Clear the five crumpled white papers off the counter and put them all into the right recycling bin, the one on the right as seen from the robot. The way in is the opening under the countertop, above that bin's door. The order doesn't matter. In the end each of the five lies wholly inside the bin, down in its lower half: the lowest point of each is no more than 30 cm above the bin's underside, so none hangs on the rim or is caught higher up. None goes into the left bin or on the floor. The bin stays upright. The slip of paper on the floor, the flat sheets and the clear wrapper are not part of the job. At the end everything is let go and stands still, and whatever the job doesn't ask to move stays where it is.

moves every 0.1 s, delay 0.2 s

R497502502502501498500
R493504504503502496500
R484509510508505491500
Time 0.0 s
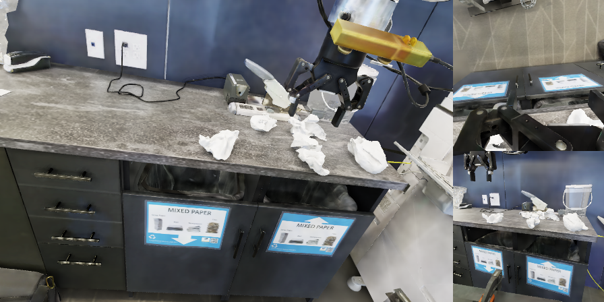C532 R552551365495600496400495502088e592443261

R477513516513507486500
R467519521518509482500
R461523525521510480500
R457527528523511481500
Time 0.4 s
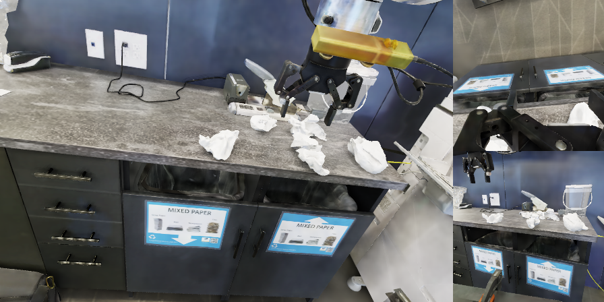C532 R548553368503600504400503506088e590444263

R455529532524511483500
R452532539525511486500
R448535544525511488500
R443542549525511490500
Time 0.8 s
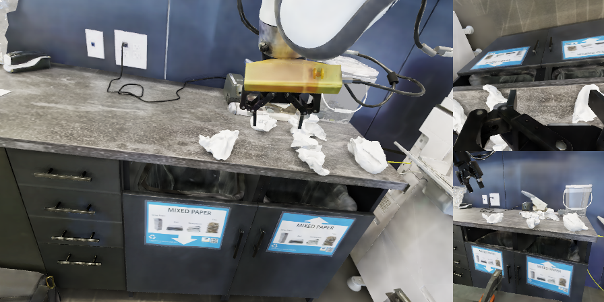C532 R537561374525593526404521518088e584445272

R439548552526512490500
R436553555526512492500
R434557556526512494500
R440554553523510496500
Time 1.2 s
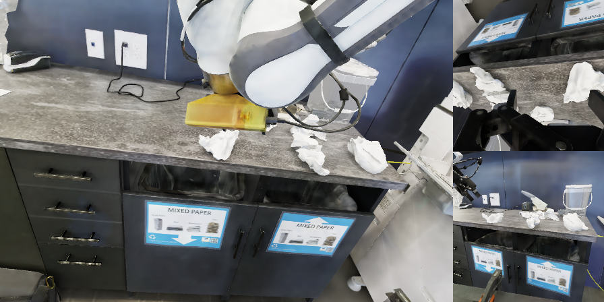C532 R520574386539578549409524534088e573455293

R447549550521509497500
R461535541516507498500
R471522533513506498500
R483509523509504499500
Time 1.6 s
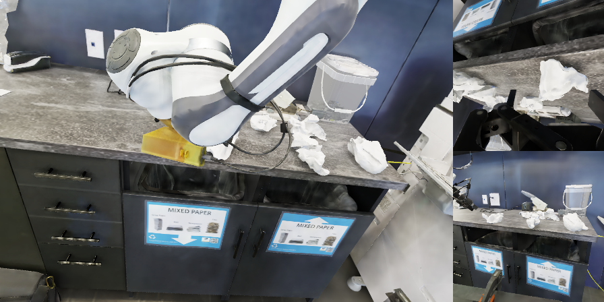C532 R506588395544568558412520544088e560470308

R490499516507503499500
R495494511505502499500
R498493508504501498500
R498493507504501498500
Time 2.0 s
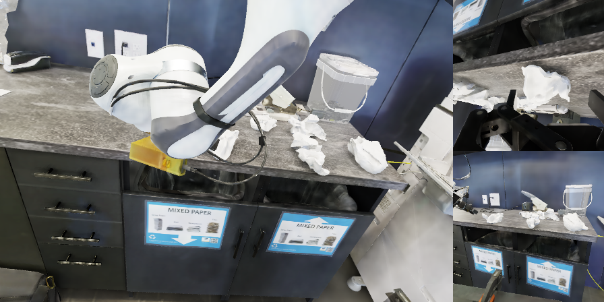C532 R501594401546564561414517548088e553479312

R499495506504501498500
R498496504503501498500
R499499502
hold
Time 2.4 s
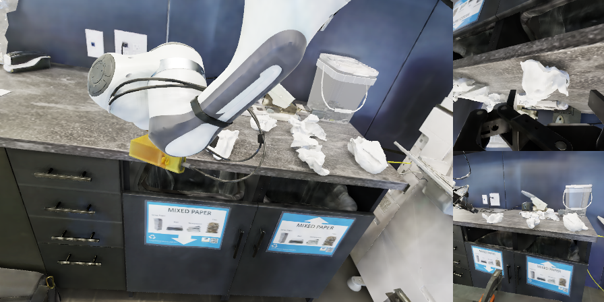C532 R500592402547563562414516549088e552479312

hold
hold
hold
hold
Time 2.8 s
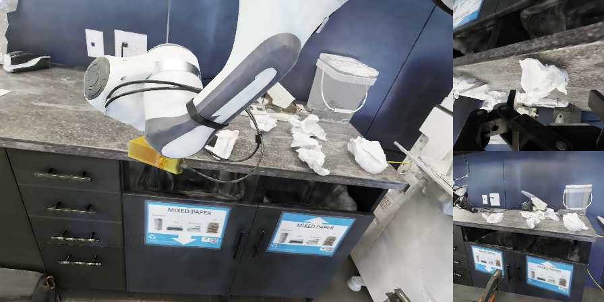C532 R500592402548561563415517550088e551480312

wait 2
R501503501501498500500
R503507502502497499500
R508518506504494498500
R513529508506491496500
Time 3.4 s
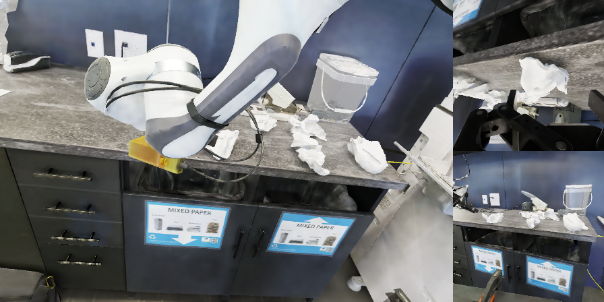C532 R500592403548561563415517549088e551481312

R517537513507489496500
R520540517507489495500
R520531522505492497500
R520521526502494499500
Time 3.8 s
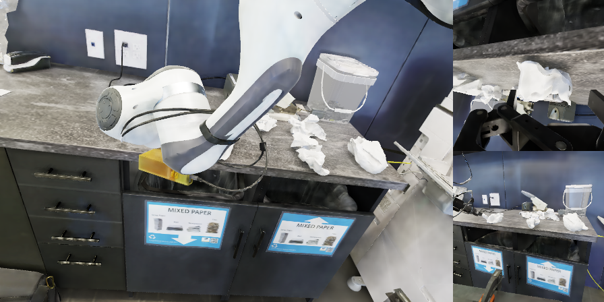C532 R504598407546553571412517544088e550483314

R515510526500496501500
R511504525499498502500
R507502518
R503504512498499502500
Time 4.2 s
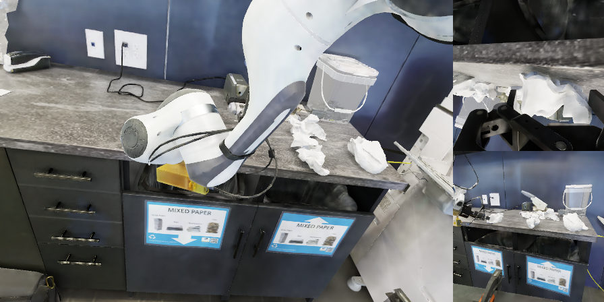C532 R511604415544548576410518541088e550487316

R501506507497498501460
R499507504497498501460
R499507502497498501460
R499507502497498501460
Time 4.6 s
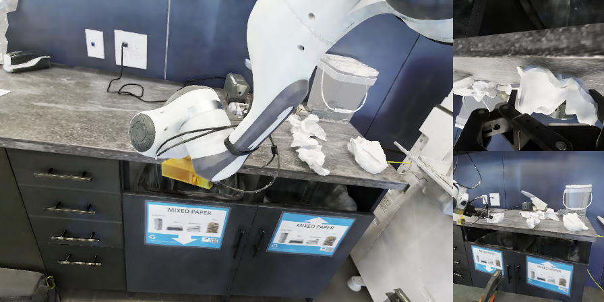C532 R512603418544547576411517541076e551488317

R499508501497498501460
R499508501497498501460
R499505501497498501460
R499502500497498501490
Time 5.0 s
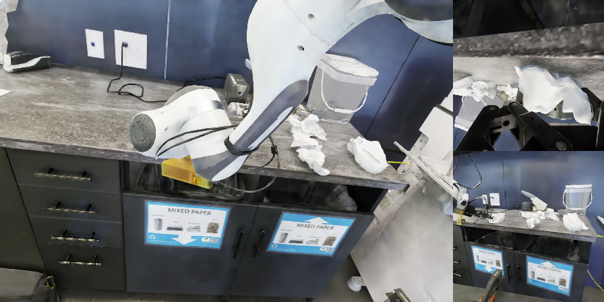C532 R512603419544548576410517541072e551488317

R500494500497498501490
R500486499
R500479498
R501473497
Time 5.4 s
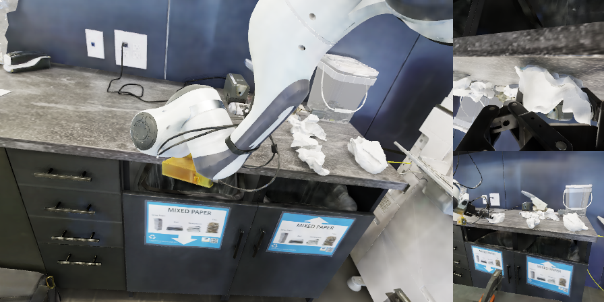C532 R512603419543549576410517540072e551488317

R502473495
R503476493
R505484490
R506489488
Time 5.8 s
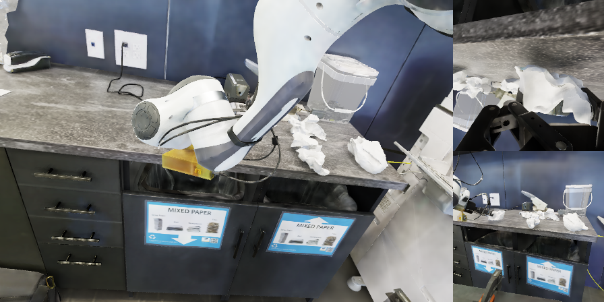C532 R511599421541549577409516538072e552486317

R507493488497502499490
R507494488497502499490
R506493488497502499490
R506493488497502500490
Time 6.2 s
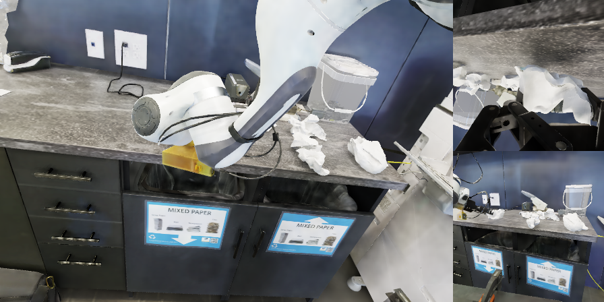C532 R510597422541548577409516538072e553484316

R506493490
R505494492
R504496495
R503499498
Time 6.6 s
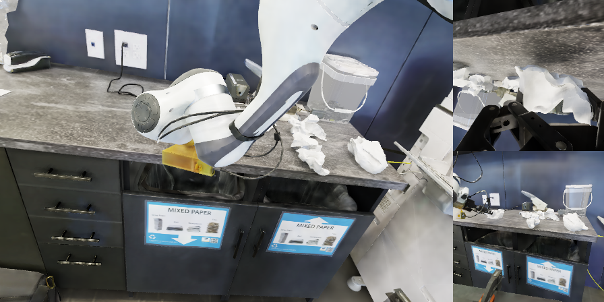C532 R511596419542550576409517539072e553483316

hold
hold
R499501502
R498501502
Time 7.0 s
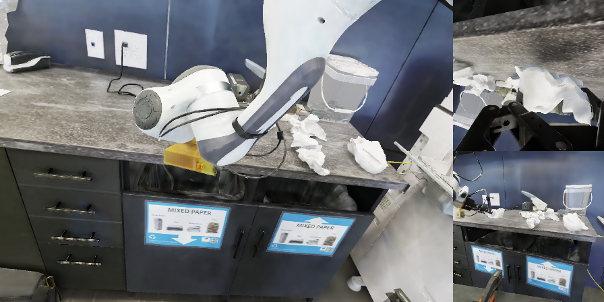C532 R512595418542551575410518539072e554481315

R498501502
R498501502
R499501502
R499501502
R499501502
R499501502
R502501499
R506502495501501500490
R518503485501503499490
R529505475502504499490
R543505461502506500490
R554502451503507500490
R561498446504507500490
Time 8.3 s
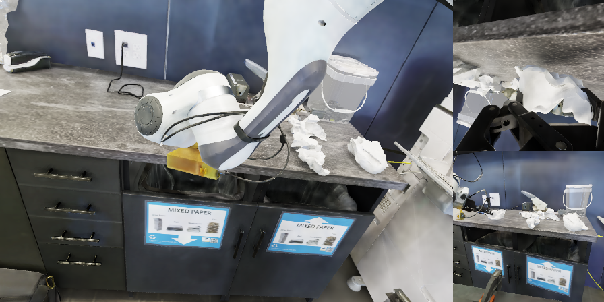C532 R516597416545550574411519541072e555480314

R566496445504507500490
R568500448505506501490
R568504452505505502490
R567513461506504502490
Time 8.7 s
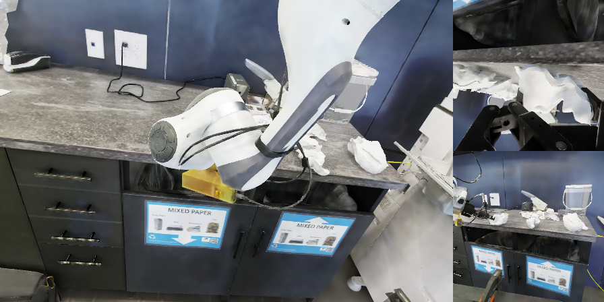C532 R534601401553547571416520550072e557475311

R566520468506502503490
R565530478506501503490
R563537485505501504490
R560545493504500504490
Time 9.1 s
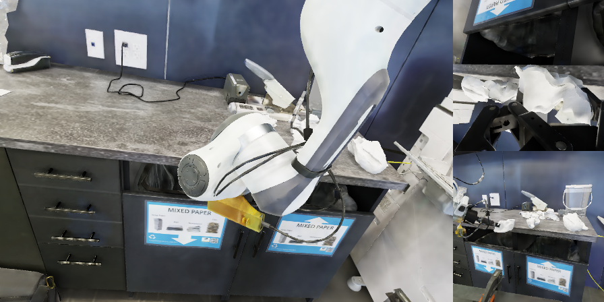C532 R551606391556545569418519554072e559472311

R556552500503500504490
R553557508502499504490
R551559513501498504490e514541537
R547557524501497502490e525545541
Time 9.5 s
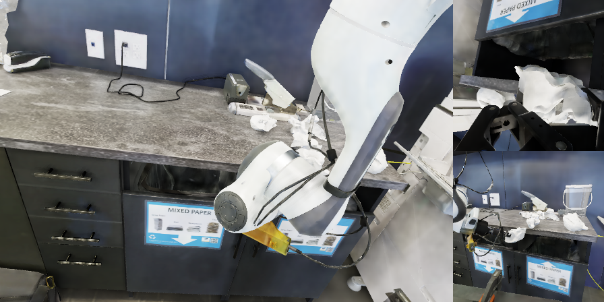C532 R569617389558542570419516557072e561477316

R546555533501497501490
R543547544503496499490
R538541552505494497490e531551534
R533532560507492495490e530550529
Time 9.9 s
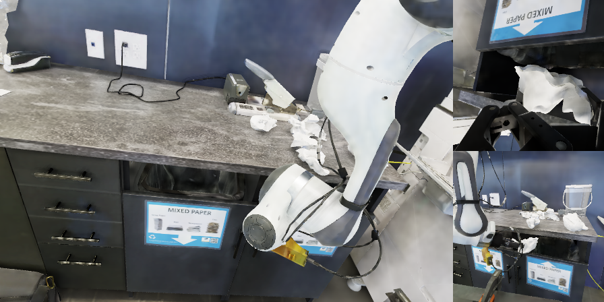C532 R586633397557541571418517555072e568490327

R530526565508491494490
R524522569508490494490
R519518572509489493490e528551518
R513516567510489494490e528550515
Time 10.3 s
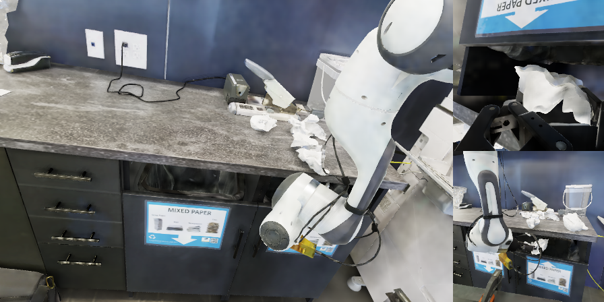C532 R596638413555532577416517552072e575501334

R510517559509490495490
R506517543507493498490
R500516530505494499490e524532507
R495512518503495499490e524522505
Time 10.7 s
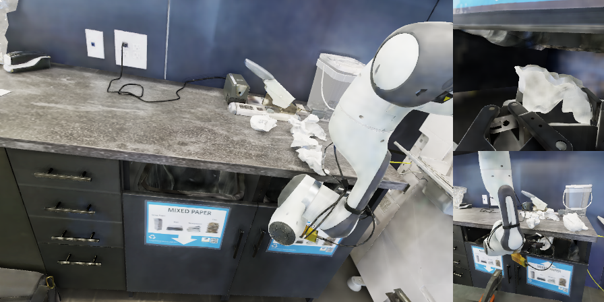C532 R601640431550521584413517547072e582513338

R495510509501496500490
R499508505499497500516
R499506503499497500517
R497505502499497500516e514504501
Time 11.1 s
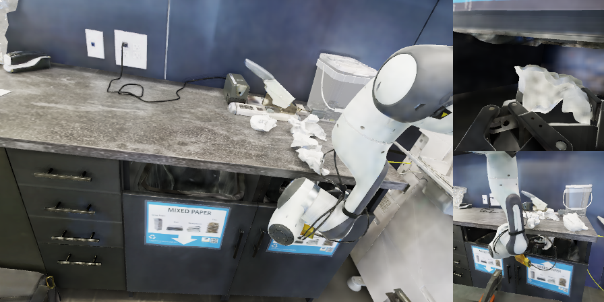C532 R601642437548517586412516545072e587519340

R495505501499497500511e513504501
R496506500499497500500
R499506499
R500504499
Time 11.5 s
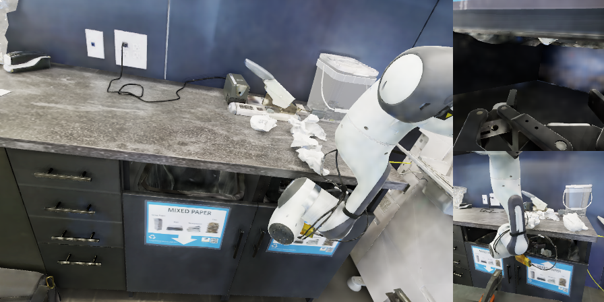C532 R601642438547517587412516545088e589520340

hold
R498500500
R498499501
hold
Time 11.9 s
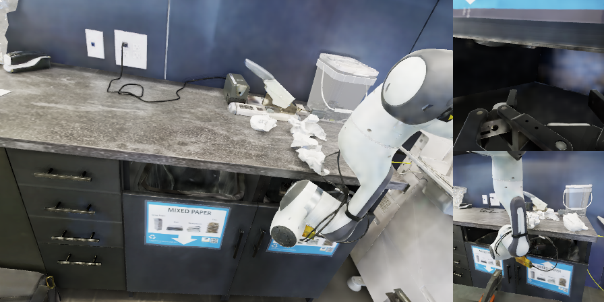C532 R601644437546518587411516543088e591521340

hold
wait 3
R501499495498500499500
R501499490496500499500
R502497476489500498500
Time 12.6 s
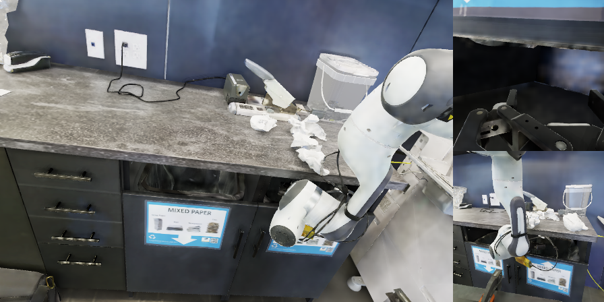C532 R600644438546518587411516543088e591521340

R503494463483500497500e513459495
R504483446473499496500e518432489
R505472435466499496500
R506456430461499496500
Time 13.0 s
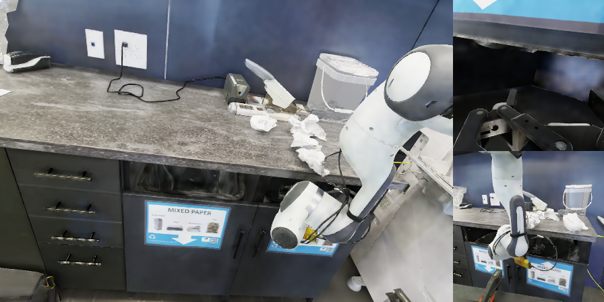C532 R600645432545525586411525539088e593514339

R505443428459498497500
R503432431460496498500
R502426433461495499500
R501423438464493500500
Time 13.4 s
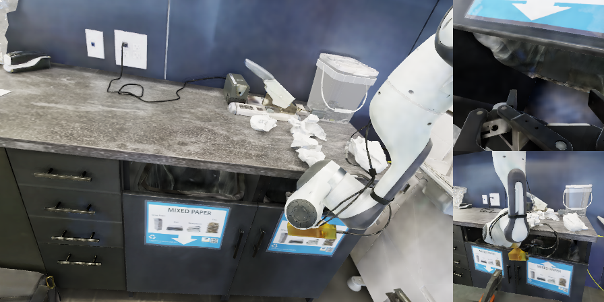C532 R601636417545554571412542524088e598493333

R500422442466493501500
R500424449471492502500
R500427454475492504500
R499433460479492506500
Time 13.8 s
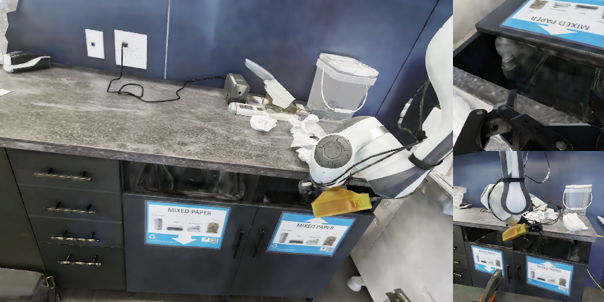C532 R601619406541573554412548503088e600472321

R499438464482493507500
R499444468485493508500
R499448471487493509500
R499453474490492510500
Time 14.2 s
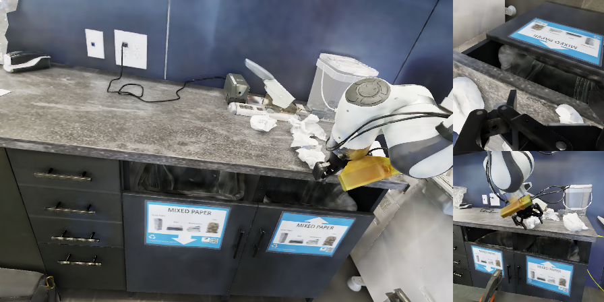C532 R601602398534585539411543484088e601458305

R498456477492492511500
R498461480494493512500
R499465482496493513500
R499469485498493513500
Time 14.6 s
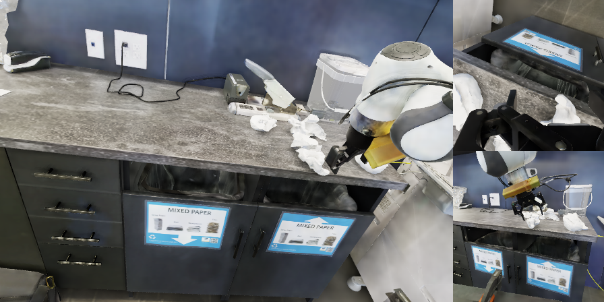C532 R602590393523593530410532471088e601452294

R501473488500493513500
R502477491503494513500
R502481494504494513500
R503485496506494513500
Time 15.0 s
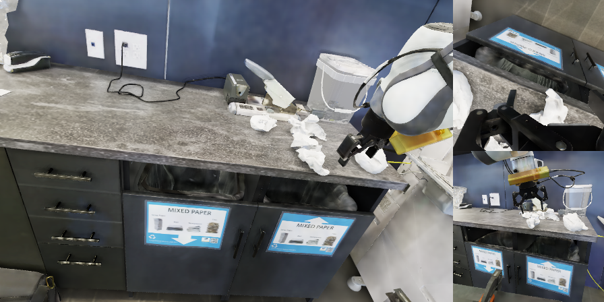C532 R601584391508596526410518461088e599448286

R504488499507494513500
R504492502509494513500
R505495505510494513500
R505499509511494513500
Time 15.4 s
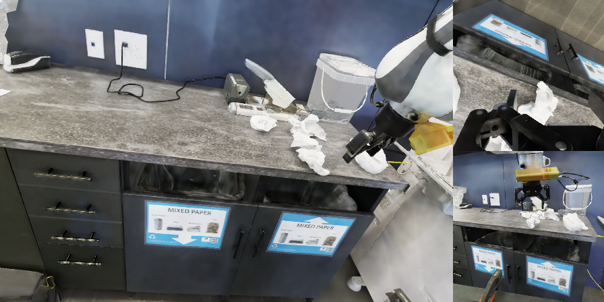C532 R601581390489595529412504453088e598447284

R504503513512494514500
R503508518514494516500
R503513521516494517500
R503517525519495517500
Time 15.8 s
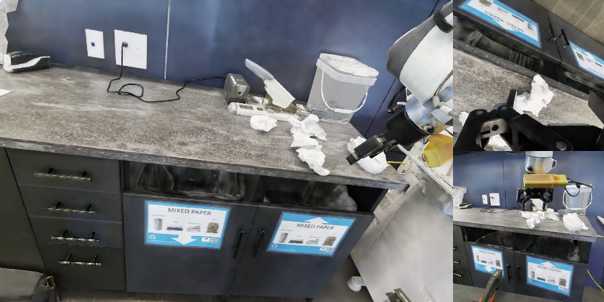C532 R602582391476590536416500446088e599448285

R504521527521495516500
R504522526522496514500
R504522525521497512500
R505517521517500509500
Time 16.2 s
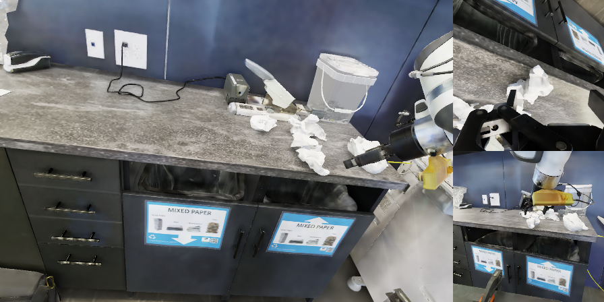C532 R601587395458577548422496438088e606451292

R505512518513501507500
R505506513508503504500
R505501510504503502500
R505498507502504501500
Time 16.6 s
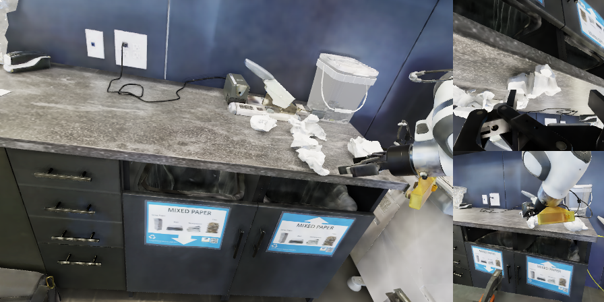C532 R601593399449564558425499434088e615457299

R505496505501504501500
R505497504501504501500
R505497503500504501500
R504498502500503501500
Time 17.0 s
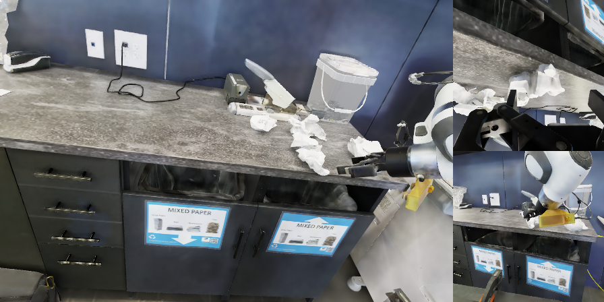C532 R601594400448562559425501434088e616458300

R504498501
R502499500
hold
hold
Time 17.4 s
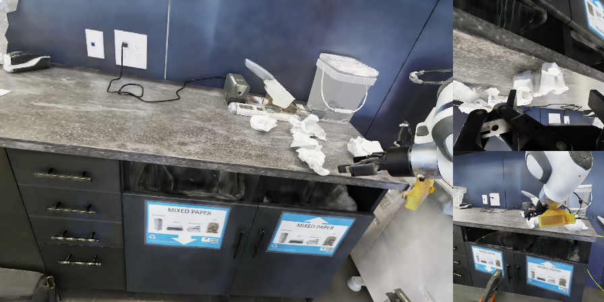C532 R602593401449561561423500436088e617458300

hold
hold
hold
hold
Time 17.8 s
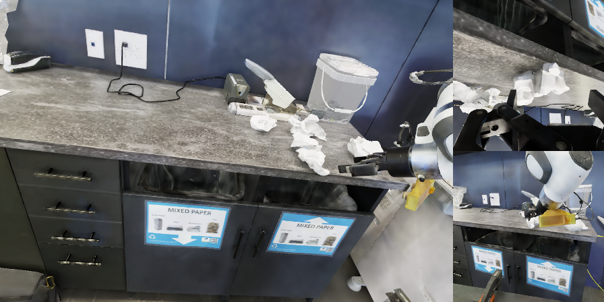C532 R602593401449561561423500436088e616458300

hold
hold
hold
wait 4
R498502499501501501500
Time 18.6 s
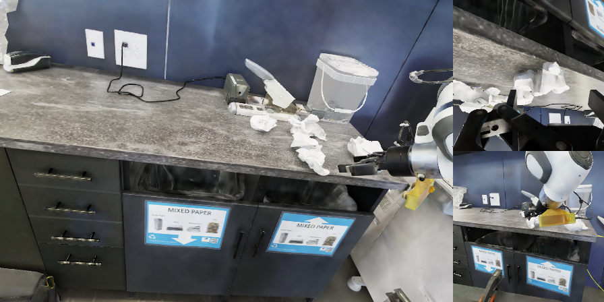C532 R602593401450561561423500436088e616458300

R496504499503502503500
R490511500509505506500
R485519500515506509500
R480529505519507511500
R477538510519508512500
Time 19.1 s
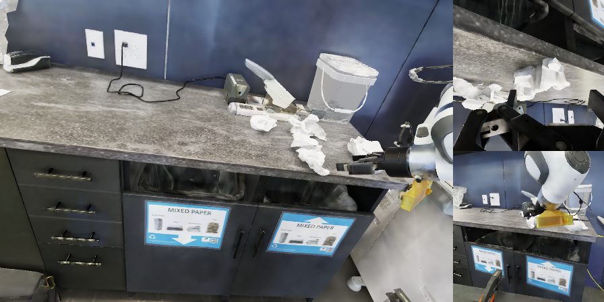C532 R600592402449556566421499439088e615458301

R474538520514505508500e429540564
R472535529511503504500e431541558
R475532532508500499500e440538548
R480531530504498497500
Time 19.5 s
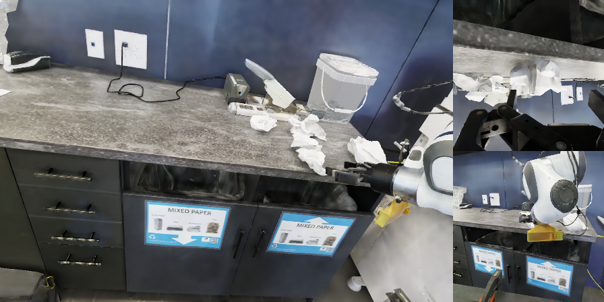C532 R595597404449539577416496446088e607463310

R489528522501498496500
R499524514
R505520507499500498460e482518515
R506518502499500499460e480516513
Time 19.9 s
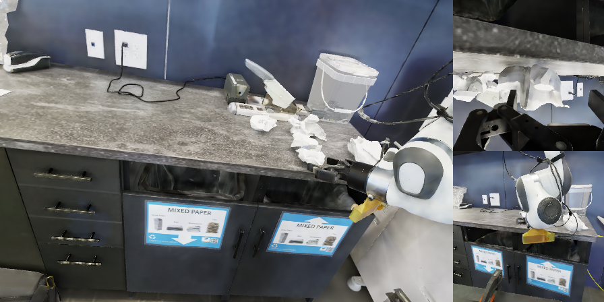C532 R586601412449534579416500446088e593470319

R503518500498500499460
R499519498497499499460
R499519497497499500460
R501518498497500500460
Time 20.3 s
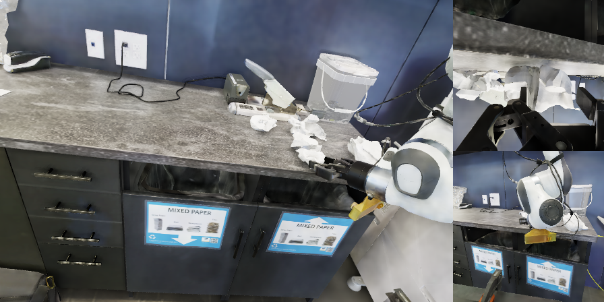C532 R588601414450534580416502446060e590472321

R502516498498500500460
R502512499498500500465
R501507499498500499470
R500503499498500499472
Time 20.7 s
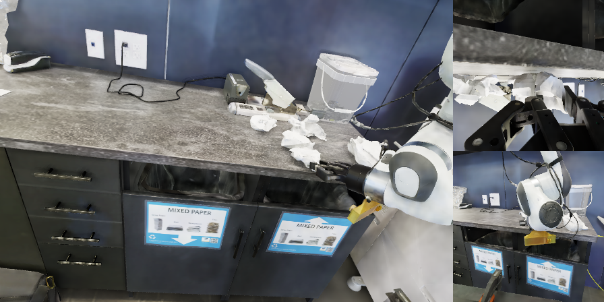C532 R588604413449534579416501446029e588473322

R500495499498500499473
R500487499498500499473e486491491
R500480499e484487487
R498473499
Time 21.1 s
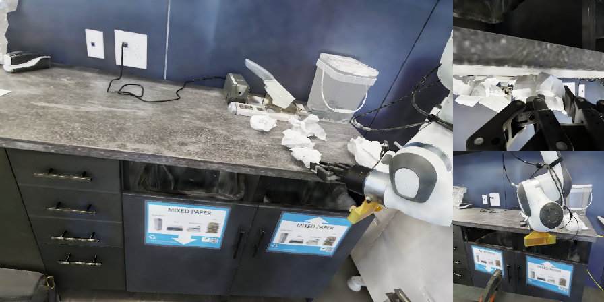C532 R588604413449534579416500446028e588473322

R496474497
R497476495
R499481492e497484485
R499485490e498486487
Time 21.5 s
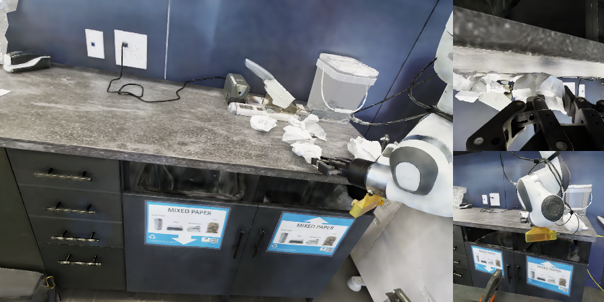C532 R588600415449535578416501445028e583472320

R498488490
R496489490
R497489491
R499489492
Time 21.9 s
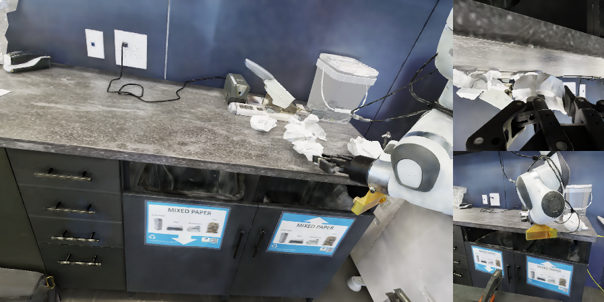C532 R588599415449536578416501446027e582471319

R500490494
R499493497
R499497498
hold
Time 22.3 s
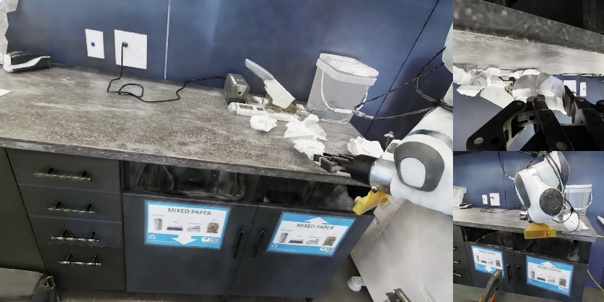C532 R588596413450536579415500447027e583469317

R499503500
R500504501
R500504501
R500504501
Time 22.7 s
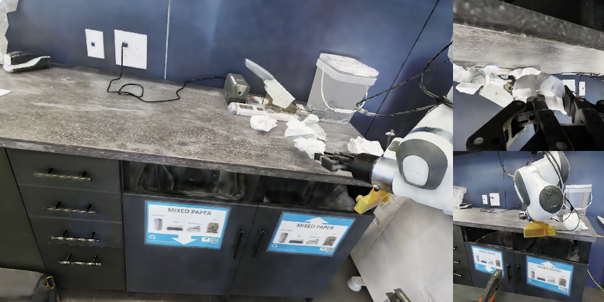C532 R588595413450536579416500446027e583468316

R500504502
R500504502
R500504502
R500503502
R500502502
R500501503
R500500503
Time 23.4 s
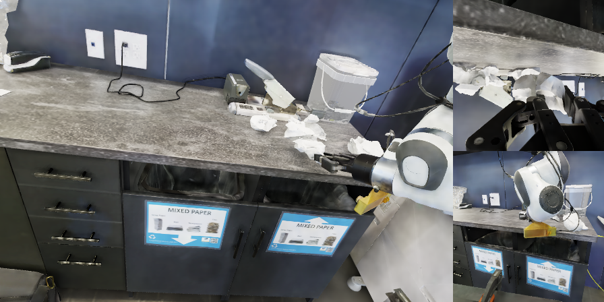C532 R588596412450536578416500446027e583468316

R500500502
hold
hold
hold
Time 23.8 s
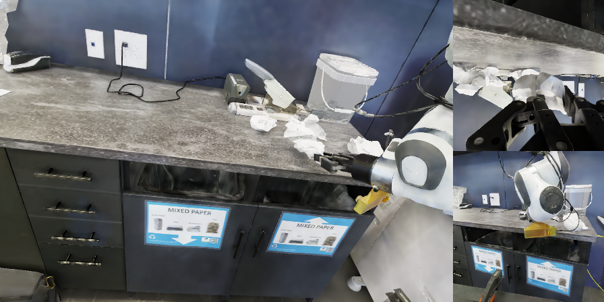C532 R588596413450536578416501446027e583468317

hold
R502499495500499501490
R504499490499498502490
R510497475496496505490
R517494461494494508490
R525491442492492512490e520489492
R530486429492491514490e526487490
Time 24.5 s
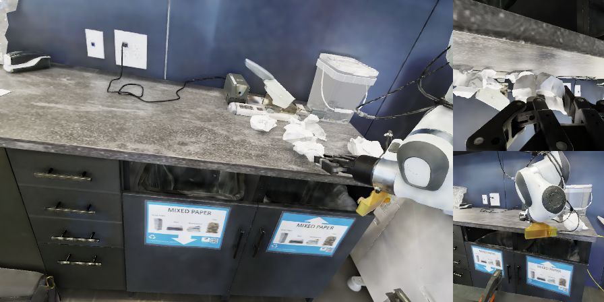C532 R588597410447538576418500443027e584468317

R530489426491492514490
R527494427491492513490
R522505438491494510490
R519516448490494507490
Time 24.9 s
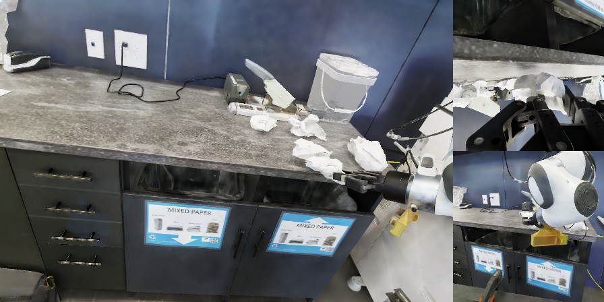C532 R598598392436540566425488434027e589468317

R518534461490495503490
R517548470489495501490
R517560484491496499490
R516568496492497497490
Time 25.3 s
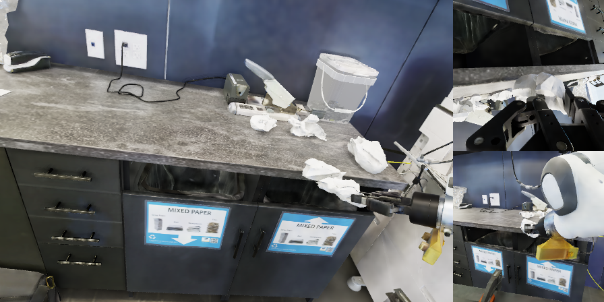C532 R605603377431543558429480432027e594471319

R514568512496500497490
R514566526500503498490
R513558543505506498490
R513552555508508499490
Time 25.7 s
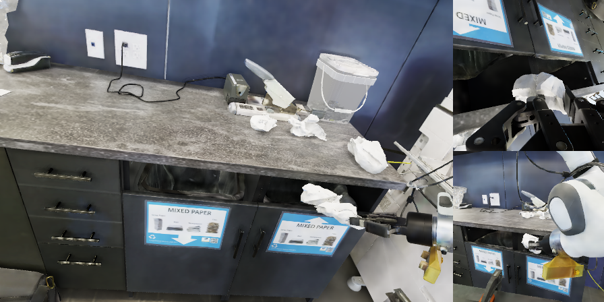C532 R609620375432551553430477432027e595483329

R512541566511509500490
R511533573513510500490
R510526578514510501490
R509521580515511501490e506546511
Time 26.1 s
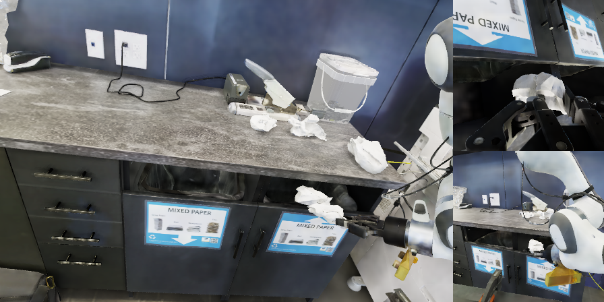C532 R610634389436548560426483435027e596498336

R508517581515510502490e504547510
R507517580515510502490
R505516572513509502490
R505516564511508503490
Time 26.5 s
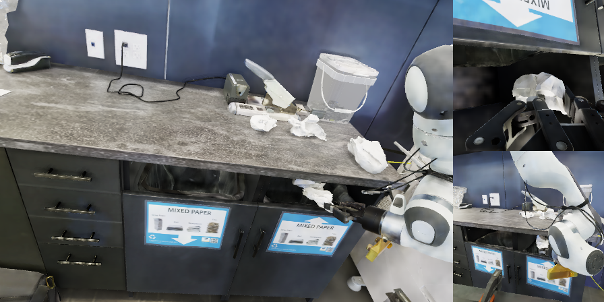C532 R611639412442537572420491440027e597509339

R508513548508507503490
R510509536506506502490e501532502
R512506523504505502490e497524501
R511504514502504502490
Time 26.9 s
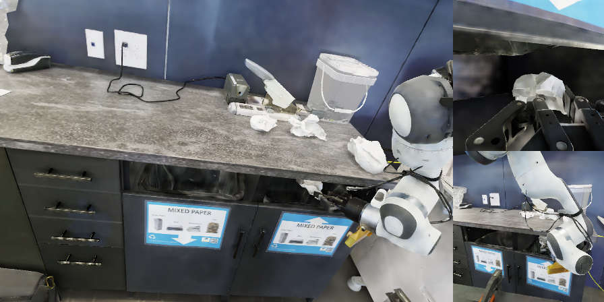C532 R609643428445529578418497443027e597520340

R508502508501503502540
R506499506500502503540
R505498505500502503540
R505497504500502503540e492506500
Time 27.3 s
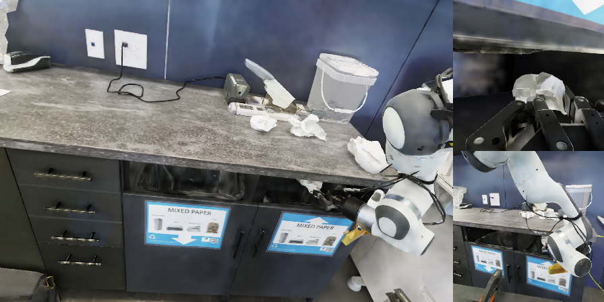C532 R611644432447527580417499445031e596524340

R504498502500502502540e492505500
R501499500500501501533
R499501499500500501524
R500500499500500501514
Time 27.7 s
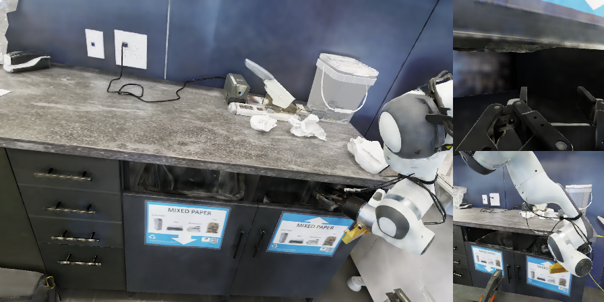C532 R612644433448526581416497446074e595526340

R502499499500500500505
R502499500
hold
hold
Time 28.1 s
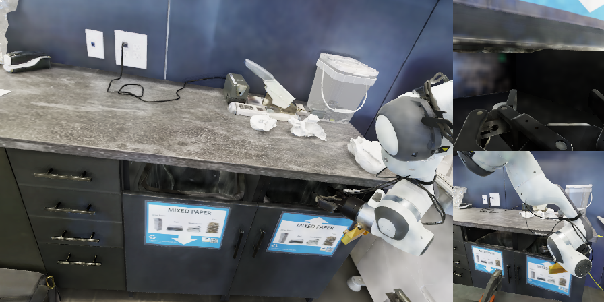C532 R612644433447526581416497446088e594526340

hold
hold
hold
R498497496499501500500
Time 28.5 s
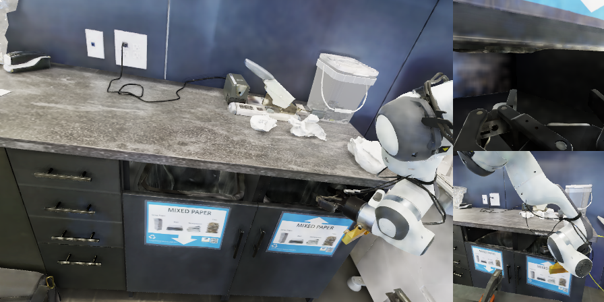C532 R612644433447526581416497446088e594526340

R497495493498501501500
R492490480494503501500
R488484469491504502500
R482474452487507502500
R478466440484508502500e463425488
R475459434482510500500e459414481
R473454432482510499500
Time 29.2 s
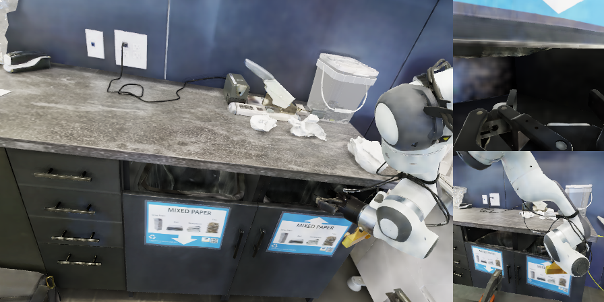C532 R609642426449530581414491449088e590519340

R472446440484510498500
R472441447486510498500
R472436461489510497500
R471433471491509496500
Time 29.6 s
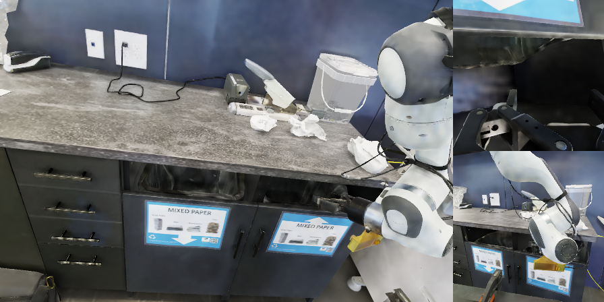C532 R603632412455543579411486457088e580500335

R470435485492508495500
R470438496493506495500
R469445511494505495500
R469452522495504495500
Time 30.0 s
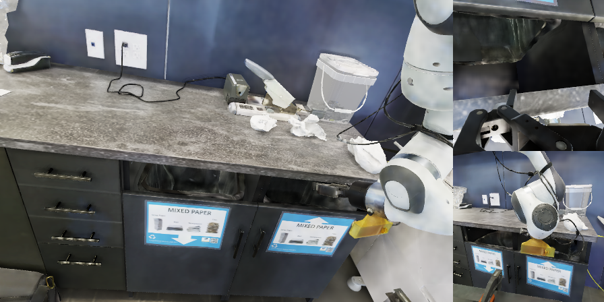C532 R595616407463551578407487465088e573479323

R468462536495504495500
R467469548495503494500
R464478561495503494500
R461485569496502493500
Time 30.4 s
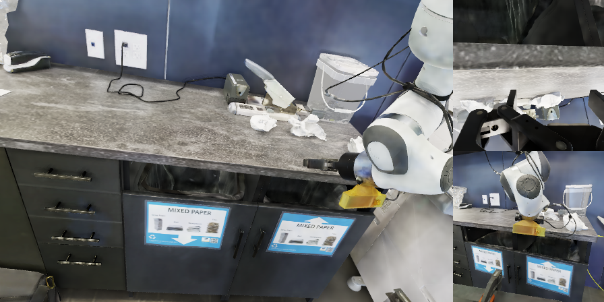C532 R586602415468556577406489469088e571469313

R459493576496502492500
R458501580496502491500
R462507575496502491500
R466509569497501491500
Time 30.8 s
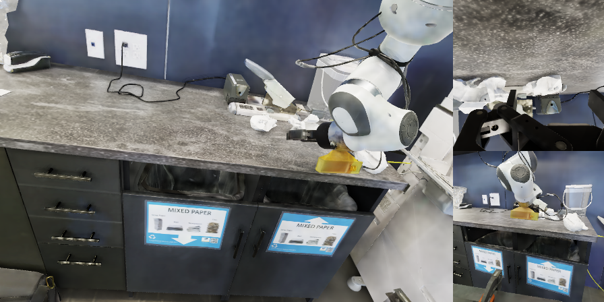C532 R573593435473557577404492472088e566472314

R478510553498501492500
R488509540498501493500
R499508526499502494500
R505505516499501496500e498517509
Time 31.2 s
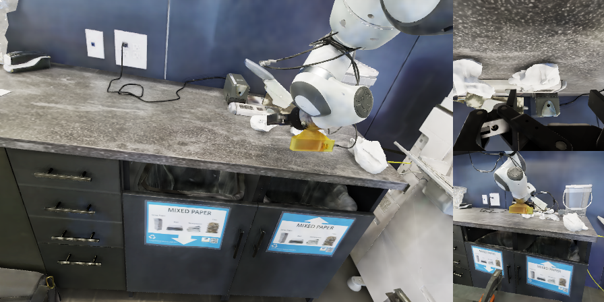C532 R561593452476560576404496473088e560483320

R508503509499501496500
R509502506499501497500
R508500504499500496500
R507500503499500497500
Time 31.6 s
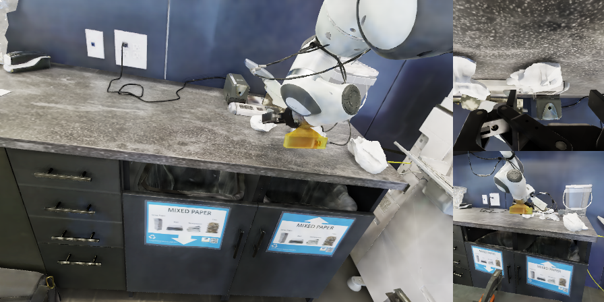C532 R559595456477560577404497474088e558489322

R506500502499500497500
R504501502
R503501501
hold
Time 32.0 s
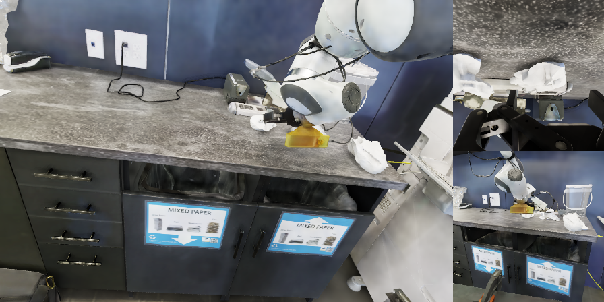C532 R561595457479561576404499474088e558489323

hold
hold
hold
hold
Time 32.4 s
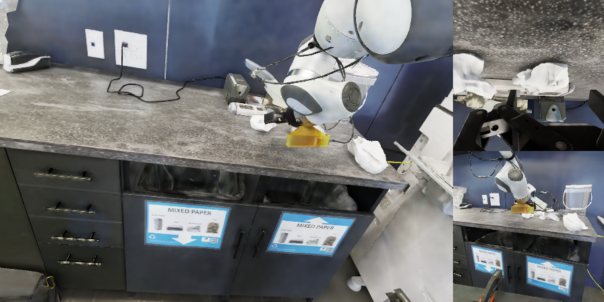C532 R562595457479562576403500474088e558490323

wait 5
R499503501
R498507503
R496517508500502500500
R495527514
R493534523501503501500
R492538530501503501500
R492531537501503501500
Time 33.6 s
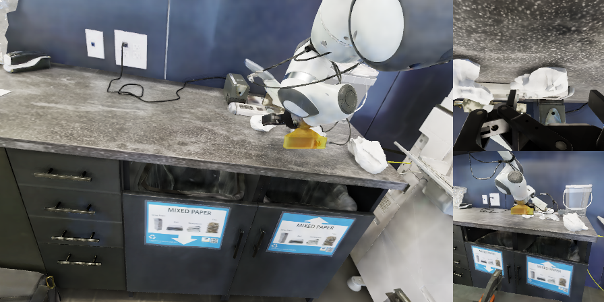C532 R560598459479562576403500474088e558493325

R492522542502503500500
R492512541
R492505538
R493503528
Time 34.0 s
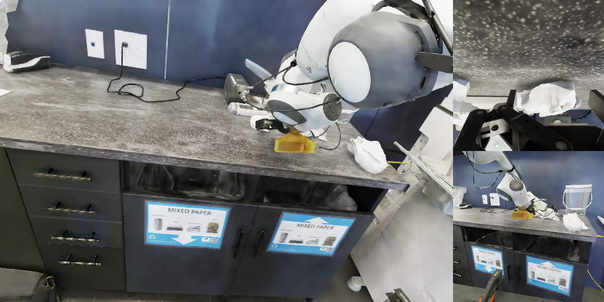C532 R558607468481562576403499477088e559506330

R495503520
R496504513501500500460
R496505508500500500460
R496505504500499500460
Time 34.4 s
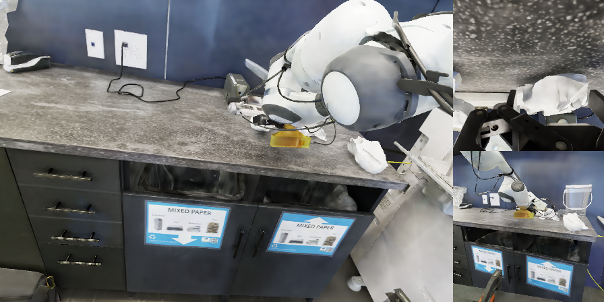C532 R557606475482561577403499478086e561513332

R496505502500499500460
R496505501500499500460
R496505500500499500460
R497502500500499499460
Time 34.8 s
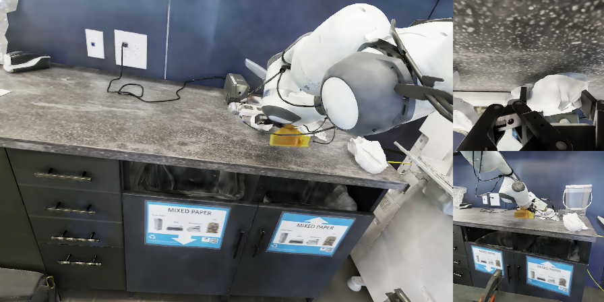C532 R557606476482561577403499478065e562515333

R497499499
R498491494
R499484489
R499477480
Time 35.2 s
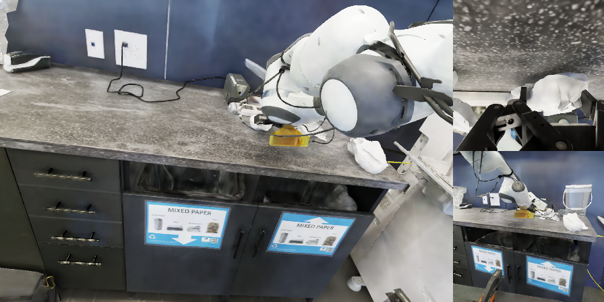C532 R557607476481561577403499477065e562515333

R500471471
R501472468
R502474468
R502481473
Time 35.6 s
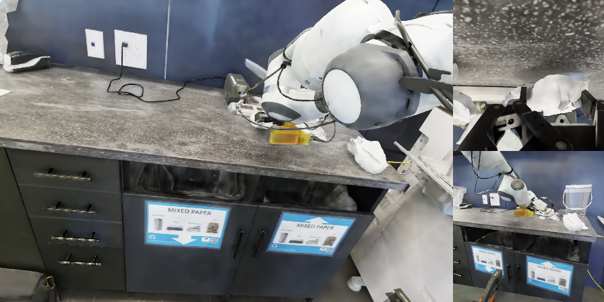C532 R556603474482561577403499478065e561511332

R502488478
R502492482
R501494486
R501493488
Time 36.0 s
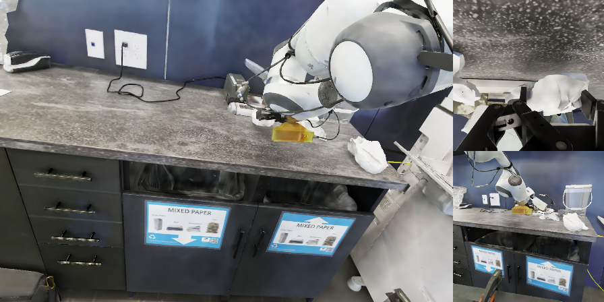C532 R557599470483561577402500478065e559504330

R500492489
R501493490
R503498490
R504504491
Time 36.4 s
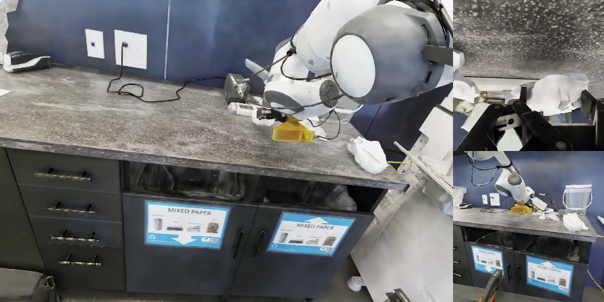C532 R556597469482561577403500477065e559502329

R505508493
R503508496
R502505500
R500502502
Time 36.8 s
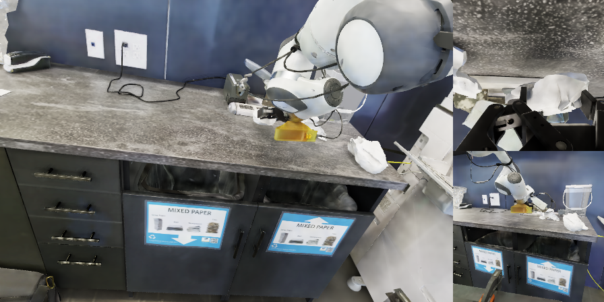C532 R556597467481561577403499477065e559499328

R499500503
R499500503
R499500503
R499500503
R500500503
R500500503
R500500503
R501501503
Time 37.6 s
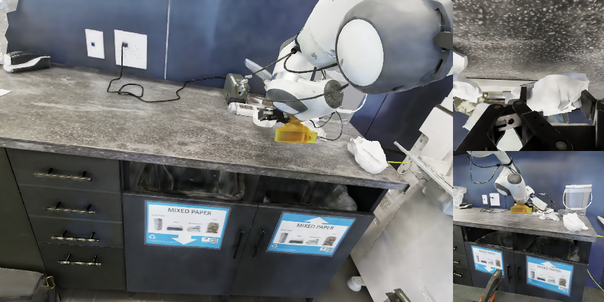C532 R557597466481561577403499476065e558499328

R501502502
R501503502
R502503501
R502502501
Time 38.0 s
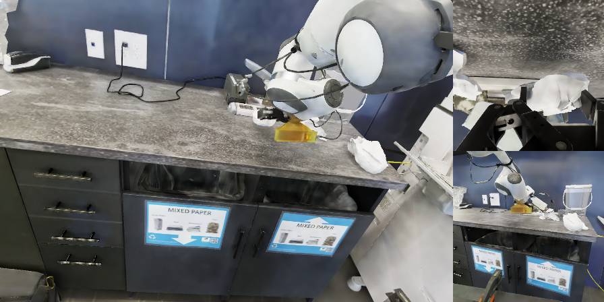C532 R556597467481561577403499476065e558499328

R502501501
hold
hold
hold
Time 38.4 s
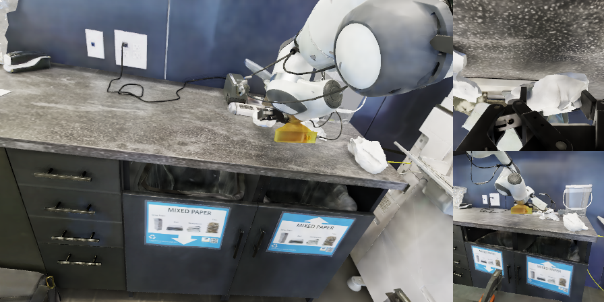C532 R556598467481561577403500476065e558500328

hold
hold
hold
hold
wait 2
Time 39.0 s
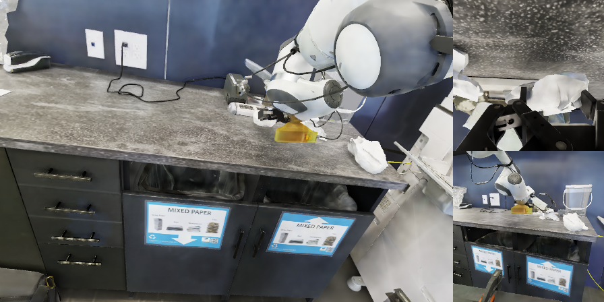C532 R557597467482561577403500477065e558500328

R499500494499500501490
R499500490499499502490
R501500475498497504490
R502499460497495506490
R506495440497492508490
R510489425498490509490
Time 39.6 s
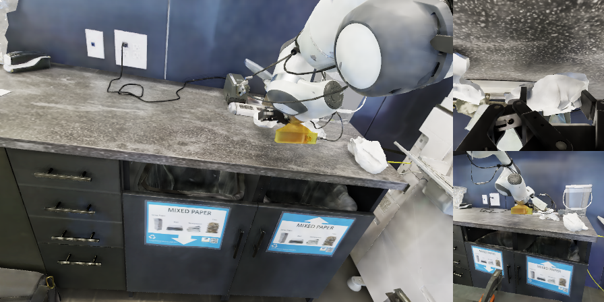C532 R558599466481562576403498477065e559499327

R516484412499490510490
R520482403500490511490
R522482397501490512490
R522483394503490512490
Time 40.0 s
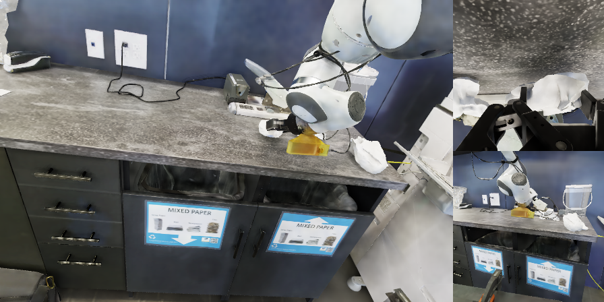C532 R564600449471562573405490471064e563485322

R522485396504491511490
R522486399505492511490
R521490405505494510490
R520493409506494509490
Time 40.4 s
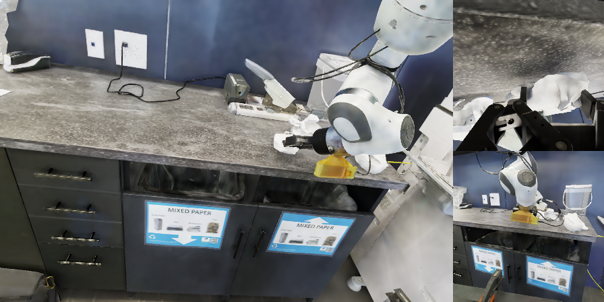C532 R573601424461560570408481465064e570471315

R519500416505494508490
R519505421505495508490
R518514433505495507490
R518521443504496506490
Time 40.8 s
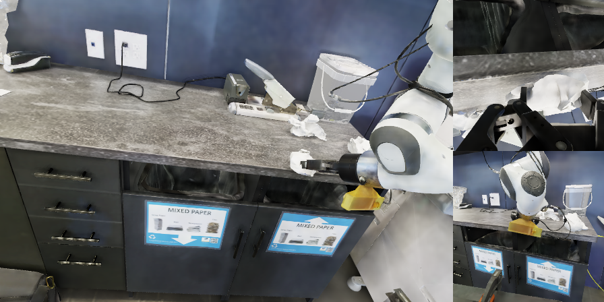C532 R582603405456556570410477462064e577466312

R518533459503497504490
R518544471503497502490
R517553488503498501490
R516560502503499500490
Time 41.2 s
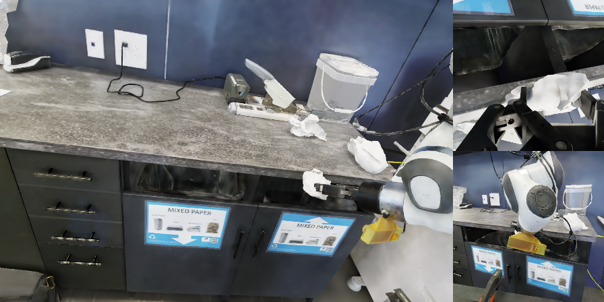C532 R591612390453552571412472461064e581470317

R516559522506500500490
R516557535508501500490
R515549550511501500490
R515543560514502499490e505570530
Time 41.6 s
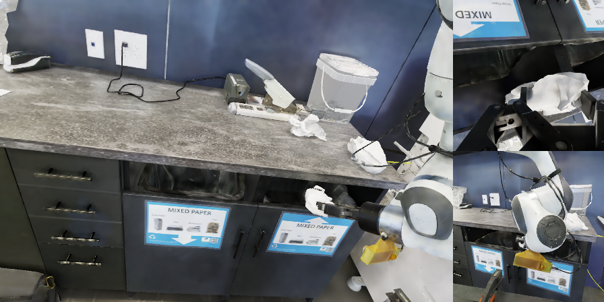C532 R596626391453551572412473462064e582483327

R514533569516502499490e508566524
R513526574518502499490
R512520575519502499490
R512516575520503499490
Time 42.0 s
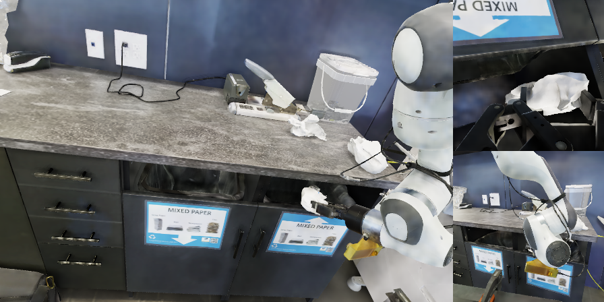C532 R601638411456541580410477462064e584503336

R512514567519502499490
R510512559517502499490e528549507
R508509543514501499490e527538504
R508506531511502499490
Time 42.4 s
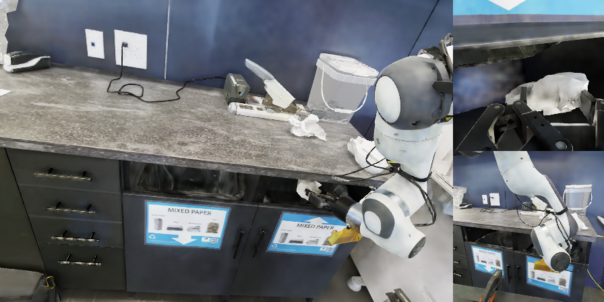C532 R604642429458530586409482462064e587515340

R507503519508502499490
R504500511506501498490
R500499506504501498524
R499497504504501498524e508499500
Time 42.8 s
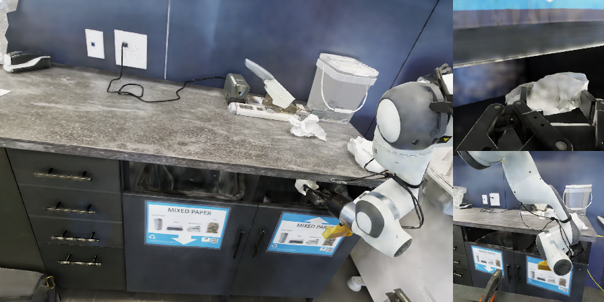C532 R606645438459522588409484461064e593524340

R500497503503501498524e508498500
R501497502503501498517
R502497500502501498508
R501497500
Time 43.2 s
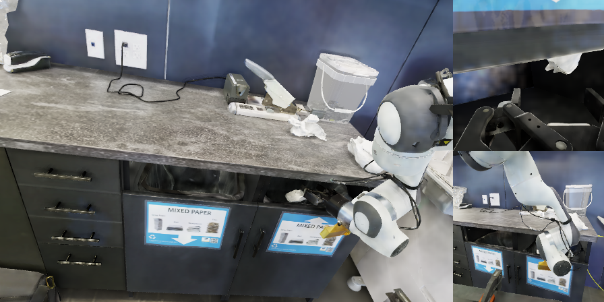C532 R605645439459521589409485461084e594525340

R499497499
R498497500
R499497500
R500497500
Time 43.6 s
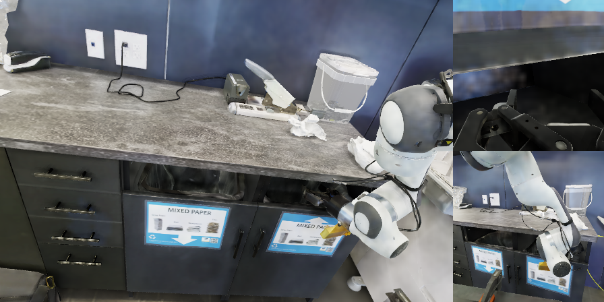C532 R606645439460520589409487462088e596525340

R500497499
R500498498
R500499498
R500500497
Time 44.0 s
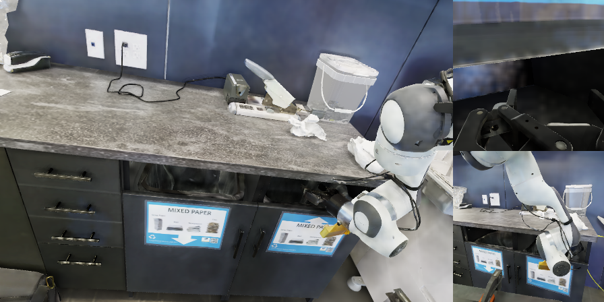C532 R605644440460520589409487462088e596525340

R500500497
R500500498
hold
hold
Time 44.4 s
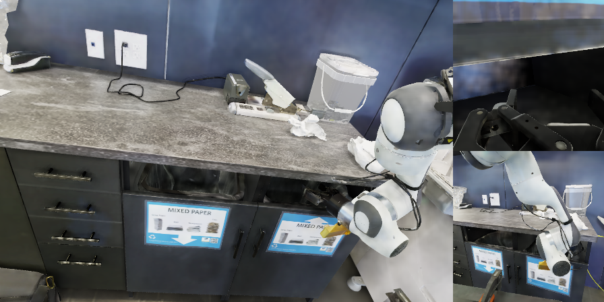C532 R606644439460520589408487462088e596524340

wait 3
R498500495498500500500
R496500490496501501500
R492498477490503502500
R488495466485504503500
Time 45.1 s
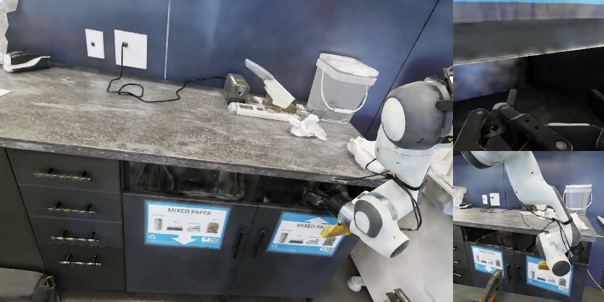C532 R606644439460521589408487462088e595523340

R483487450477507505500
R479478439471508507500
R478466434468510508500e481407476
R478456433466511509500e484403467
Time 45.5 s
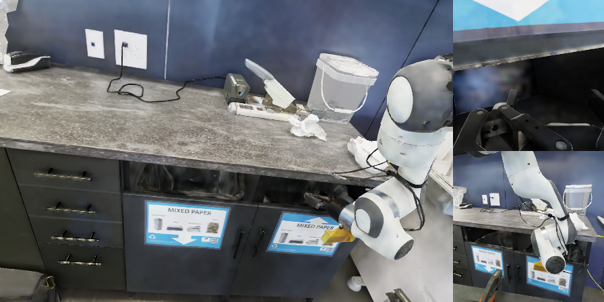C532 R603645428466536587406479472088e592511338

R481446436468512510500
R485440440469513511500
R487433446471513511500
R489428452473513511500
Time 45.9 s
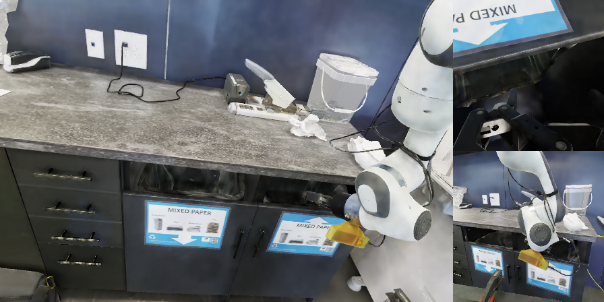C532 R598637412471559575406468489088e589490332

R490421460476513510500
R491416466478514510500
R492418474482513509500
R493421480485513508500
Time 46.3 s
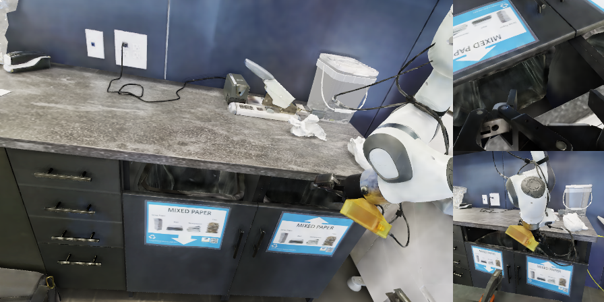C532 R594618398473576559409460509088e589468317

R495429486488512507500
R497437489489512506500
R497444492491512505500
R496448494492512503500
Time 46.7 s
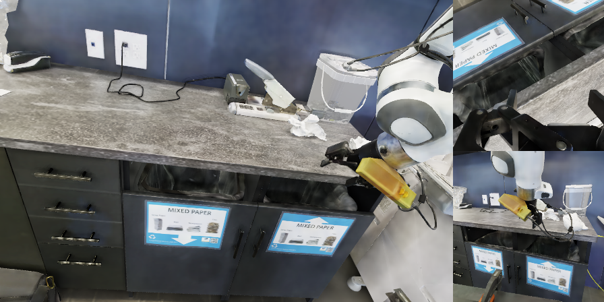C532 R592594393475584548412459525088e591453297

R494453497493512502500
R492457500493512501500
R490462503494512499500
R489466505495512498500
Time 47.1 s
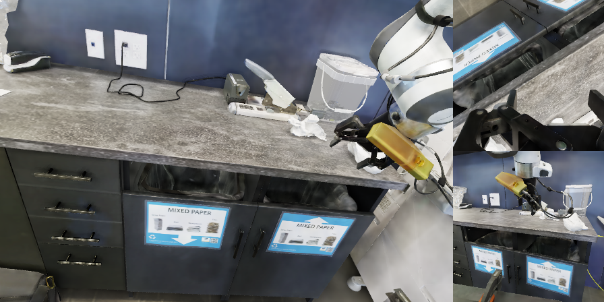C532 R592581392478587544414462533088e593448285

R489472508496512496500
R490476511496512495500
R492482515497513494500
R495486518497514493500
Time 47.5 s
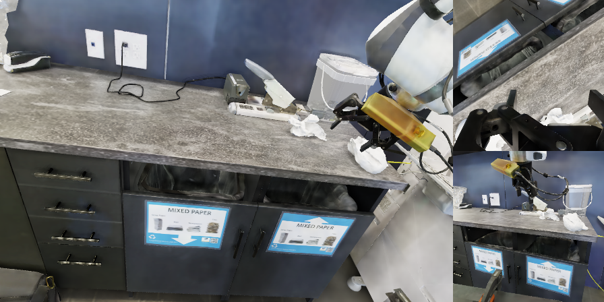C532 R588569395487590542414469541088e594445276

R496491524498514491500
R496494531498515490500
R496500541498516488500
R496506552499518485500
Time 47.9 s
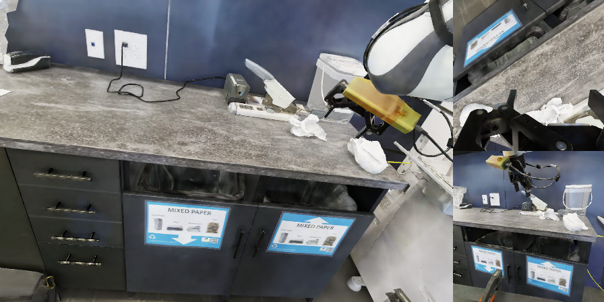C532 R585564398498590544414476546088e594445275

R495517570501520482500
R493526585503522479500
R490537597505522479500
R488545605507523479500
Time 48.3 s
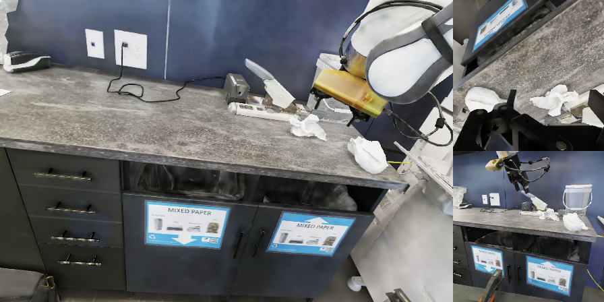C532 R581562408517588544417489555088e592448284

R489550608509522480500
R492552608511521480500
R494551604512519481500
R495549599514517482500
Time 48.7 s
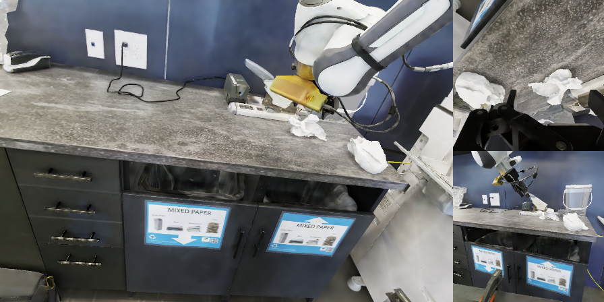C532 R575571431540581543426500568088e584460306

R496541585514514484500
R497534574513512486500
R498524556511510489500e478582534
R500516542510508491500e485566524
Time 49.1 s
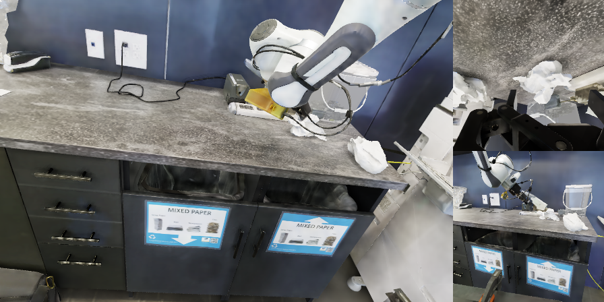C532 R572584453555571544435503576088e573482325

R502509528508507494500
R504506518506506495500
R505504511505505496500
R505503507504505497500
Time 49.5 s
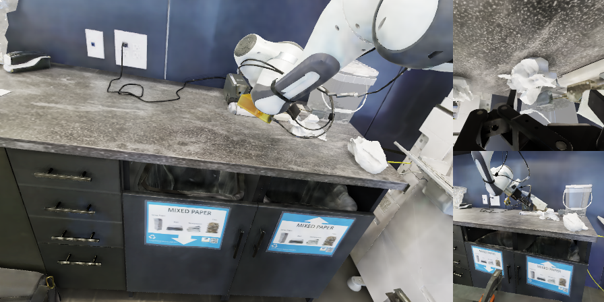C532 R571588464560565546438502579088e569497331

R505504505503505497500
R506505504503505497500
R504505504503504497500
R501503504502502498500
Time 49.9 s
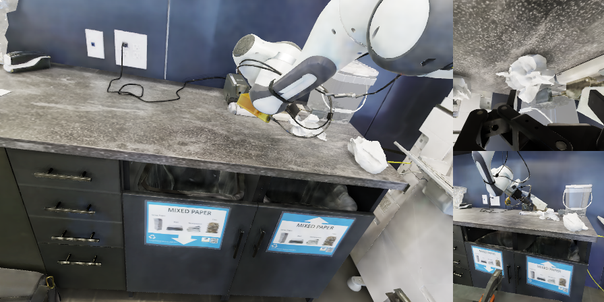C532 R572588465562564545440501580088e569500332

R499500503
R498497502
R499495501
R500496500
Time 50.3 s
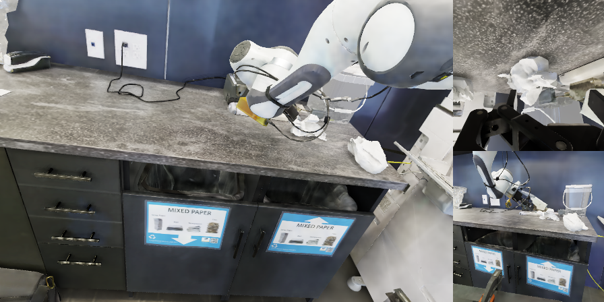C532 R572590466564562545442501581088e568503333

R501498499
R502500498
R502500498
R501500498
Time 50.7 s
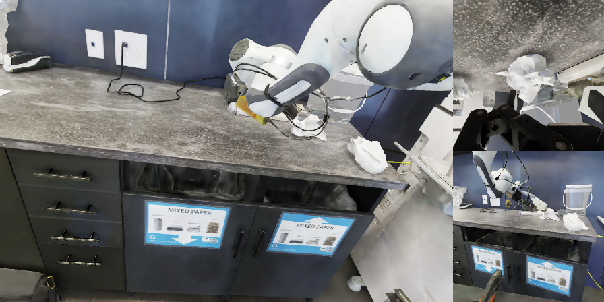C532 R572589467564562546442500581088e568503333

R501500497
R500500497
R500500497
R502504498500500499500
R503507500501499498500
R508517504504499495500
R512526508506498493500
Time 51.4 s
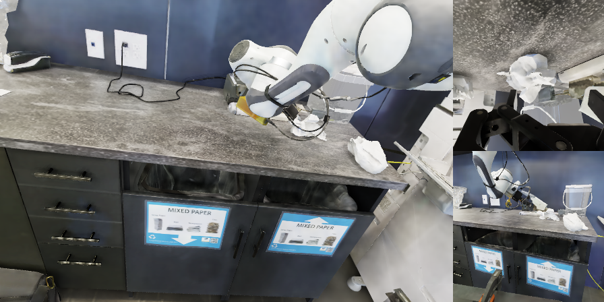C532 R572590466565561545442502581088e568504333

R518535514508498492500
R522540520508497492500
R525531527507497495500
R526520532506498498500
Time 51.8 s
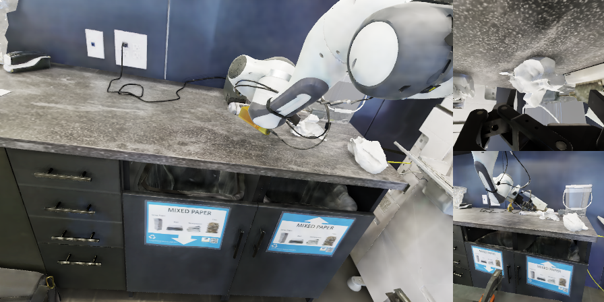C532 R577595466569555548441503581088e567507334

R522510533505498500500
R520505532504498502500
R514503527502498502500
R509504521501497501500
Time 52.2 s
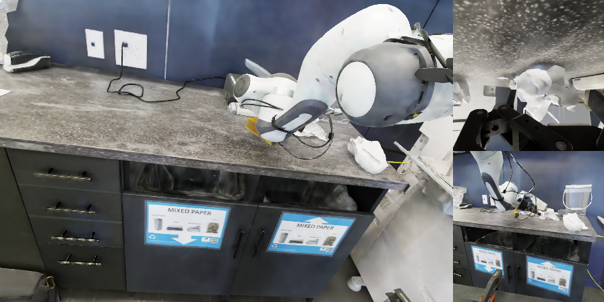C532 R585601471571549550442503581088e569516336

R503505516500497501460
R499507512500497502460
R498506510500498502460
R499506509499498502460
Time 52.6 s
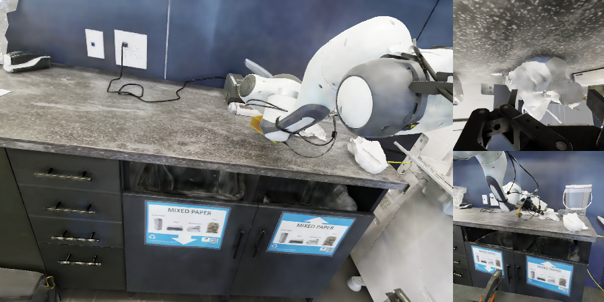C532 R589600475571548551441501581080e571520337

R500506508499498502460
R501507507499498502460
R502509505499499502460
R503511503499500502466
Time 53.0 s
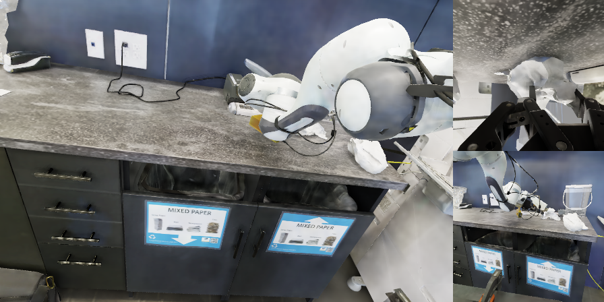C532 R588600477571548552440501580040e571521337

R502507501499500503466
R501503499499500502466
R500495493
R500487488
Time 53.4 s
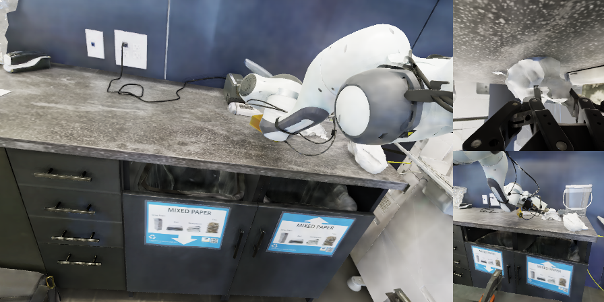C532 R588600478570548552440501580035e572523337

R500480479
R501473471
R501471468
R499471467
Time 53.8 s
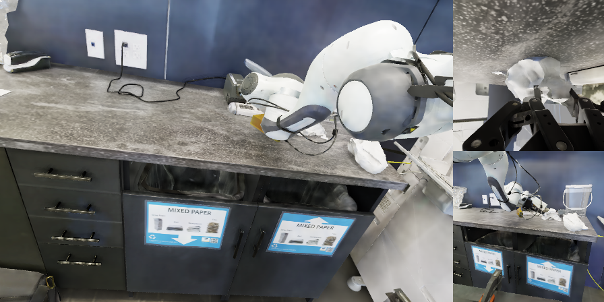C532 R589600477569549552439502579035e572520337

R499476471
R499482476
R500485481
R500487485
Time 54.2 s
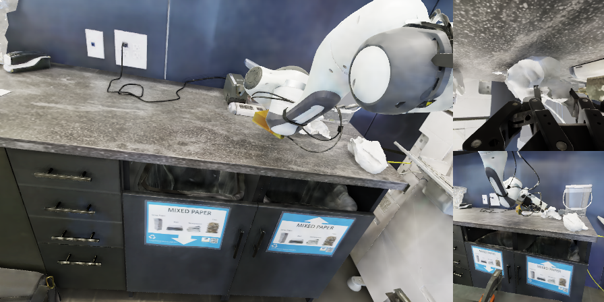C532 R589595473569551552439502579035e572511336

R500487487503501499490
R500486489503501499490
R500489488
R502495487
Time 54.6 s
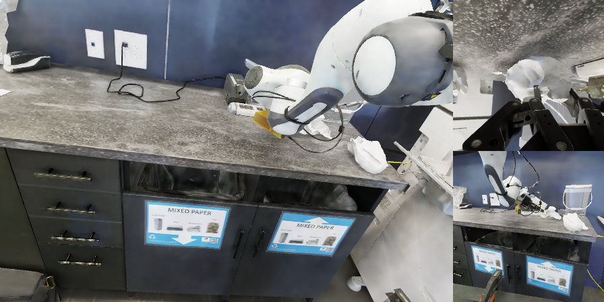C532 R588593472569550553439501579035e571507335

R505504487
R507510488
R506512492
R503509496
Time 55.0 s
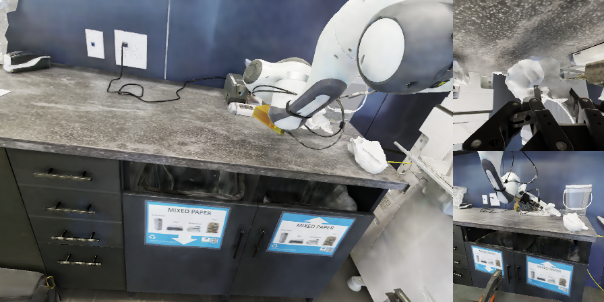C532 R588589470569549553440499580035e570503334

R500505501
R498501503
R498500504
R498500504
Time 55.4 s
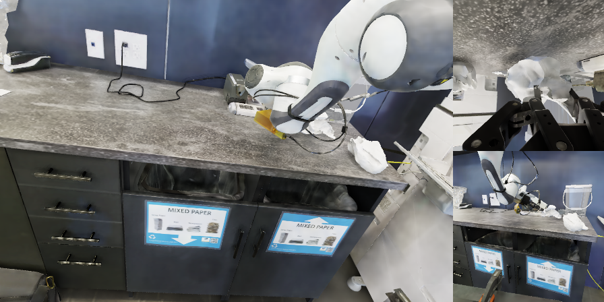C532 R589592468570549551440501580035e570502333

R498500504
R499499504
R499500504
R499501503
R500502502
R500503501
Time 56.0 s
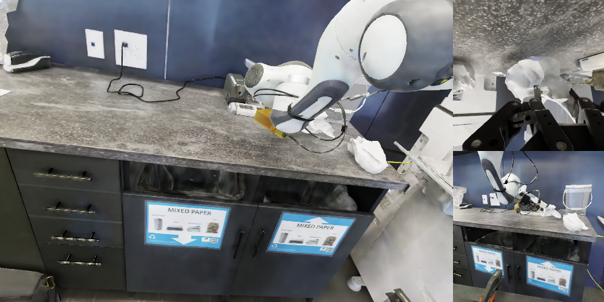C532 R589591469570549552440501580035e570502333

R500503501
R500502501
hold
hold
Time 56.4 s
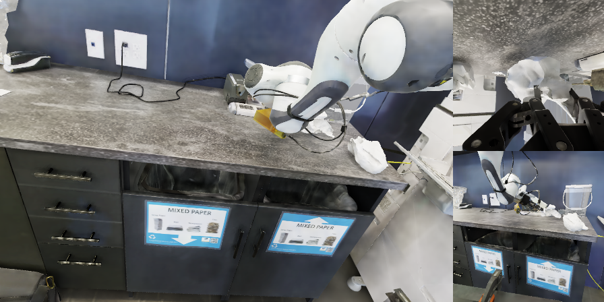C532 R589592469570549552440501580035e570503334

hold
hold
hold
R502500495
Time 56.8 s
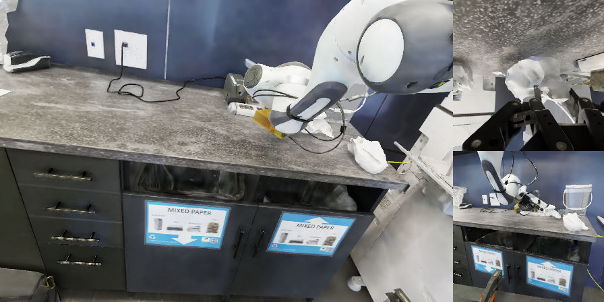C532 R588592469570549552440501580035e570503334

R502500490
R501499476498500499490
R502498462497500499490
R501494442497500499490
R501489426497500499490
R502485414
R504484405498500499490
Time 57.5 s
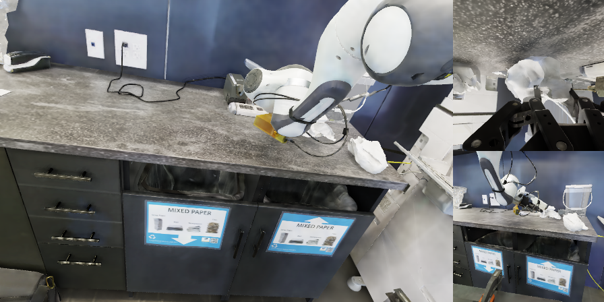C532 R589594463570549551439505579035e569499332

R507486401
R510488399499500500490
R512493398501499500490
R514495399502498501490
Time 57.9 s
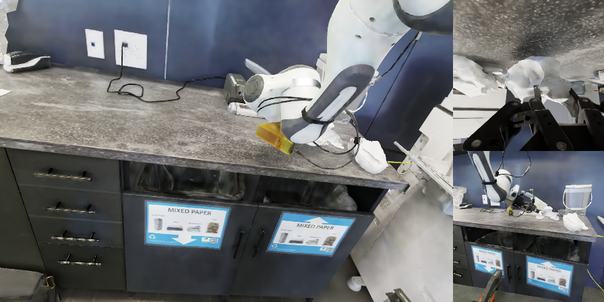C532 R588592441571548551438508578034e567482322

R515502401503497501490
R515506403504497502490
R515515411504496503490
R514522417504496503490
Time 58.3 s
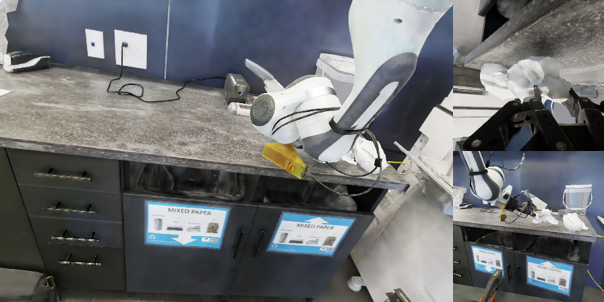C532 R591594421570547554435509576034e567472314

R513532430502495504490
R511540441499495504490
R508548458496495505490
R505557470494495506490
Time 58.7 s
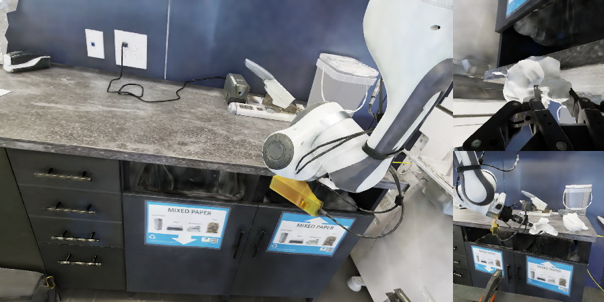C532 R594603401566547559431507572034e567468311

R503562486494494506490
R504566497494493506490
R506559514497493504490
R506552525501493503490
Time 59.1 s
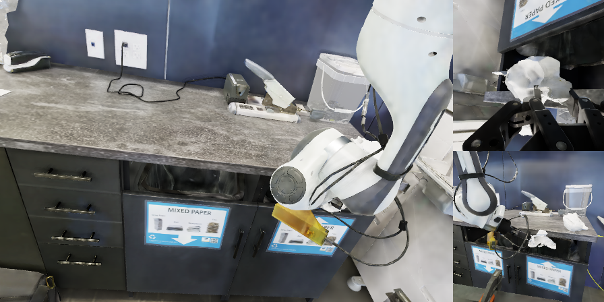C532 R595618393560553561425510565034e568473316

R502541538507491500490e542546539
R499534546512490498490
R499527552515490497490
R501523555518490495490e533556528
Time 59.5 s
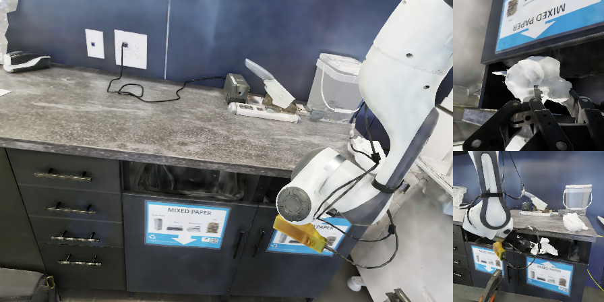C532 R596631402553552567419510557034e580485328

R501520557519490494490e525560524
R501520557520491493490
R502522552518493494490
R500522547516494494490e511563513
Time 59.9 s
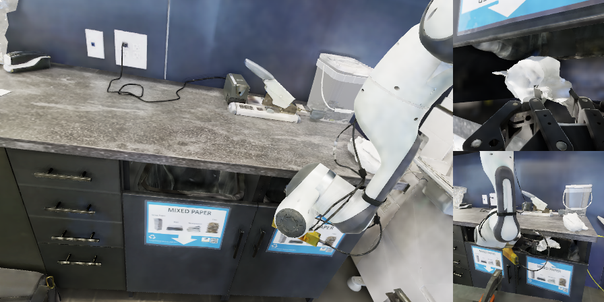C532 R598635422547532582412507548034e589501336

R499520534512495496490e512552509
R501518524508497497490
R502514512504499498490
R500508506
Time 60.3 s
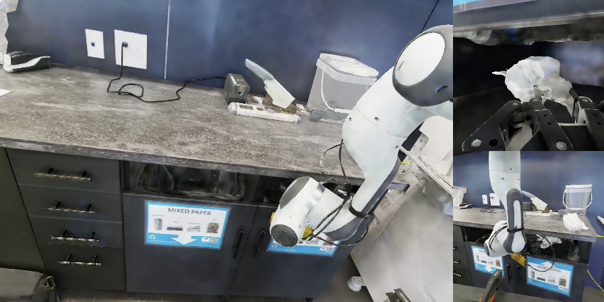C532 R597639434544518588410505544034e591514340

R496504502500499499540e514508500
R496502499500499499540e516505500
R498502497499499500540
R500503496499499500540
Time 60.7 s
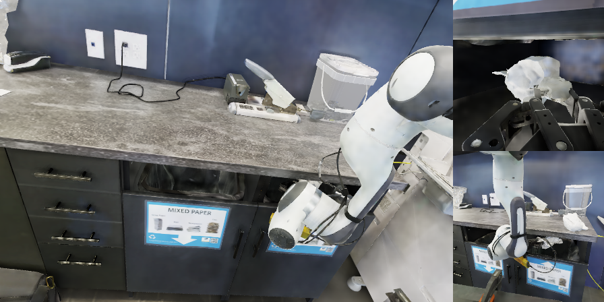C532 R598641437544515588410505544039e593520340

R499503496499499500536
R497501496499499500526
R496500496500499500517
R497499497500499500507
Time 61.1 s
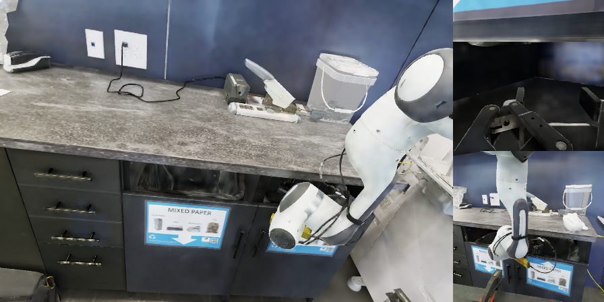C532 R598642437544515588410505544081e597521340

R499498498
R501498499
R501498499
R501498500
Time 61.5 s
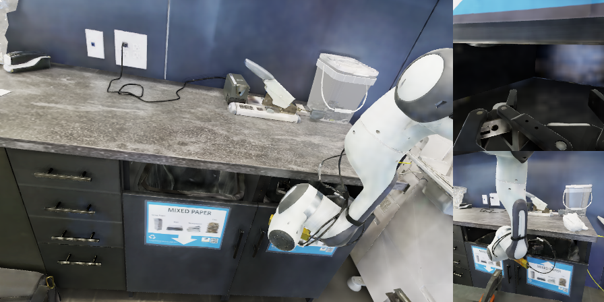C532 R597642436543515589410506543089e597521340

R501498500
R501498500
R500498500
R500498500
R500498500
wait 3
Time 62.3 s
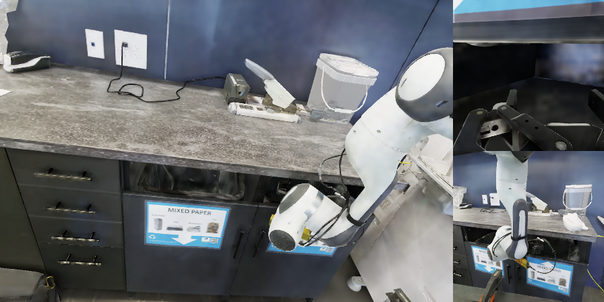C532 R598642436543515589410506543089e597521340

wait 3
R501500497499501501500
R503500493497501501500
R507498482493501502500
R511495472489501503500
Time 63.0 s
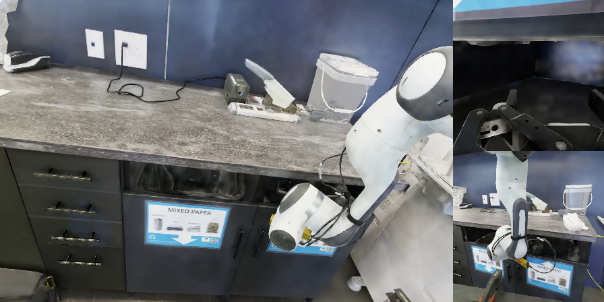C532 R598642436543516589410506543089e597520340

R517489456484501506500e530448490
R522482444480501508500e539433482
R526474436478500509500
R527467432478498509500
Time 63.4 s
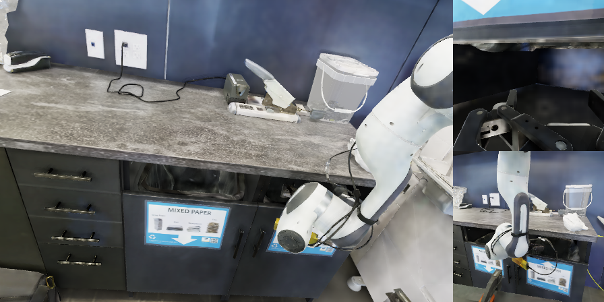C532 R602641426543527586410507543089e602510338

R525460438480497509500
R523455445482496509500e536423453
R521448461485496509500e533429449
R522445474487496508500
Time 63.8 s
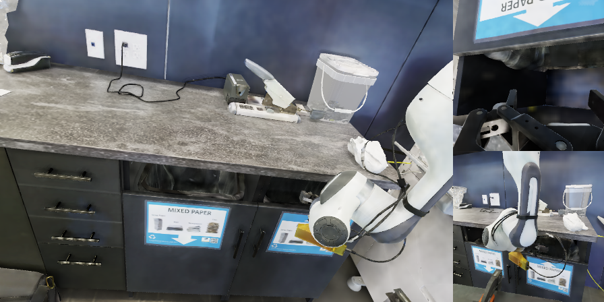C532 R610635411539546580409506541089e612493331

R526439489489496507500
R527434501490495507500
R528430511492494506500e511455449
R531427516493494506500e512463452
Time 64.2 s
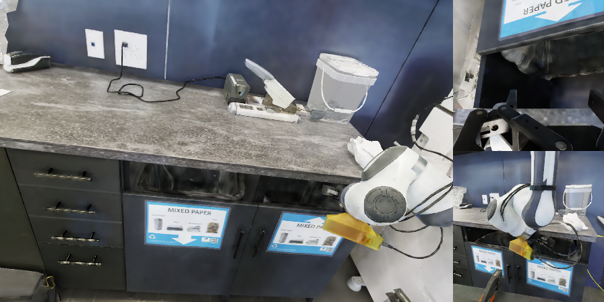C532 R618622402532561573408503538089e621475317

R533432519495494504500
R535439520496494503500
R526453519497495502500
R515465519499495502500e512496485
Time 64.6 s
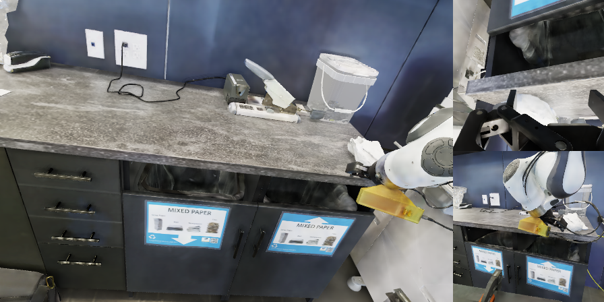C532 R628602404525568569406501533089e623463304

R505478517500496502500e513501492
R501488514
R500495512
R498496513
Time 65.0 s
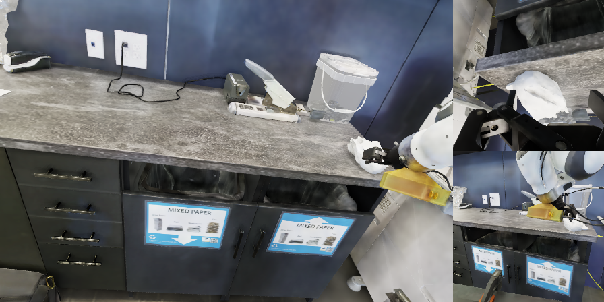C532 R634592406522570568405501530089e624460298

R497497514
R497497514
R499498512
R500500509
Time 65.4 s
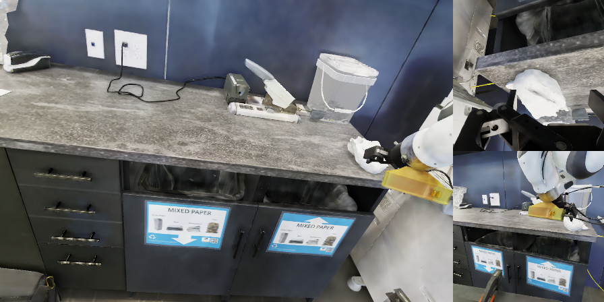C532 R634592406521570569404501529089e625460298

R501502505
R501502502
hold
hold
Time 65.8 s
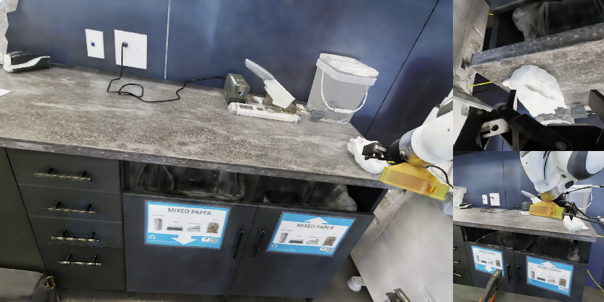C532 R634591409520570569404499529089e626461298

R499499499
R499498499
R500498498
R500498498
R500499498
R500499498
R500499498
R504501500
R507504503
R514512510
R520520517
R522529525e535534517
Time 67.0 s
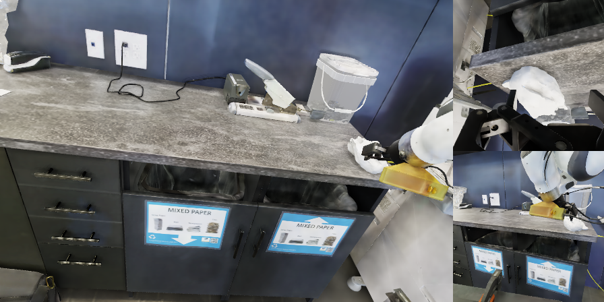C532 R634592409520570569404499529089e628462299

R521537531e540543521
R517540533
R513541535
R510536533
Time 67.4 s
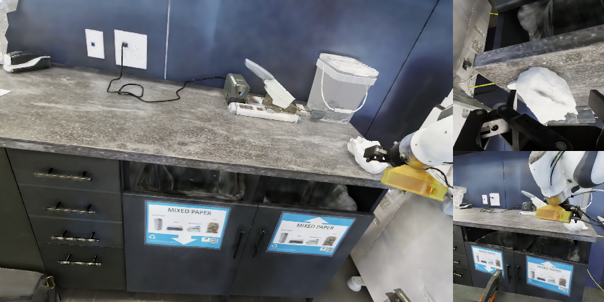C532 R639596414521570568404501529089e633467302

R508532531e525541519
R506526526e520534514
R504520521
R500514516
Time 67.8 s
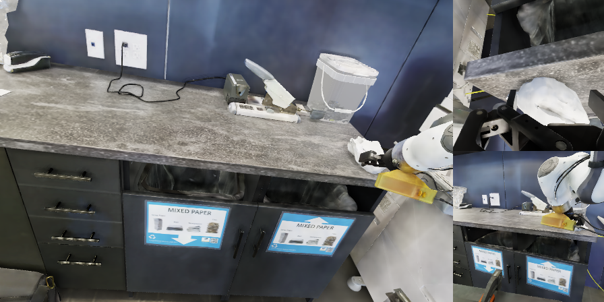C532 R642604421520570568404499528089e640477306

R498510513
R490507516
R484506519e501512510
R474506524e496513515
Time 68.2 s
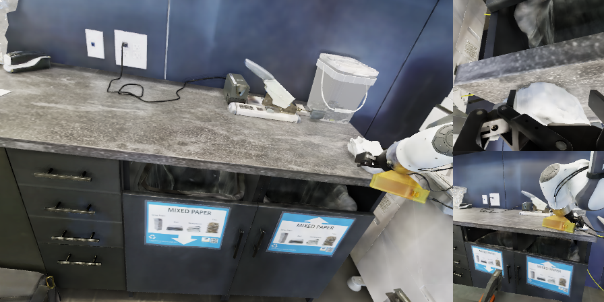C532 R642607424519570568404499528089e642482309

R467507528
R467509527
R469509526
R478509521
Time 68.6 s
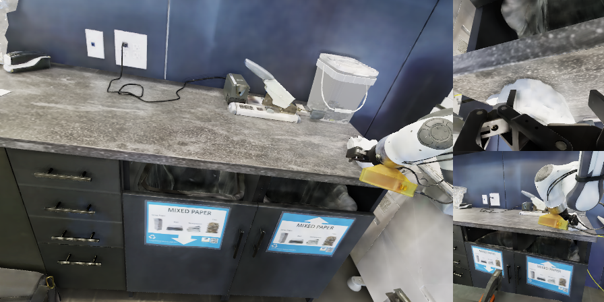C532 R635607429519570569404498528089e641483311

R487509516
R496507509
R501506503
R503501496500502497500
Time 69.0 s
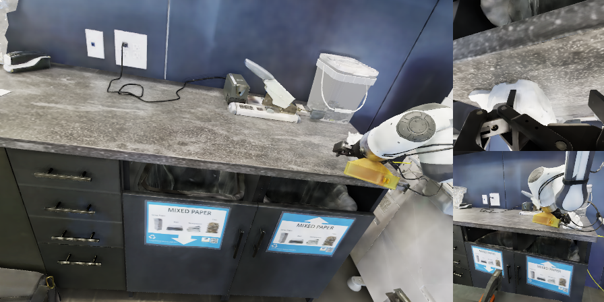C532 R627606434518570569404498528089e638484314

R503495490500502497500
R504484480500500495500
R506473470501499492500
R512463467502496486500
R517456466504493480500
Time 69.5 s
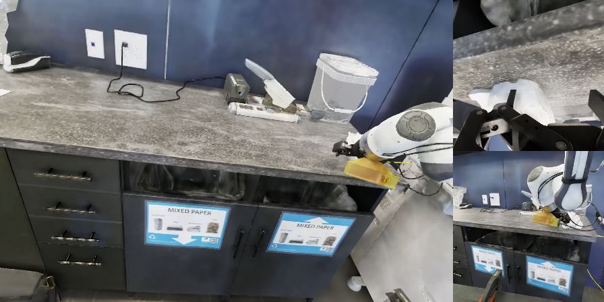C532 R626605433519570569404499527089e637482313

R517461471504494480500
R514468477504495482500
R508480484503497488500e488478484
R504488490503498492500e494487490
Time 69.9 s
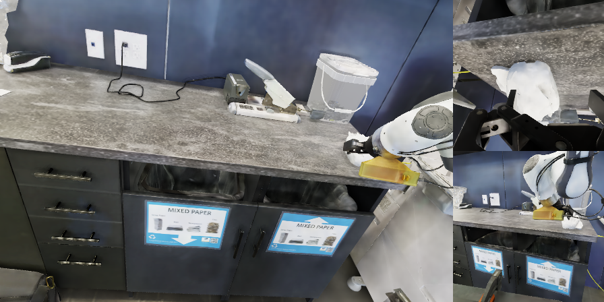C532 R630595426524566571403512521089e634473307

R503494494503499495500
R503498496502500496500
R502498497502500497500
R501498499502500497500
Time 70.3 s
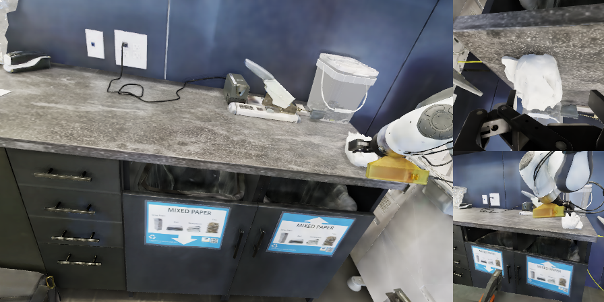C532 R631592423526564572404517520089e632468304

R501497499502499498500
R501497499
R501498499
R501498499
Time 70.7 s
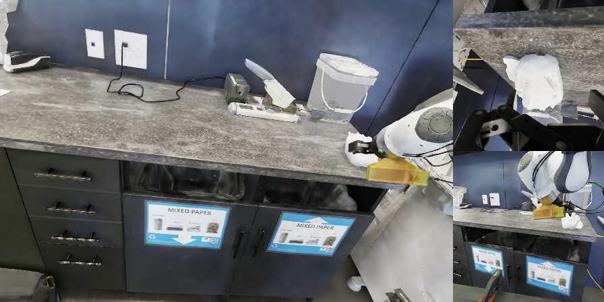C532 R632592422527562573404520519089e632468303

hold
hold
hold
hold
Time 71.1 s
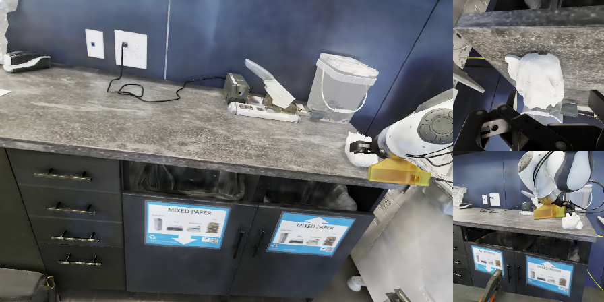C532 R632591422528562574404520519089e632468303

hold
hold
R501505502501501501500
R502508504
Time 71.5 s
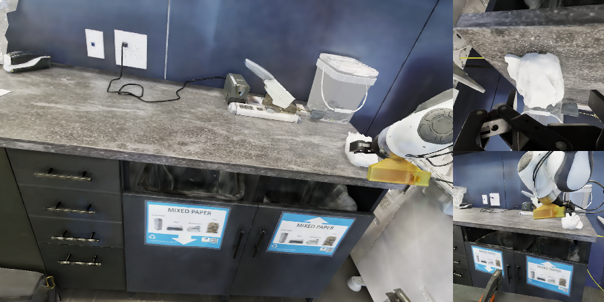C532 R632591422527562574404519520089e632468303

R505519508503502505500
R508530512504503508500
R511539520505504510500
R514545529505504511500
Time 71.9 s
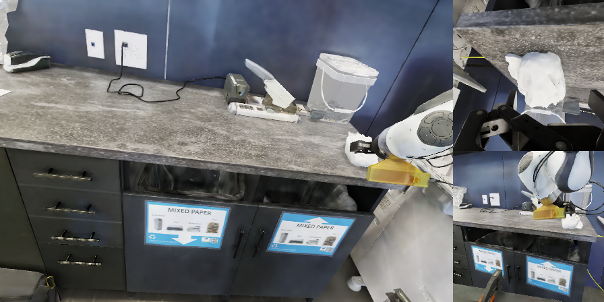C532 R633592422528560575404518521089e633469303

R514538538504503510500e542559518
R514531544503502507500e536557518
R512522542501501505500
R511516539
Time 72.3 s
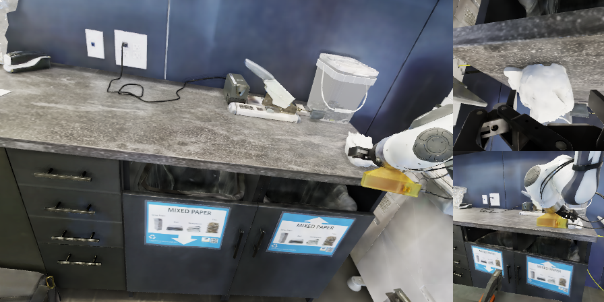C532 R636599428526558577404509526089e639477307

R507513530
R503513522498498501500
R500513515497498501460e510523507
R497514510497498501460e510520505
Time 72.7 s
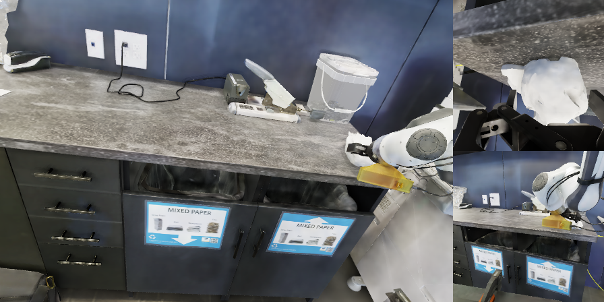C532 R640601436526556578404506528089e644485309

R497514507496499501460
R499514505496499501460
R502513503496499501460
R502512503496499501460
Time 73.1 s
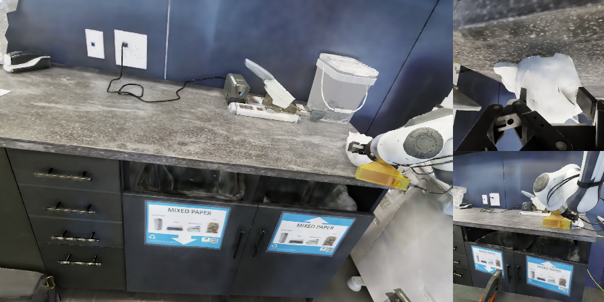C532 R639601439525556579404506527060e645487310

R502511501496499501460
R502510500497499501465
R501503495497499500476
R500496490497499500486
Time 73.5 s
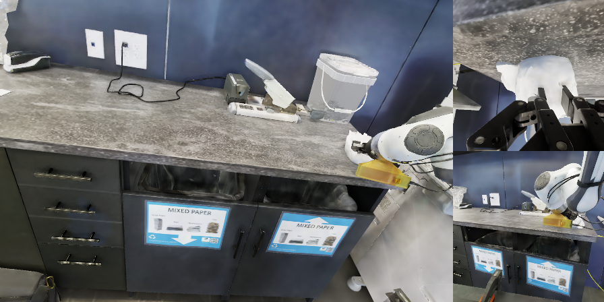C532 R640600440525557578404505527014e646488310

R500487482e506487483
R500480474e505478476
R501480471498499498500
R501483471498499497500
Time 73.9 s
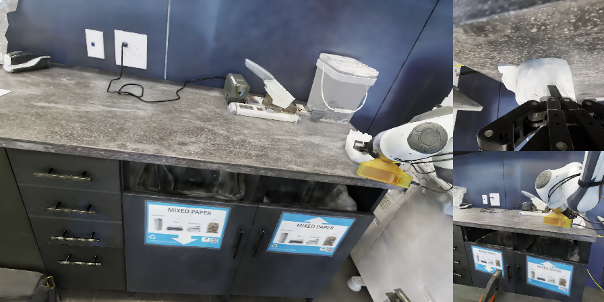C532 R640599439524558578404503527000e647487308

R500488477498499497500
R498492484498499496500
R497494489498499497500
R498495491498499497500
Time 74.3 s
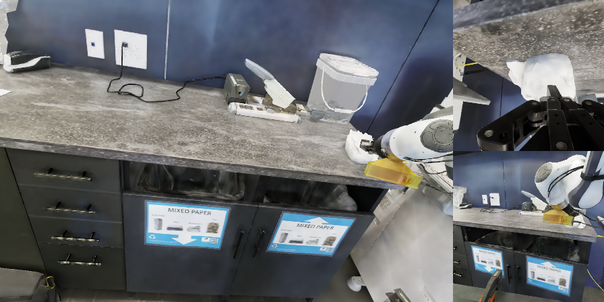C532 R640596433524558578404503527000e649484303

R499495492499499497500
R499496492499499497500
R500496493499499497500
R501497495
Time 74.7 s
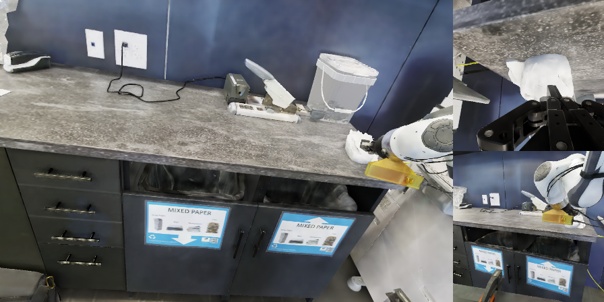C532 R640595432523559578404503527000e648483303

R502498497
R503500498
R503502499
R502503500
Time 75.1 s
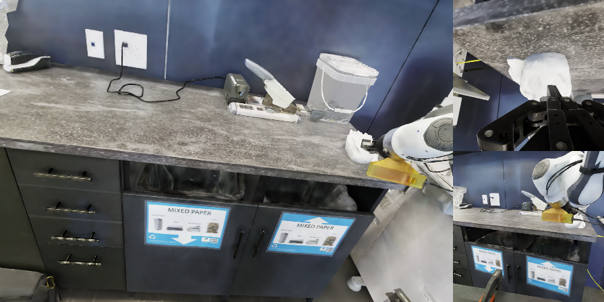C532 R639594431524558578403505525000e647480302

R501502501
R500502502
R499501502
R499501502
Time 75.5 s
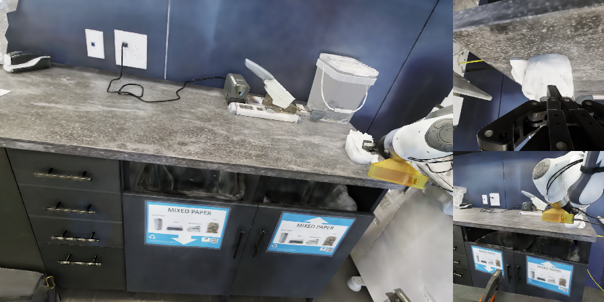C532 R640594430524559577404506526000e647480302

R499501502
R499501502
R499501502
R498503503500500501540
R498504503500500501540
R498508505500500502540
R498511507501500502540
R499515510501500502540e515523504
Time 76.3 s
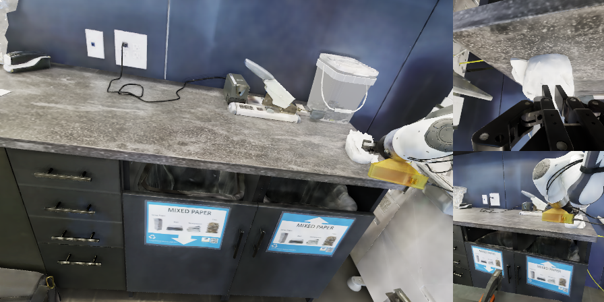C532 R640594430524559577404506526018e647480302

R499518513502500503540e518529505
R499519516502499503540
R500519518503499503537
R501518520503498503528
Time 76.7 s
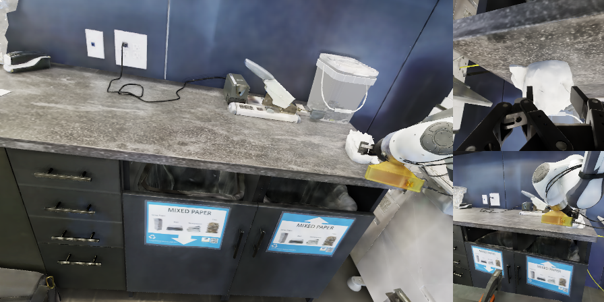C532 R640598431525559577404504528061e649484303

R501516522503498502518
R501513526503497502508e516537507
R501511529503497501500e514538508
R503508532503497501500
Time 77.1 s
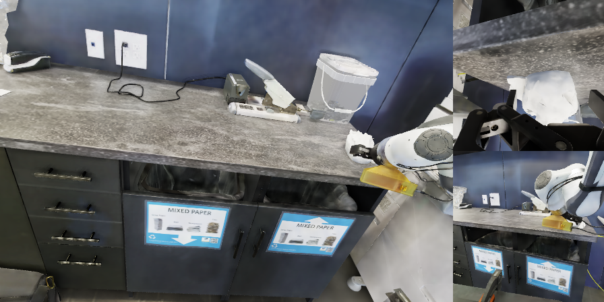C532 R641603433524559577404501529089e652490305

R505506534503497501500
R505504533502497501500
R503502531501497501500
R501502525501497501500
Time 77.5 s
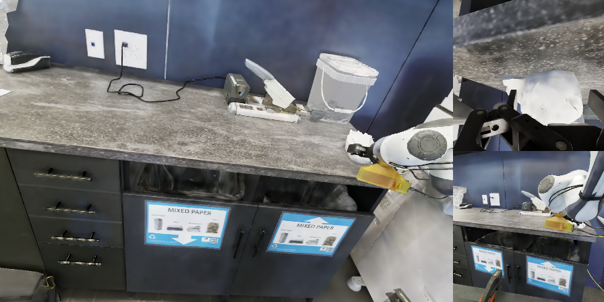C532 R642605440524558578404501529088e654496307

R501503519e503520507
R501504513e504517504
R501505508
R500504506499498502460
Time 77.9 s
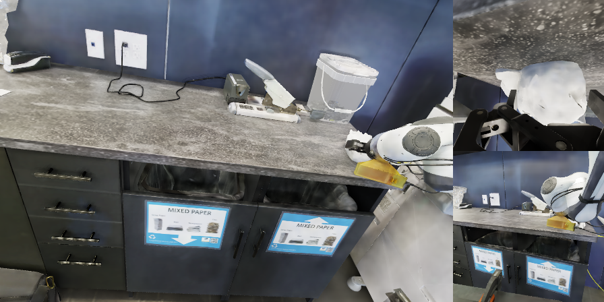C532 R643604446524557579404501528088e653500309

R499502506500498502460
R498501506500498502460
R498500505500497502460
R499502504500498501460
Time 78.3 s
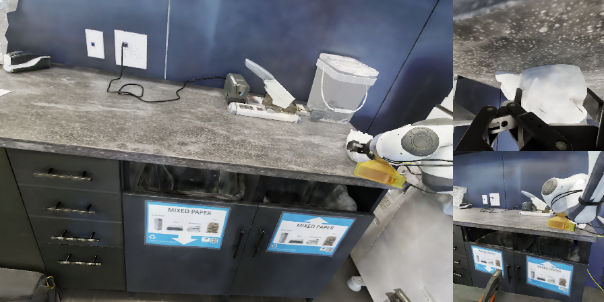C532 R643605446524557579404501528070e654502310

R501504502500499501460
R501503501500499501460
R500503500500500501460
R500502499
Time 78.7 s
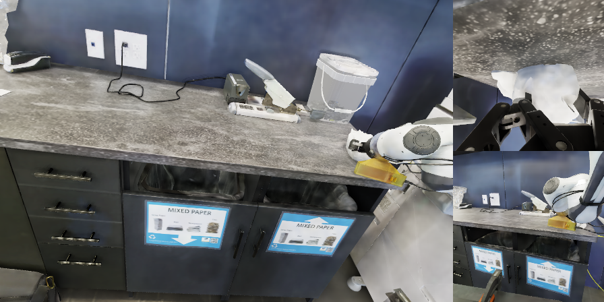C532 R643605448522557579404500526054e654503310

R500502498
R500502498
R500502498
R500500497
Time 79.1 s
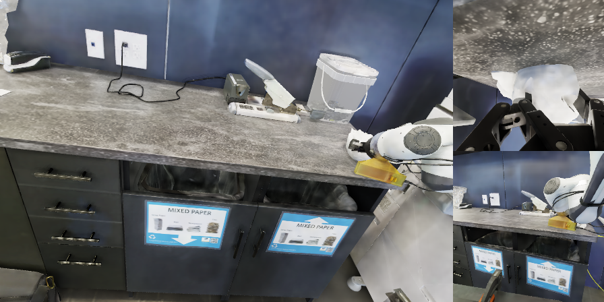C532 R643605448521557579404499526054e655504309

R500497497
R500489492
R500482488
R501475479
R501469471
R502468470e505465473
R501470472499500497490e504466475
R501477478499500497490
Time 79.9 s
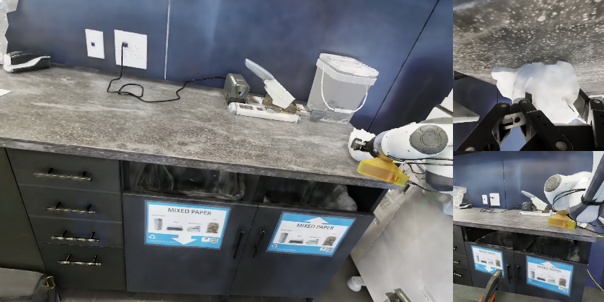C532 R643602445520557579404497527054e657502306

R500484484499500496490
R500488489499500496490
R499489492499501496490
R500488493499501496490
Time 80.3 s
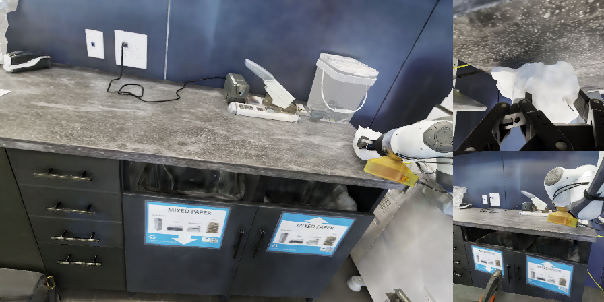C532 R644598441519558579403496526054e659499301

R501488494499501496490
R503487495500501496490
R504488496500501496490
R505491498
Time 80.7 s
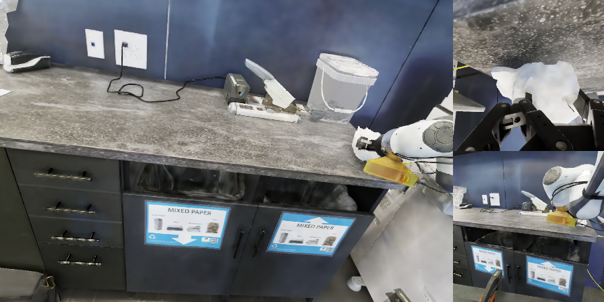C532 R642597439519558579403497526054e658497301

R504495499
R503499499
R502503500
R501504500
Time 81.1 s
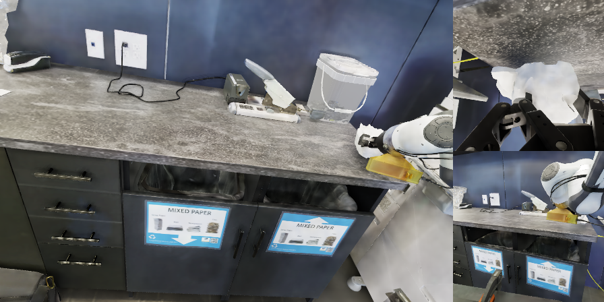C532 R643594439522557579403501526054e657494300

R500504501
R499502502
R498501502
R498501503
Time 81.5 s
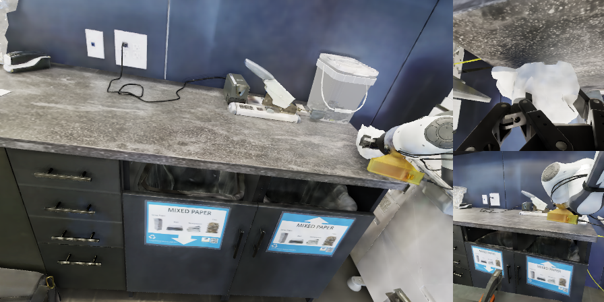C532 R644595438522558579404501527053e657493300

R498501503
R498501503
R498501503
R496500498499500500490
R495499494497501500490
R490497480492503498490
R486493466487505496490
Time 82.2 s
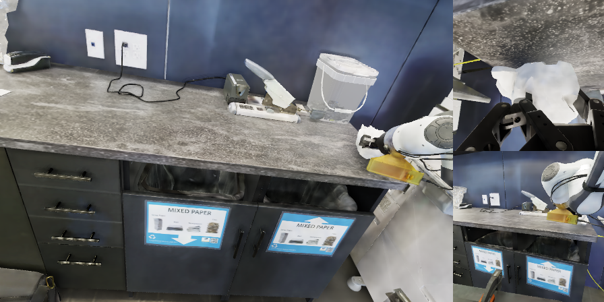C532 R644595438522558578404500527053e657493300

R480488447483508492490
R478483433482511488490
R476483421484513485490
R475484414486514483490
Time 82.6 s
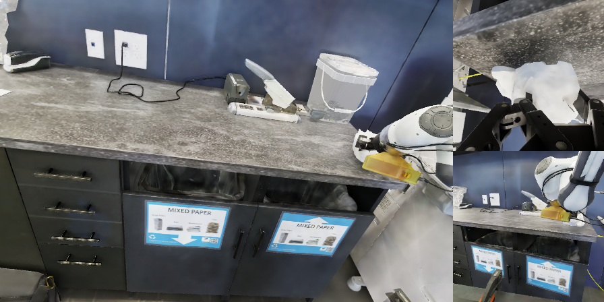C532 R638596431525567570405501533053e653486300

R475490413490514484490
R475496415493514486490
R475507421497513489490
R475515428499512491490
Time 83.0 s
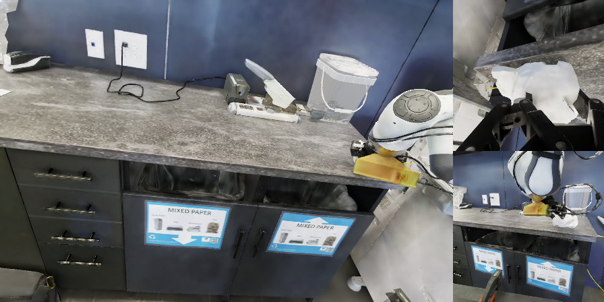C532 R628595411540572557411515544053e640470298

R474528439502510495490
R473538449503508499490
R473551464505506502490e506527532
R473563477506503505490e516544541
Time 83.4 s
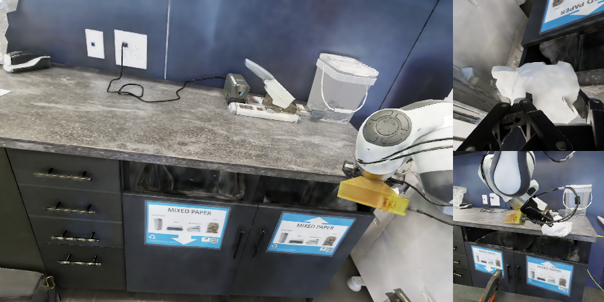C532 R621601390552569550419522554053e632465299

R474573492506501508490
R474579503505499509490
R476575517505497509490
R477570528505496509490
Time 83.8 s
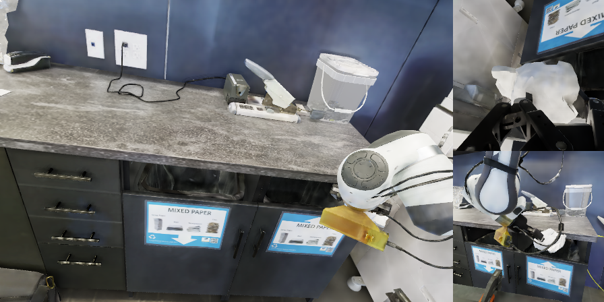C532 R615615382552567553421516559053e633473307

R477558541506494507490
R477548549507492505490e502557532
R478535558508490500490e490547531
R477527564509488497490
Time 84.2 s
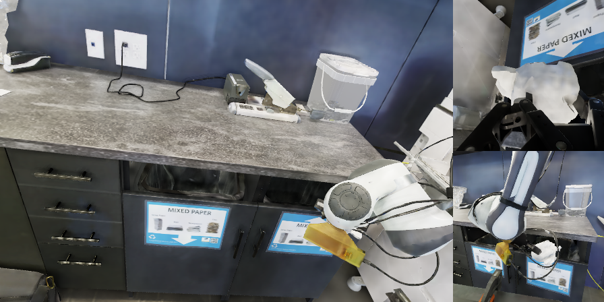C532 R610632389545567558418507556053e638489317

R478519565510488493490
R480516563510488491490
R484515558510489487490e461532531
R487516555509490484490e455532531
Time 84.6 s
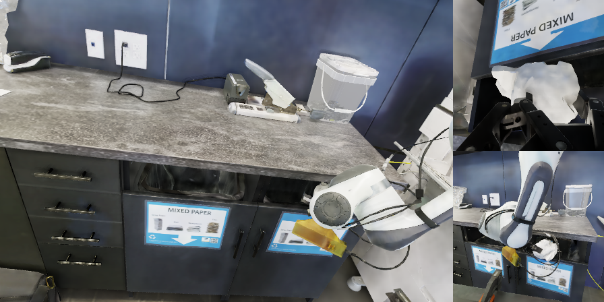C532 R605638408541558571412504547053e633501326

R487515554510491480490
R486514554511491478490
R487516548510493478490e446542525
R491520541508494478490e447544521
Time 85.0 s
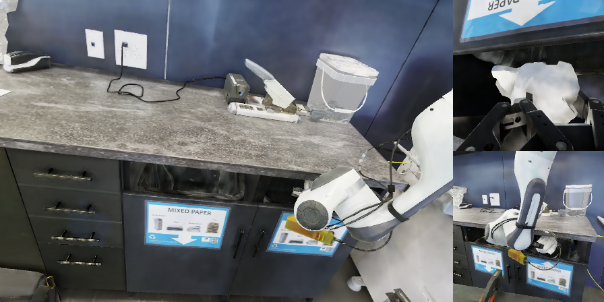C532 R604639422543544578410513542053e623507333

R493519530505496482490
R494516522503497485490
R498515511500499490490e471520507
R502515504498501493490e475512504
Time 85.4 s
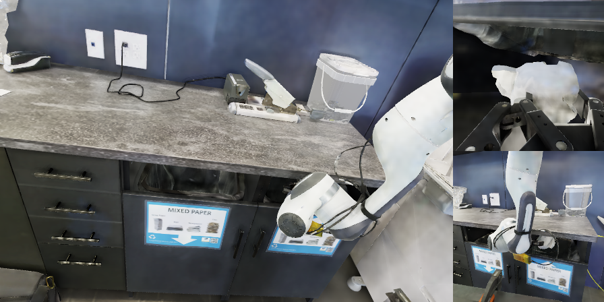C532 R600640434545527585411524539052e609515338

R503513499498501495536
R500512498497501498536
R500513496497501499536
R501514495497501500528e491504501
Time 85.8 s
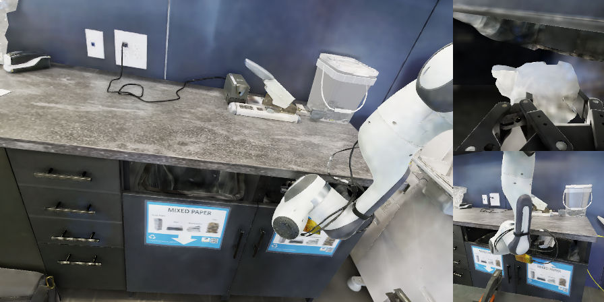C532 R600641437546522586413529539056e603518340

R501513495497501500519e492504501
R499510497498500500509
R498506499
R499503500
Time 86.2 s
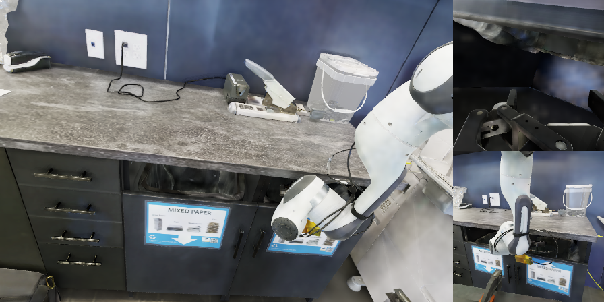C532 R601643436547524585413531539088e601518340

hold
hold
hold
hold
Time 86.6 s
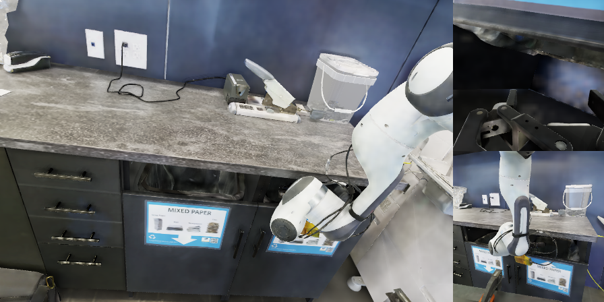C532 R600644436547524585413531539088e600519340

hold
R500500495499500501500
R500500492
R500499481495500504500
R500498471493500506500e501471496
R500488455486500511500e509445490
R501476444481500515500
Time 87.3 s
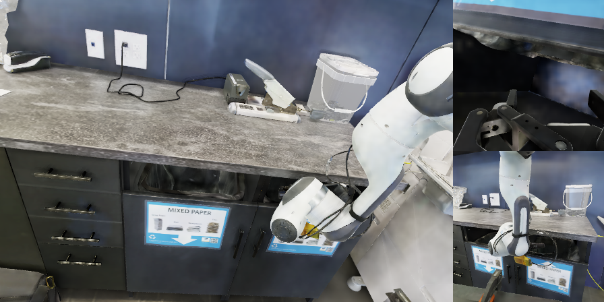C532 R600646434546527584413530538088e600518340

R501461436477500519500
R503450431476501521500
R503442428476503523500
R501439427476504523500
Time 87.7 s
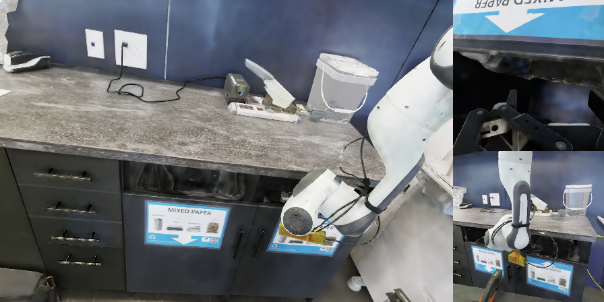C532 R599645422541549577409522534088e603505337

R500441433479504522500
R499445440482503519500
R499456453487501513500
R500467463491500508500
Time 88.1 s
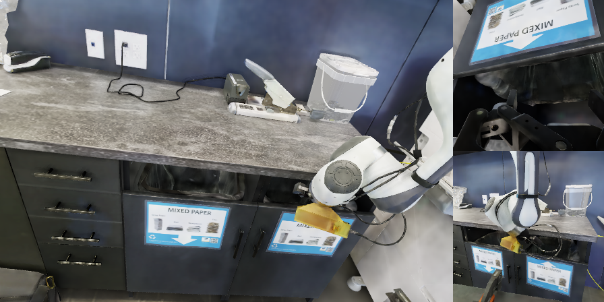C532 R599632406528575560407505537088e611482326

R500479474495499503500
R500488482497498500500
R500493487498497498500
R501494490498497498500
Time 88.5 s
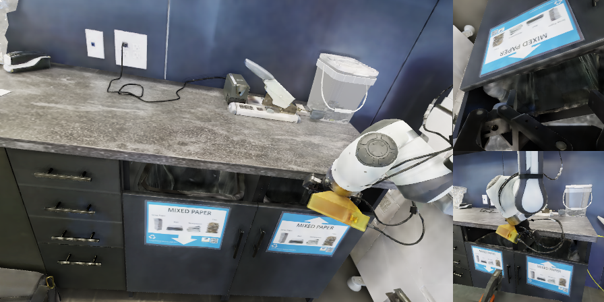C532 R598623397521583553408498540088e613472318

R502494491498497498500
R502494492499497498500
R503494493499497498500
R503494495
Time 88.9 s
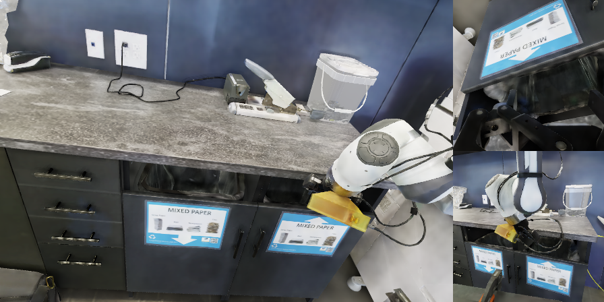C532 R598623396520583552408498539088e613472318

R503496497
R501497499
hold
R499501501
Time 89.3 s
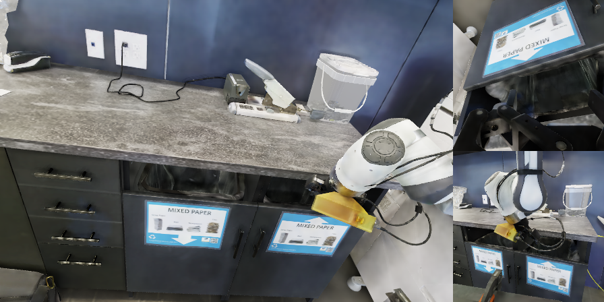C532 R599622395520583551407500537088e614470316

R499502502
R500502502
R500502502
R500502502
R500502502
R500502502
R500502502
R500502502
R500502502
R500502502
R500502502
R500502501
R499502501
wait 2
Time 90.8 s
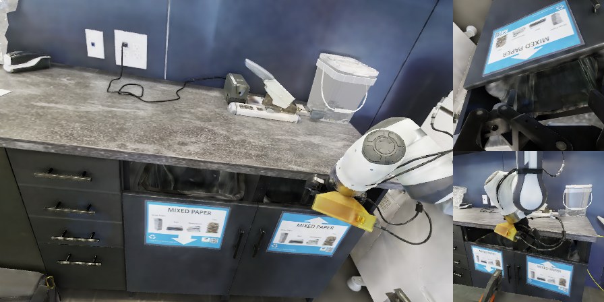C532 R599622395520583552407500537088e614470316

hold
hold
hold
hold
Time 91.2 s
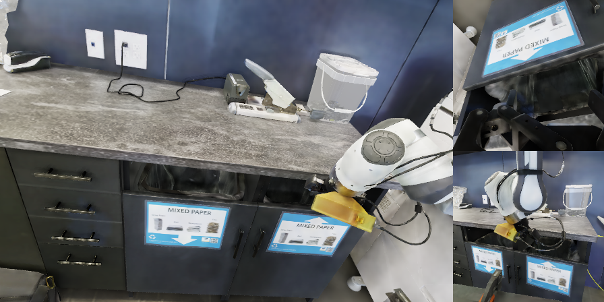C532 R599622395520583552407500537088e614470316

done
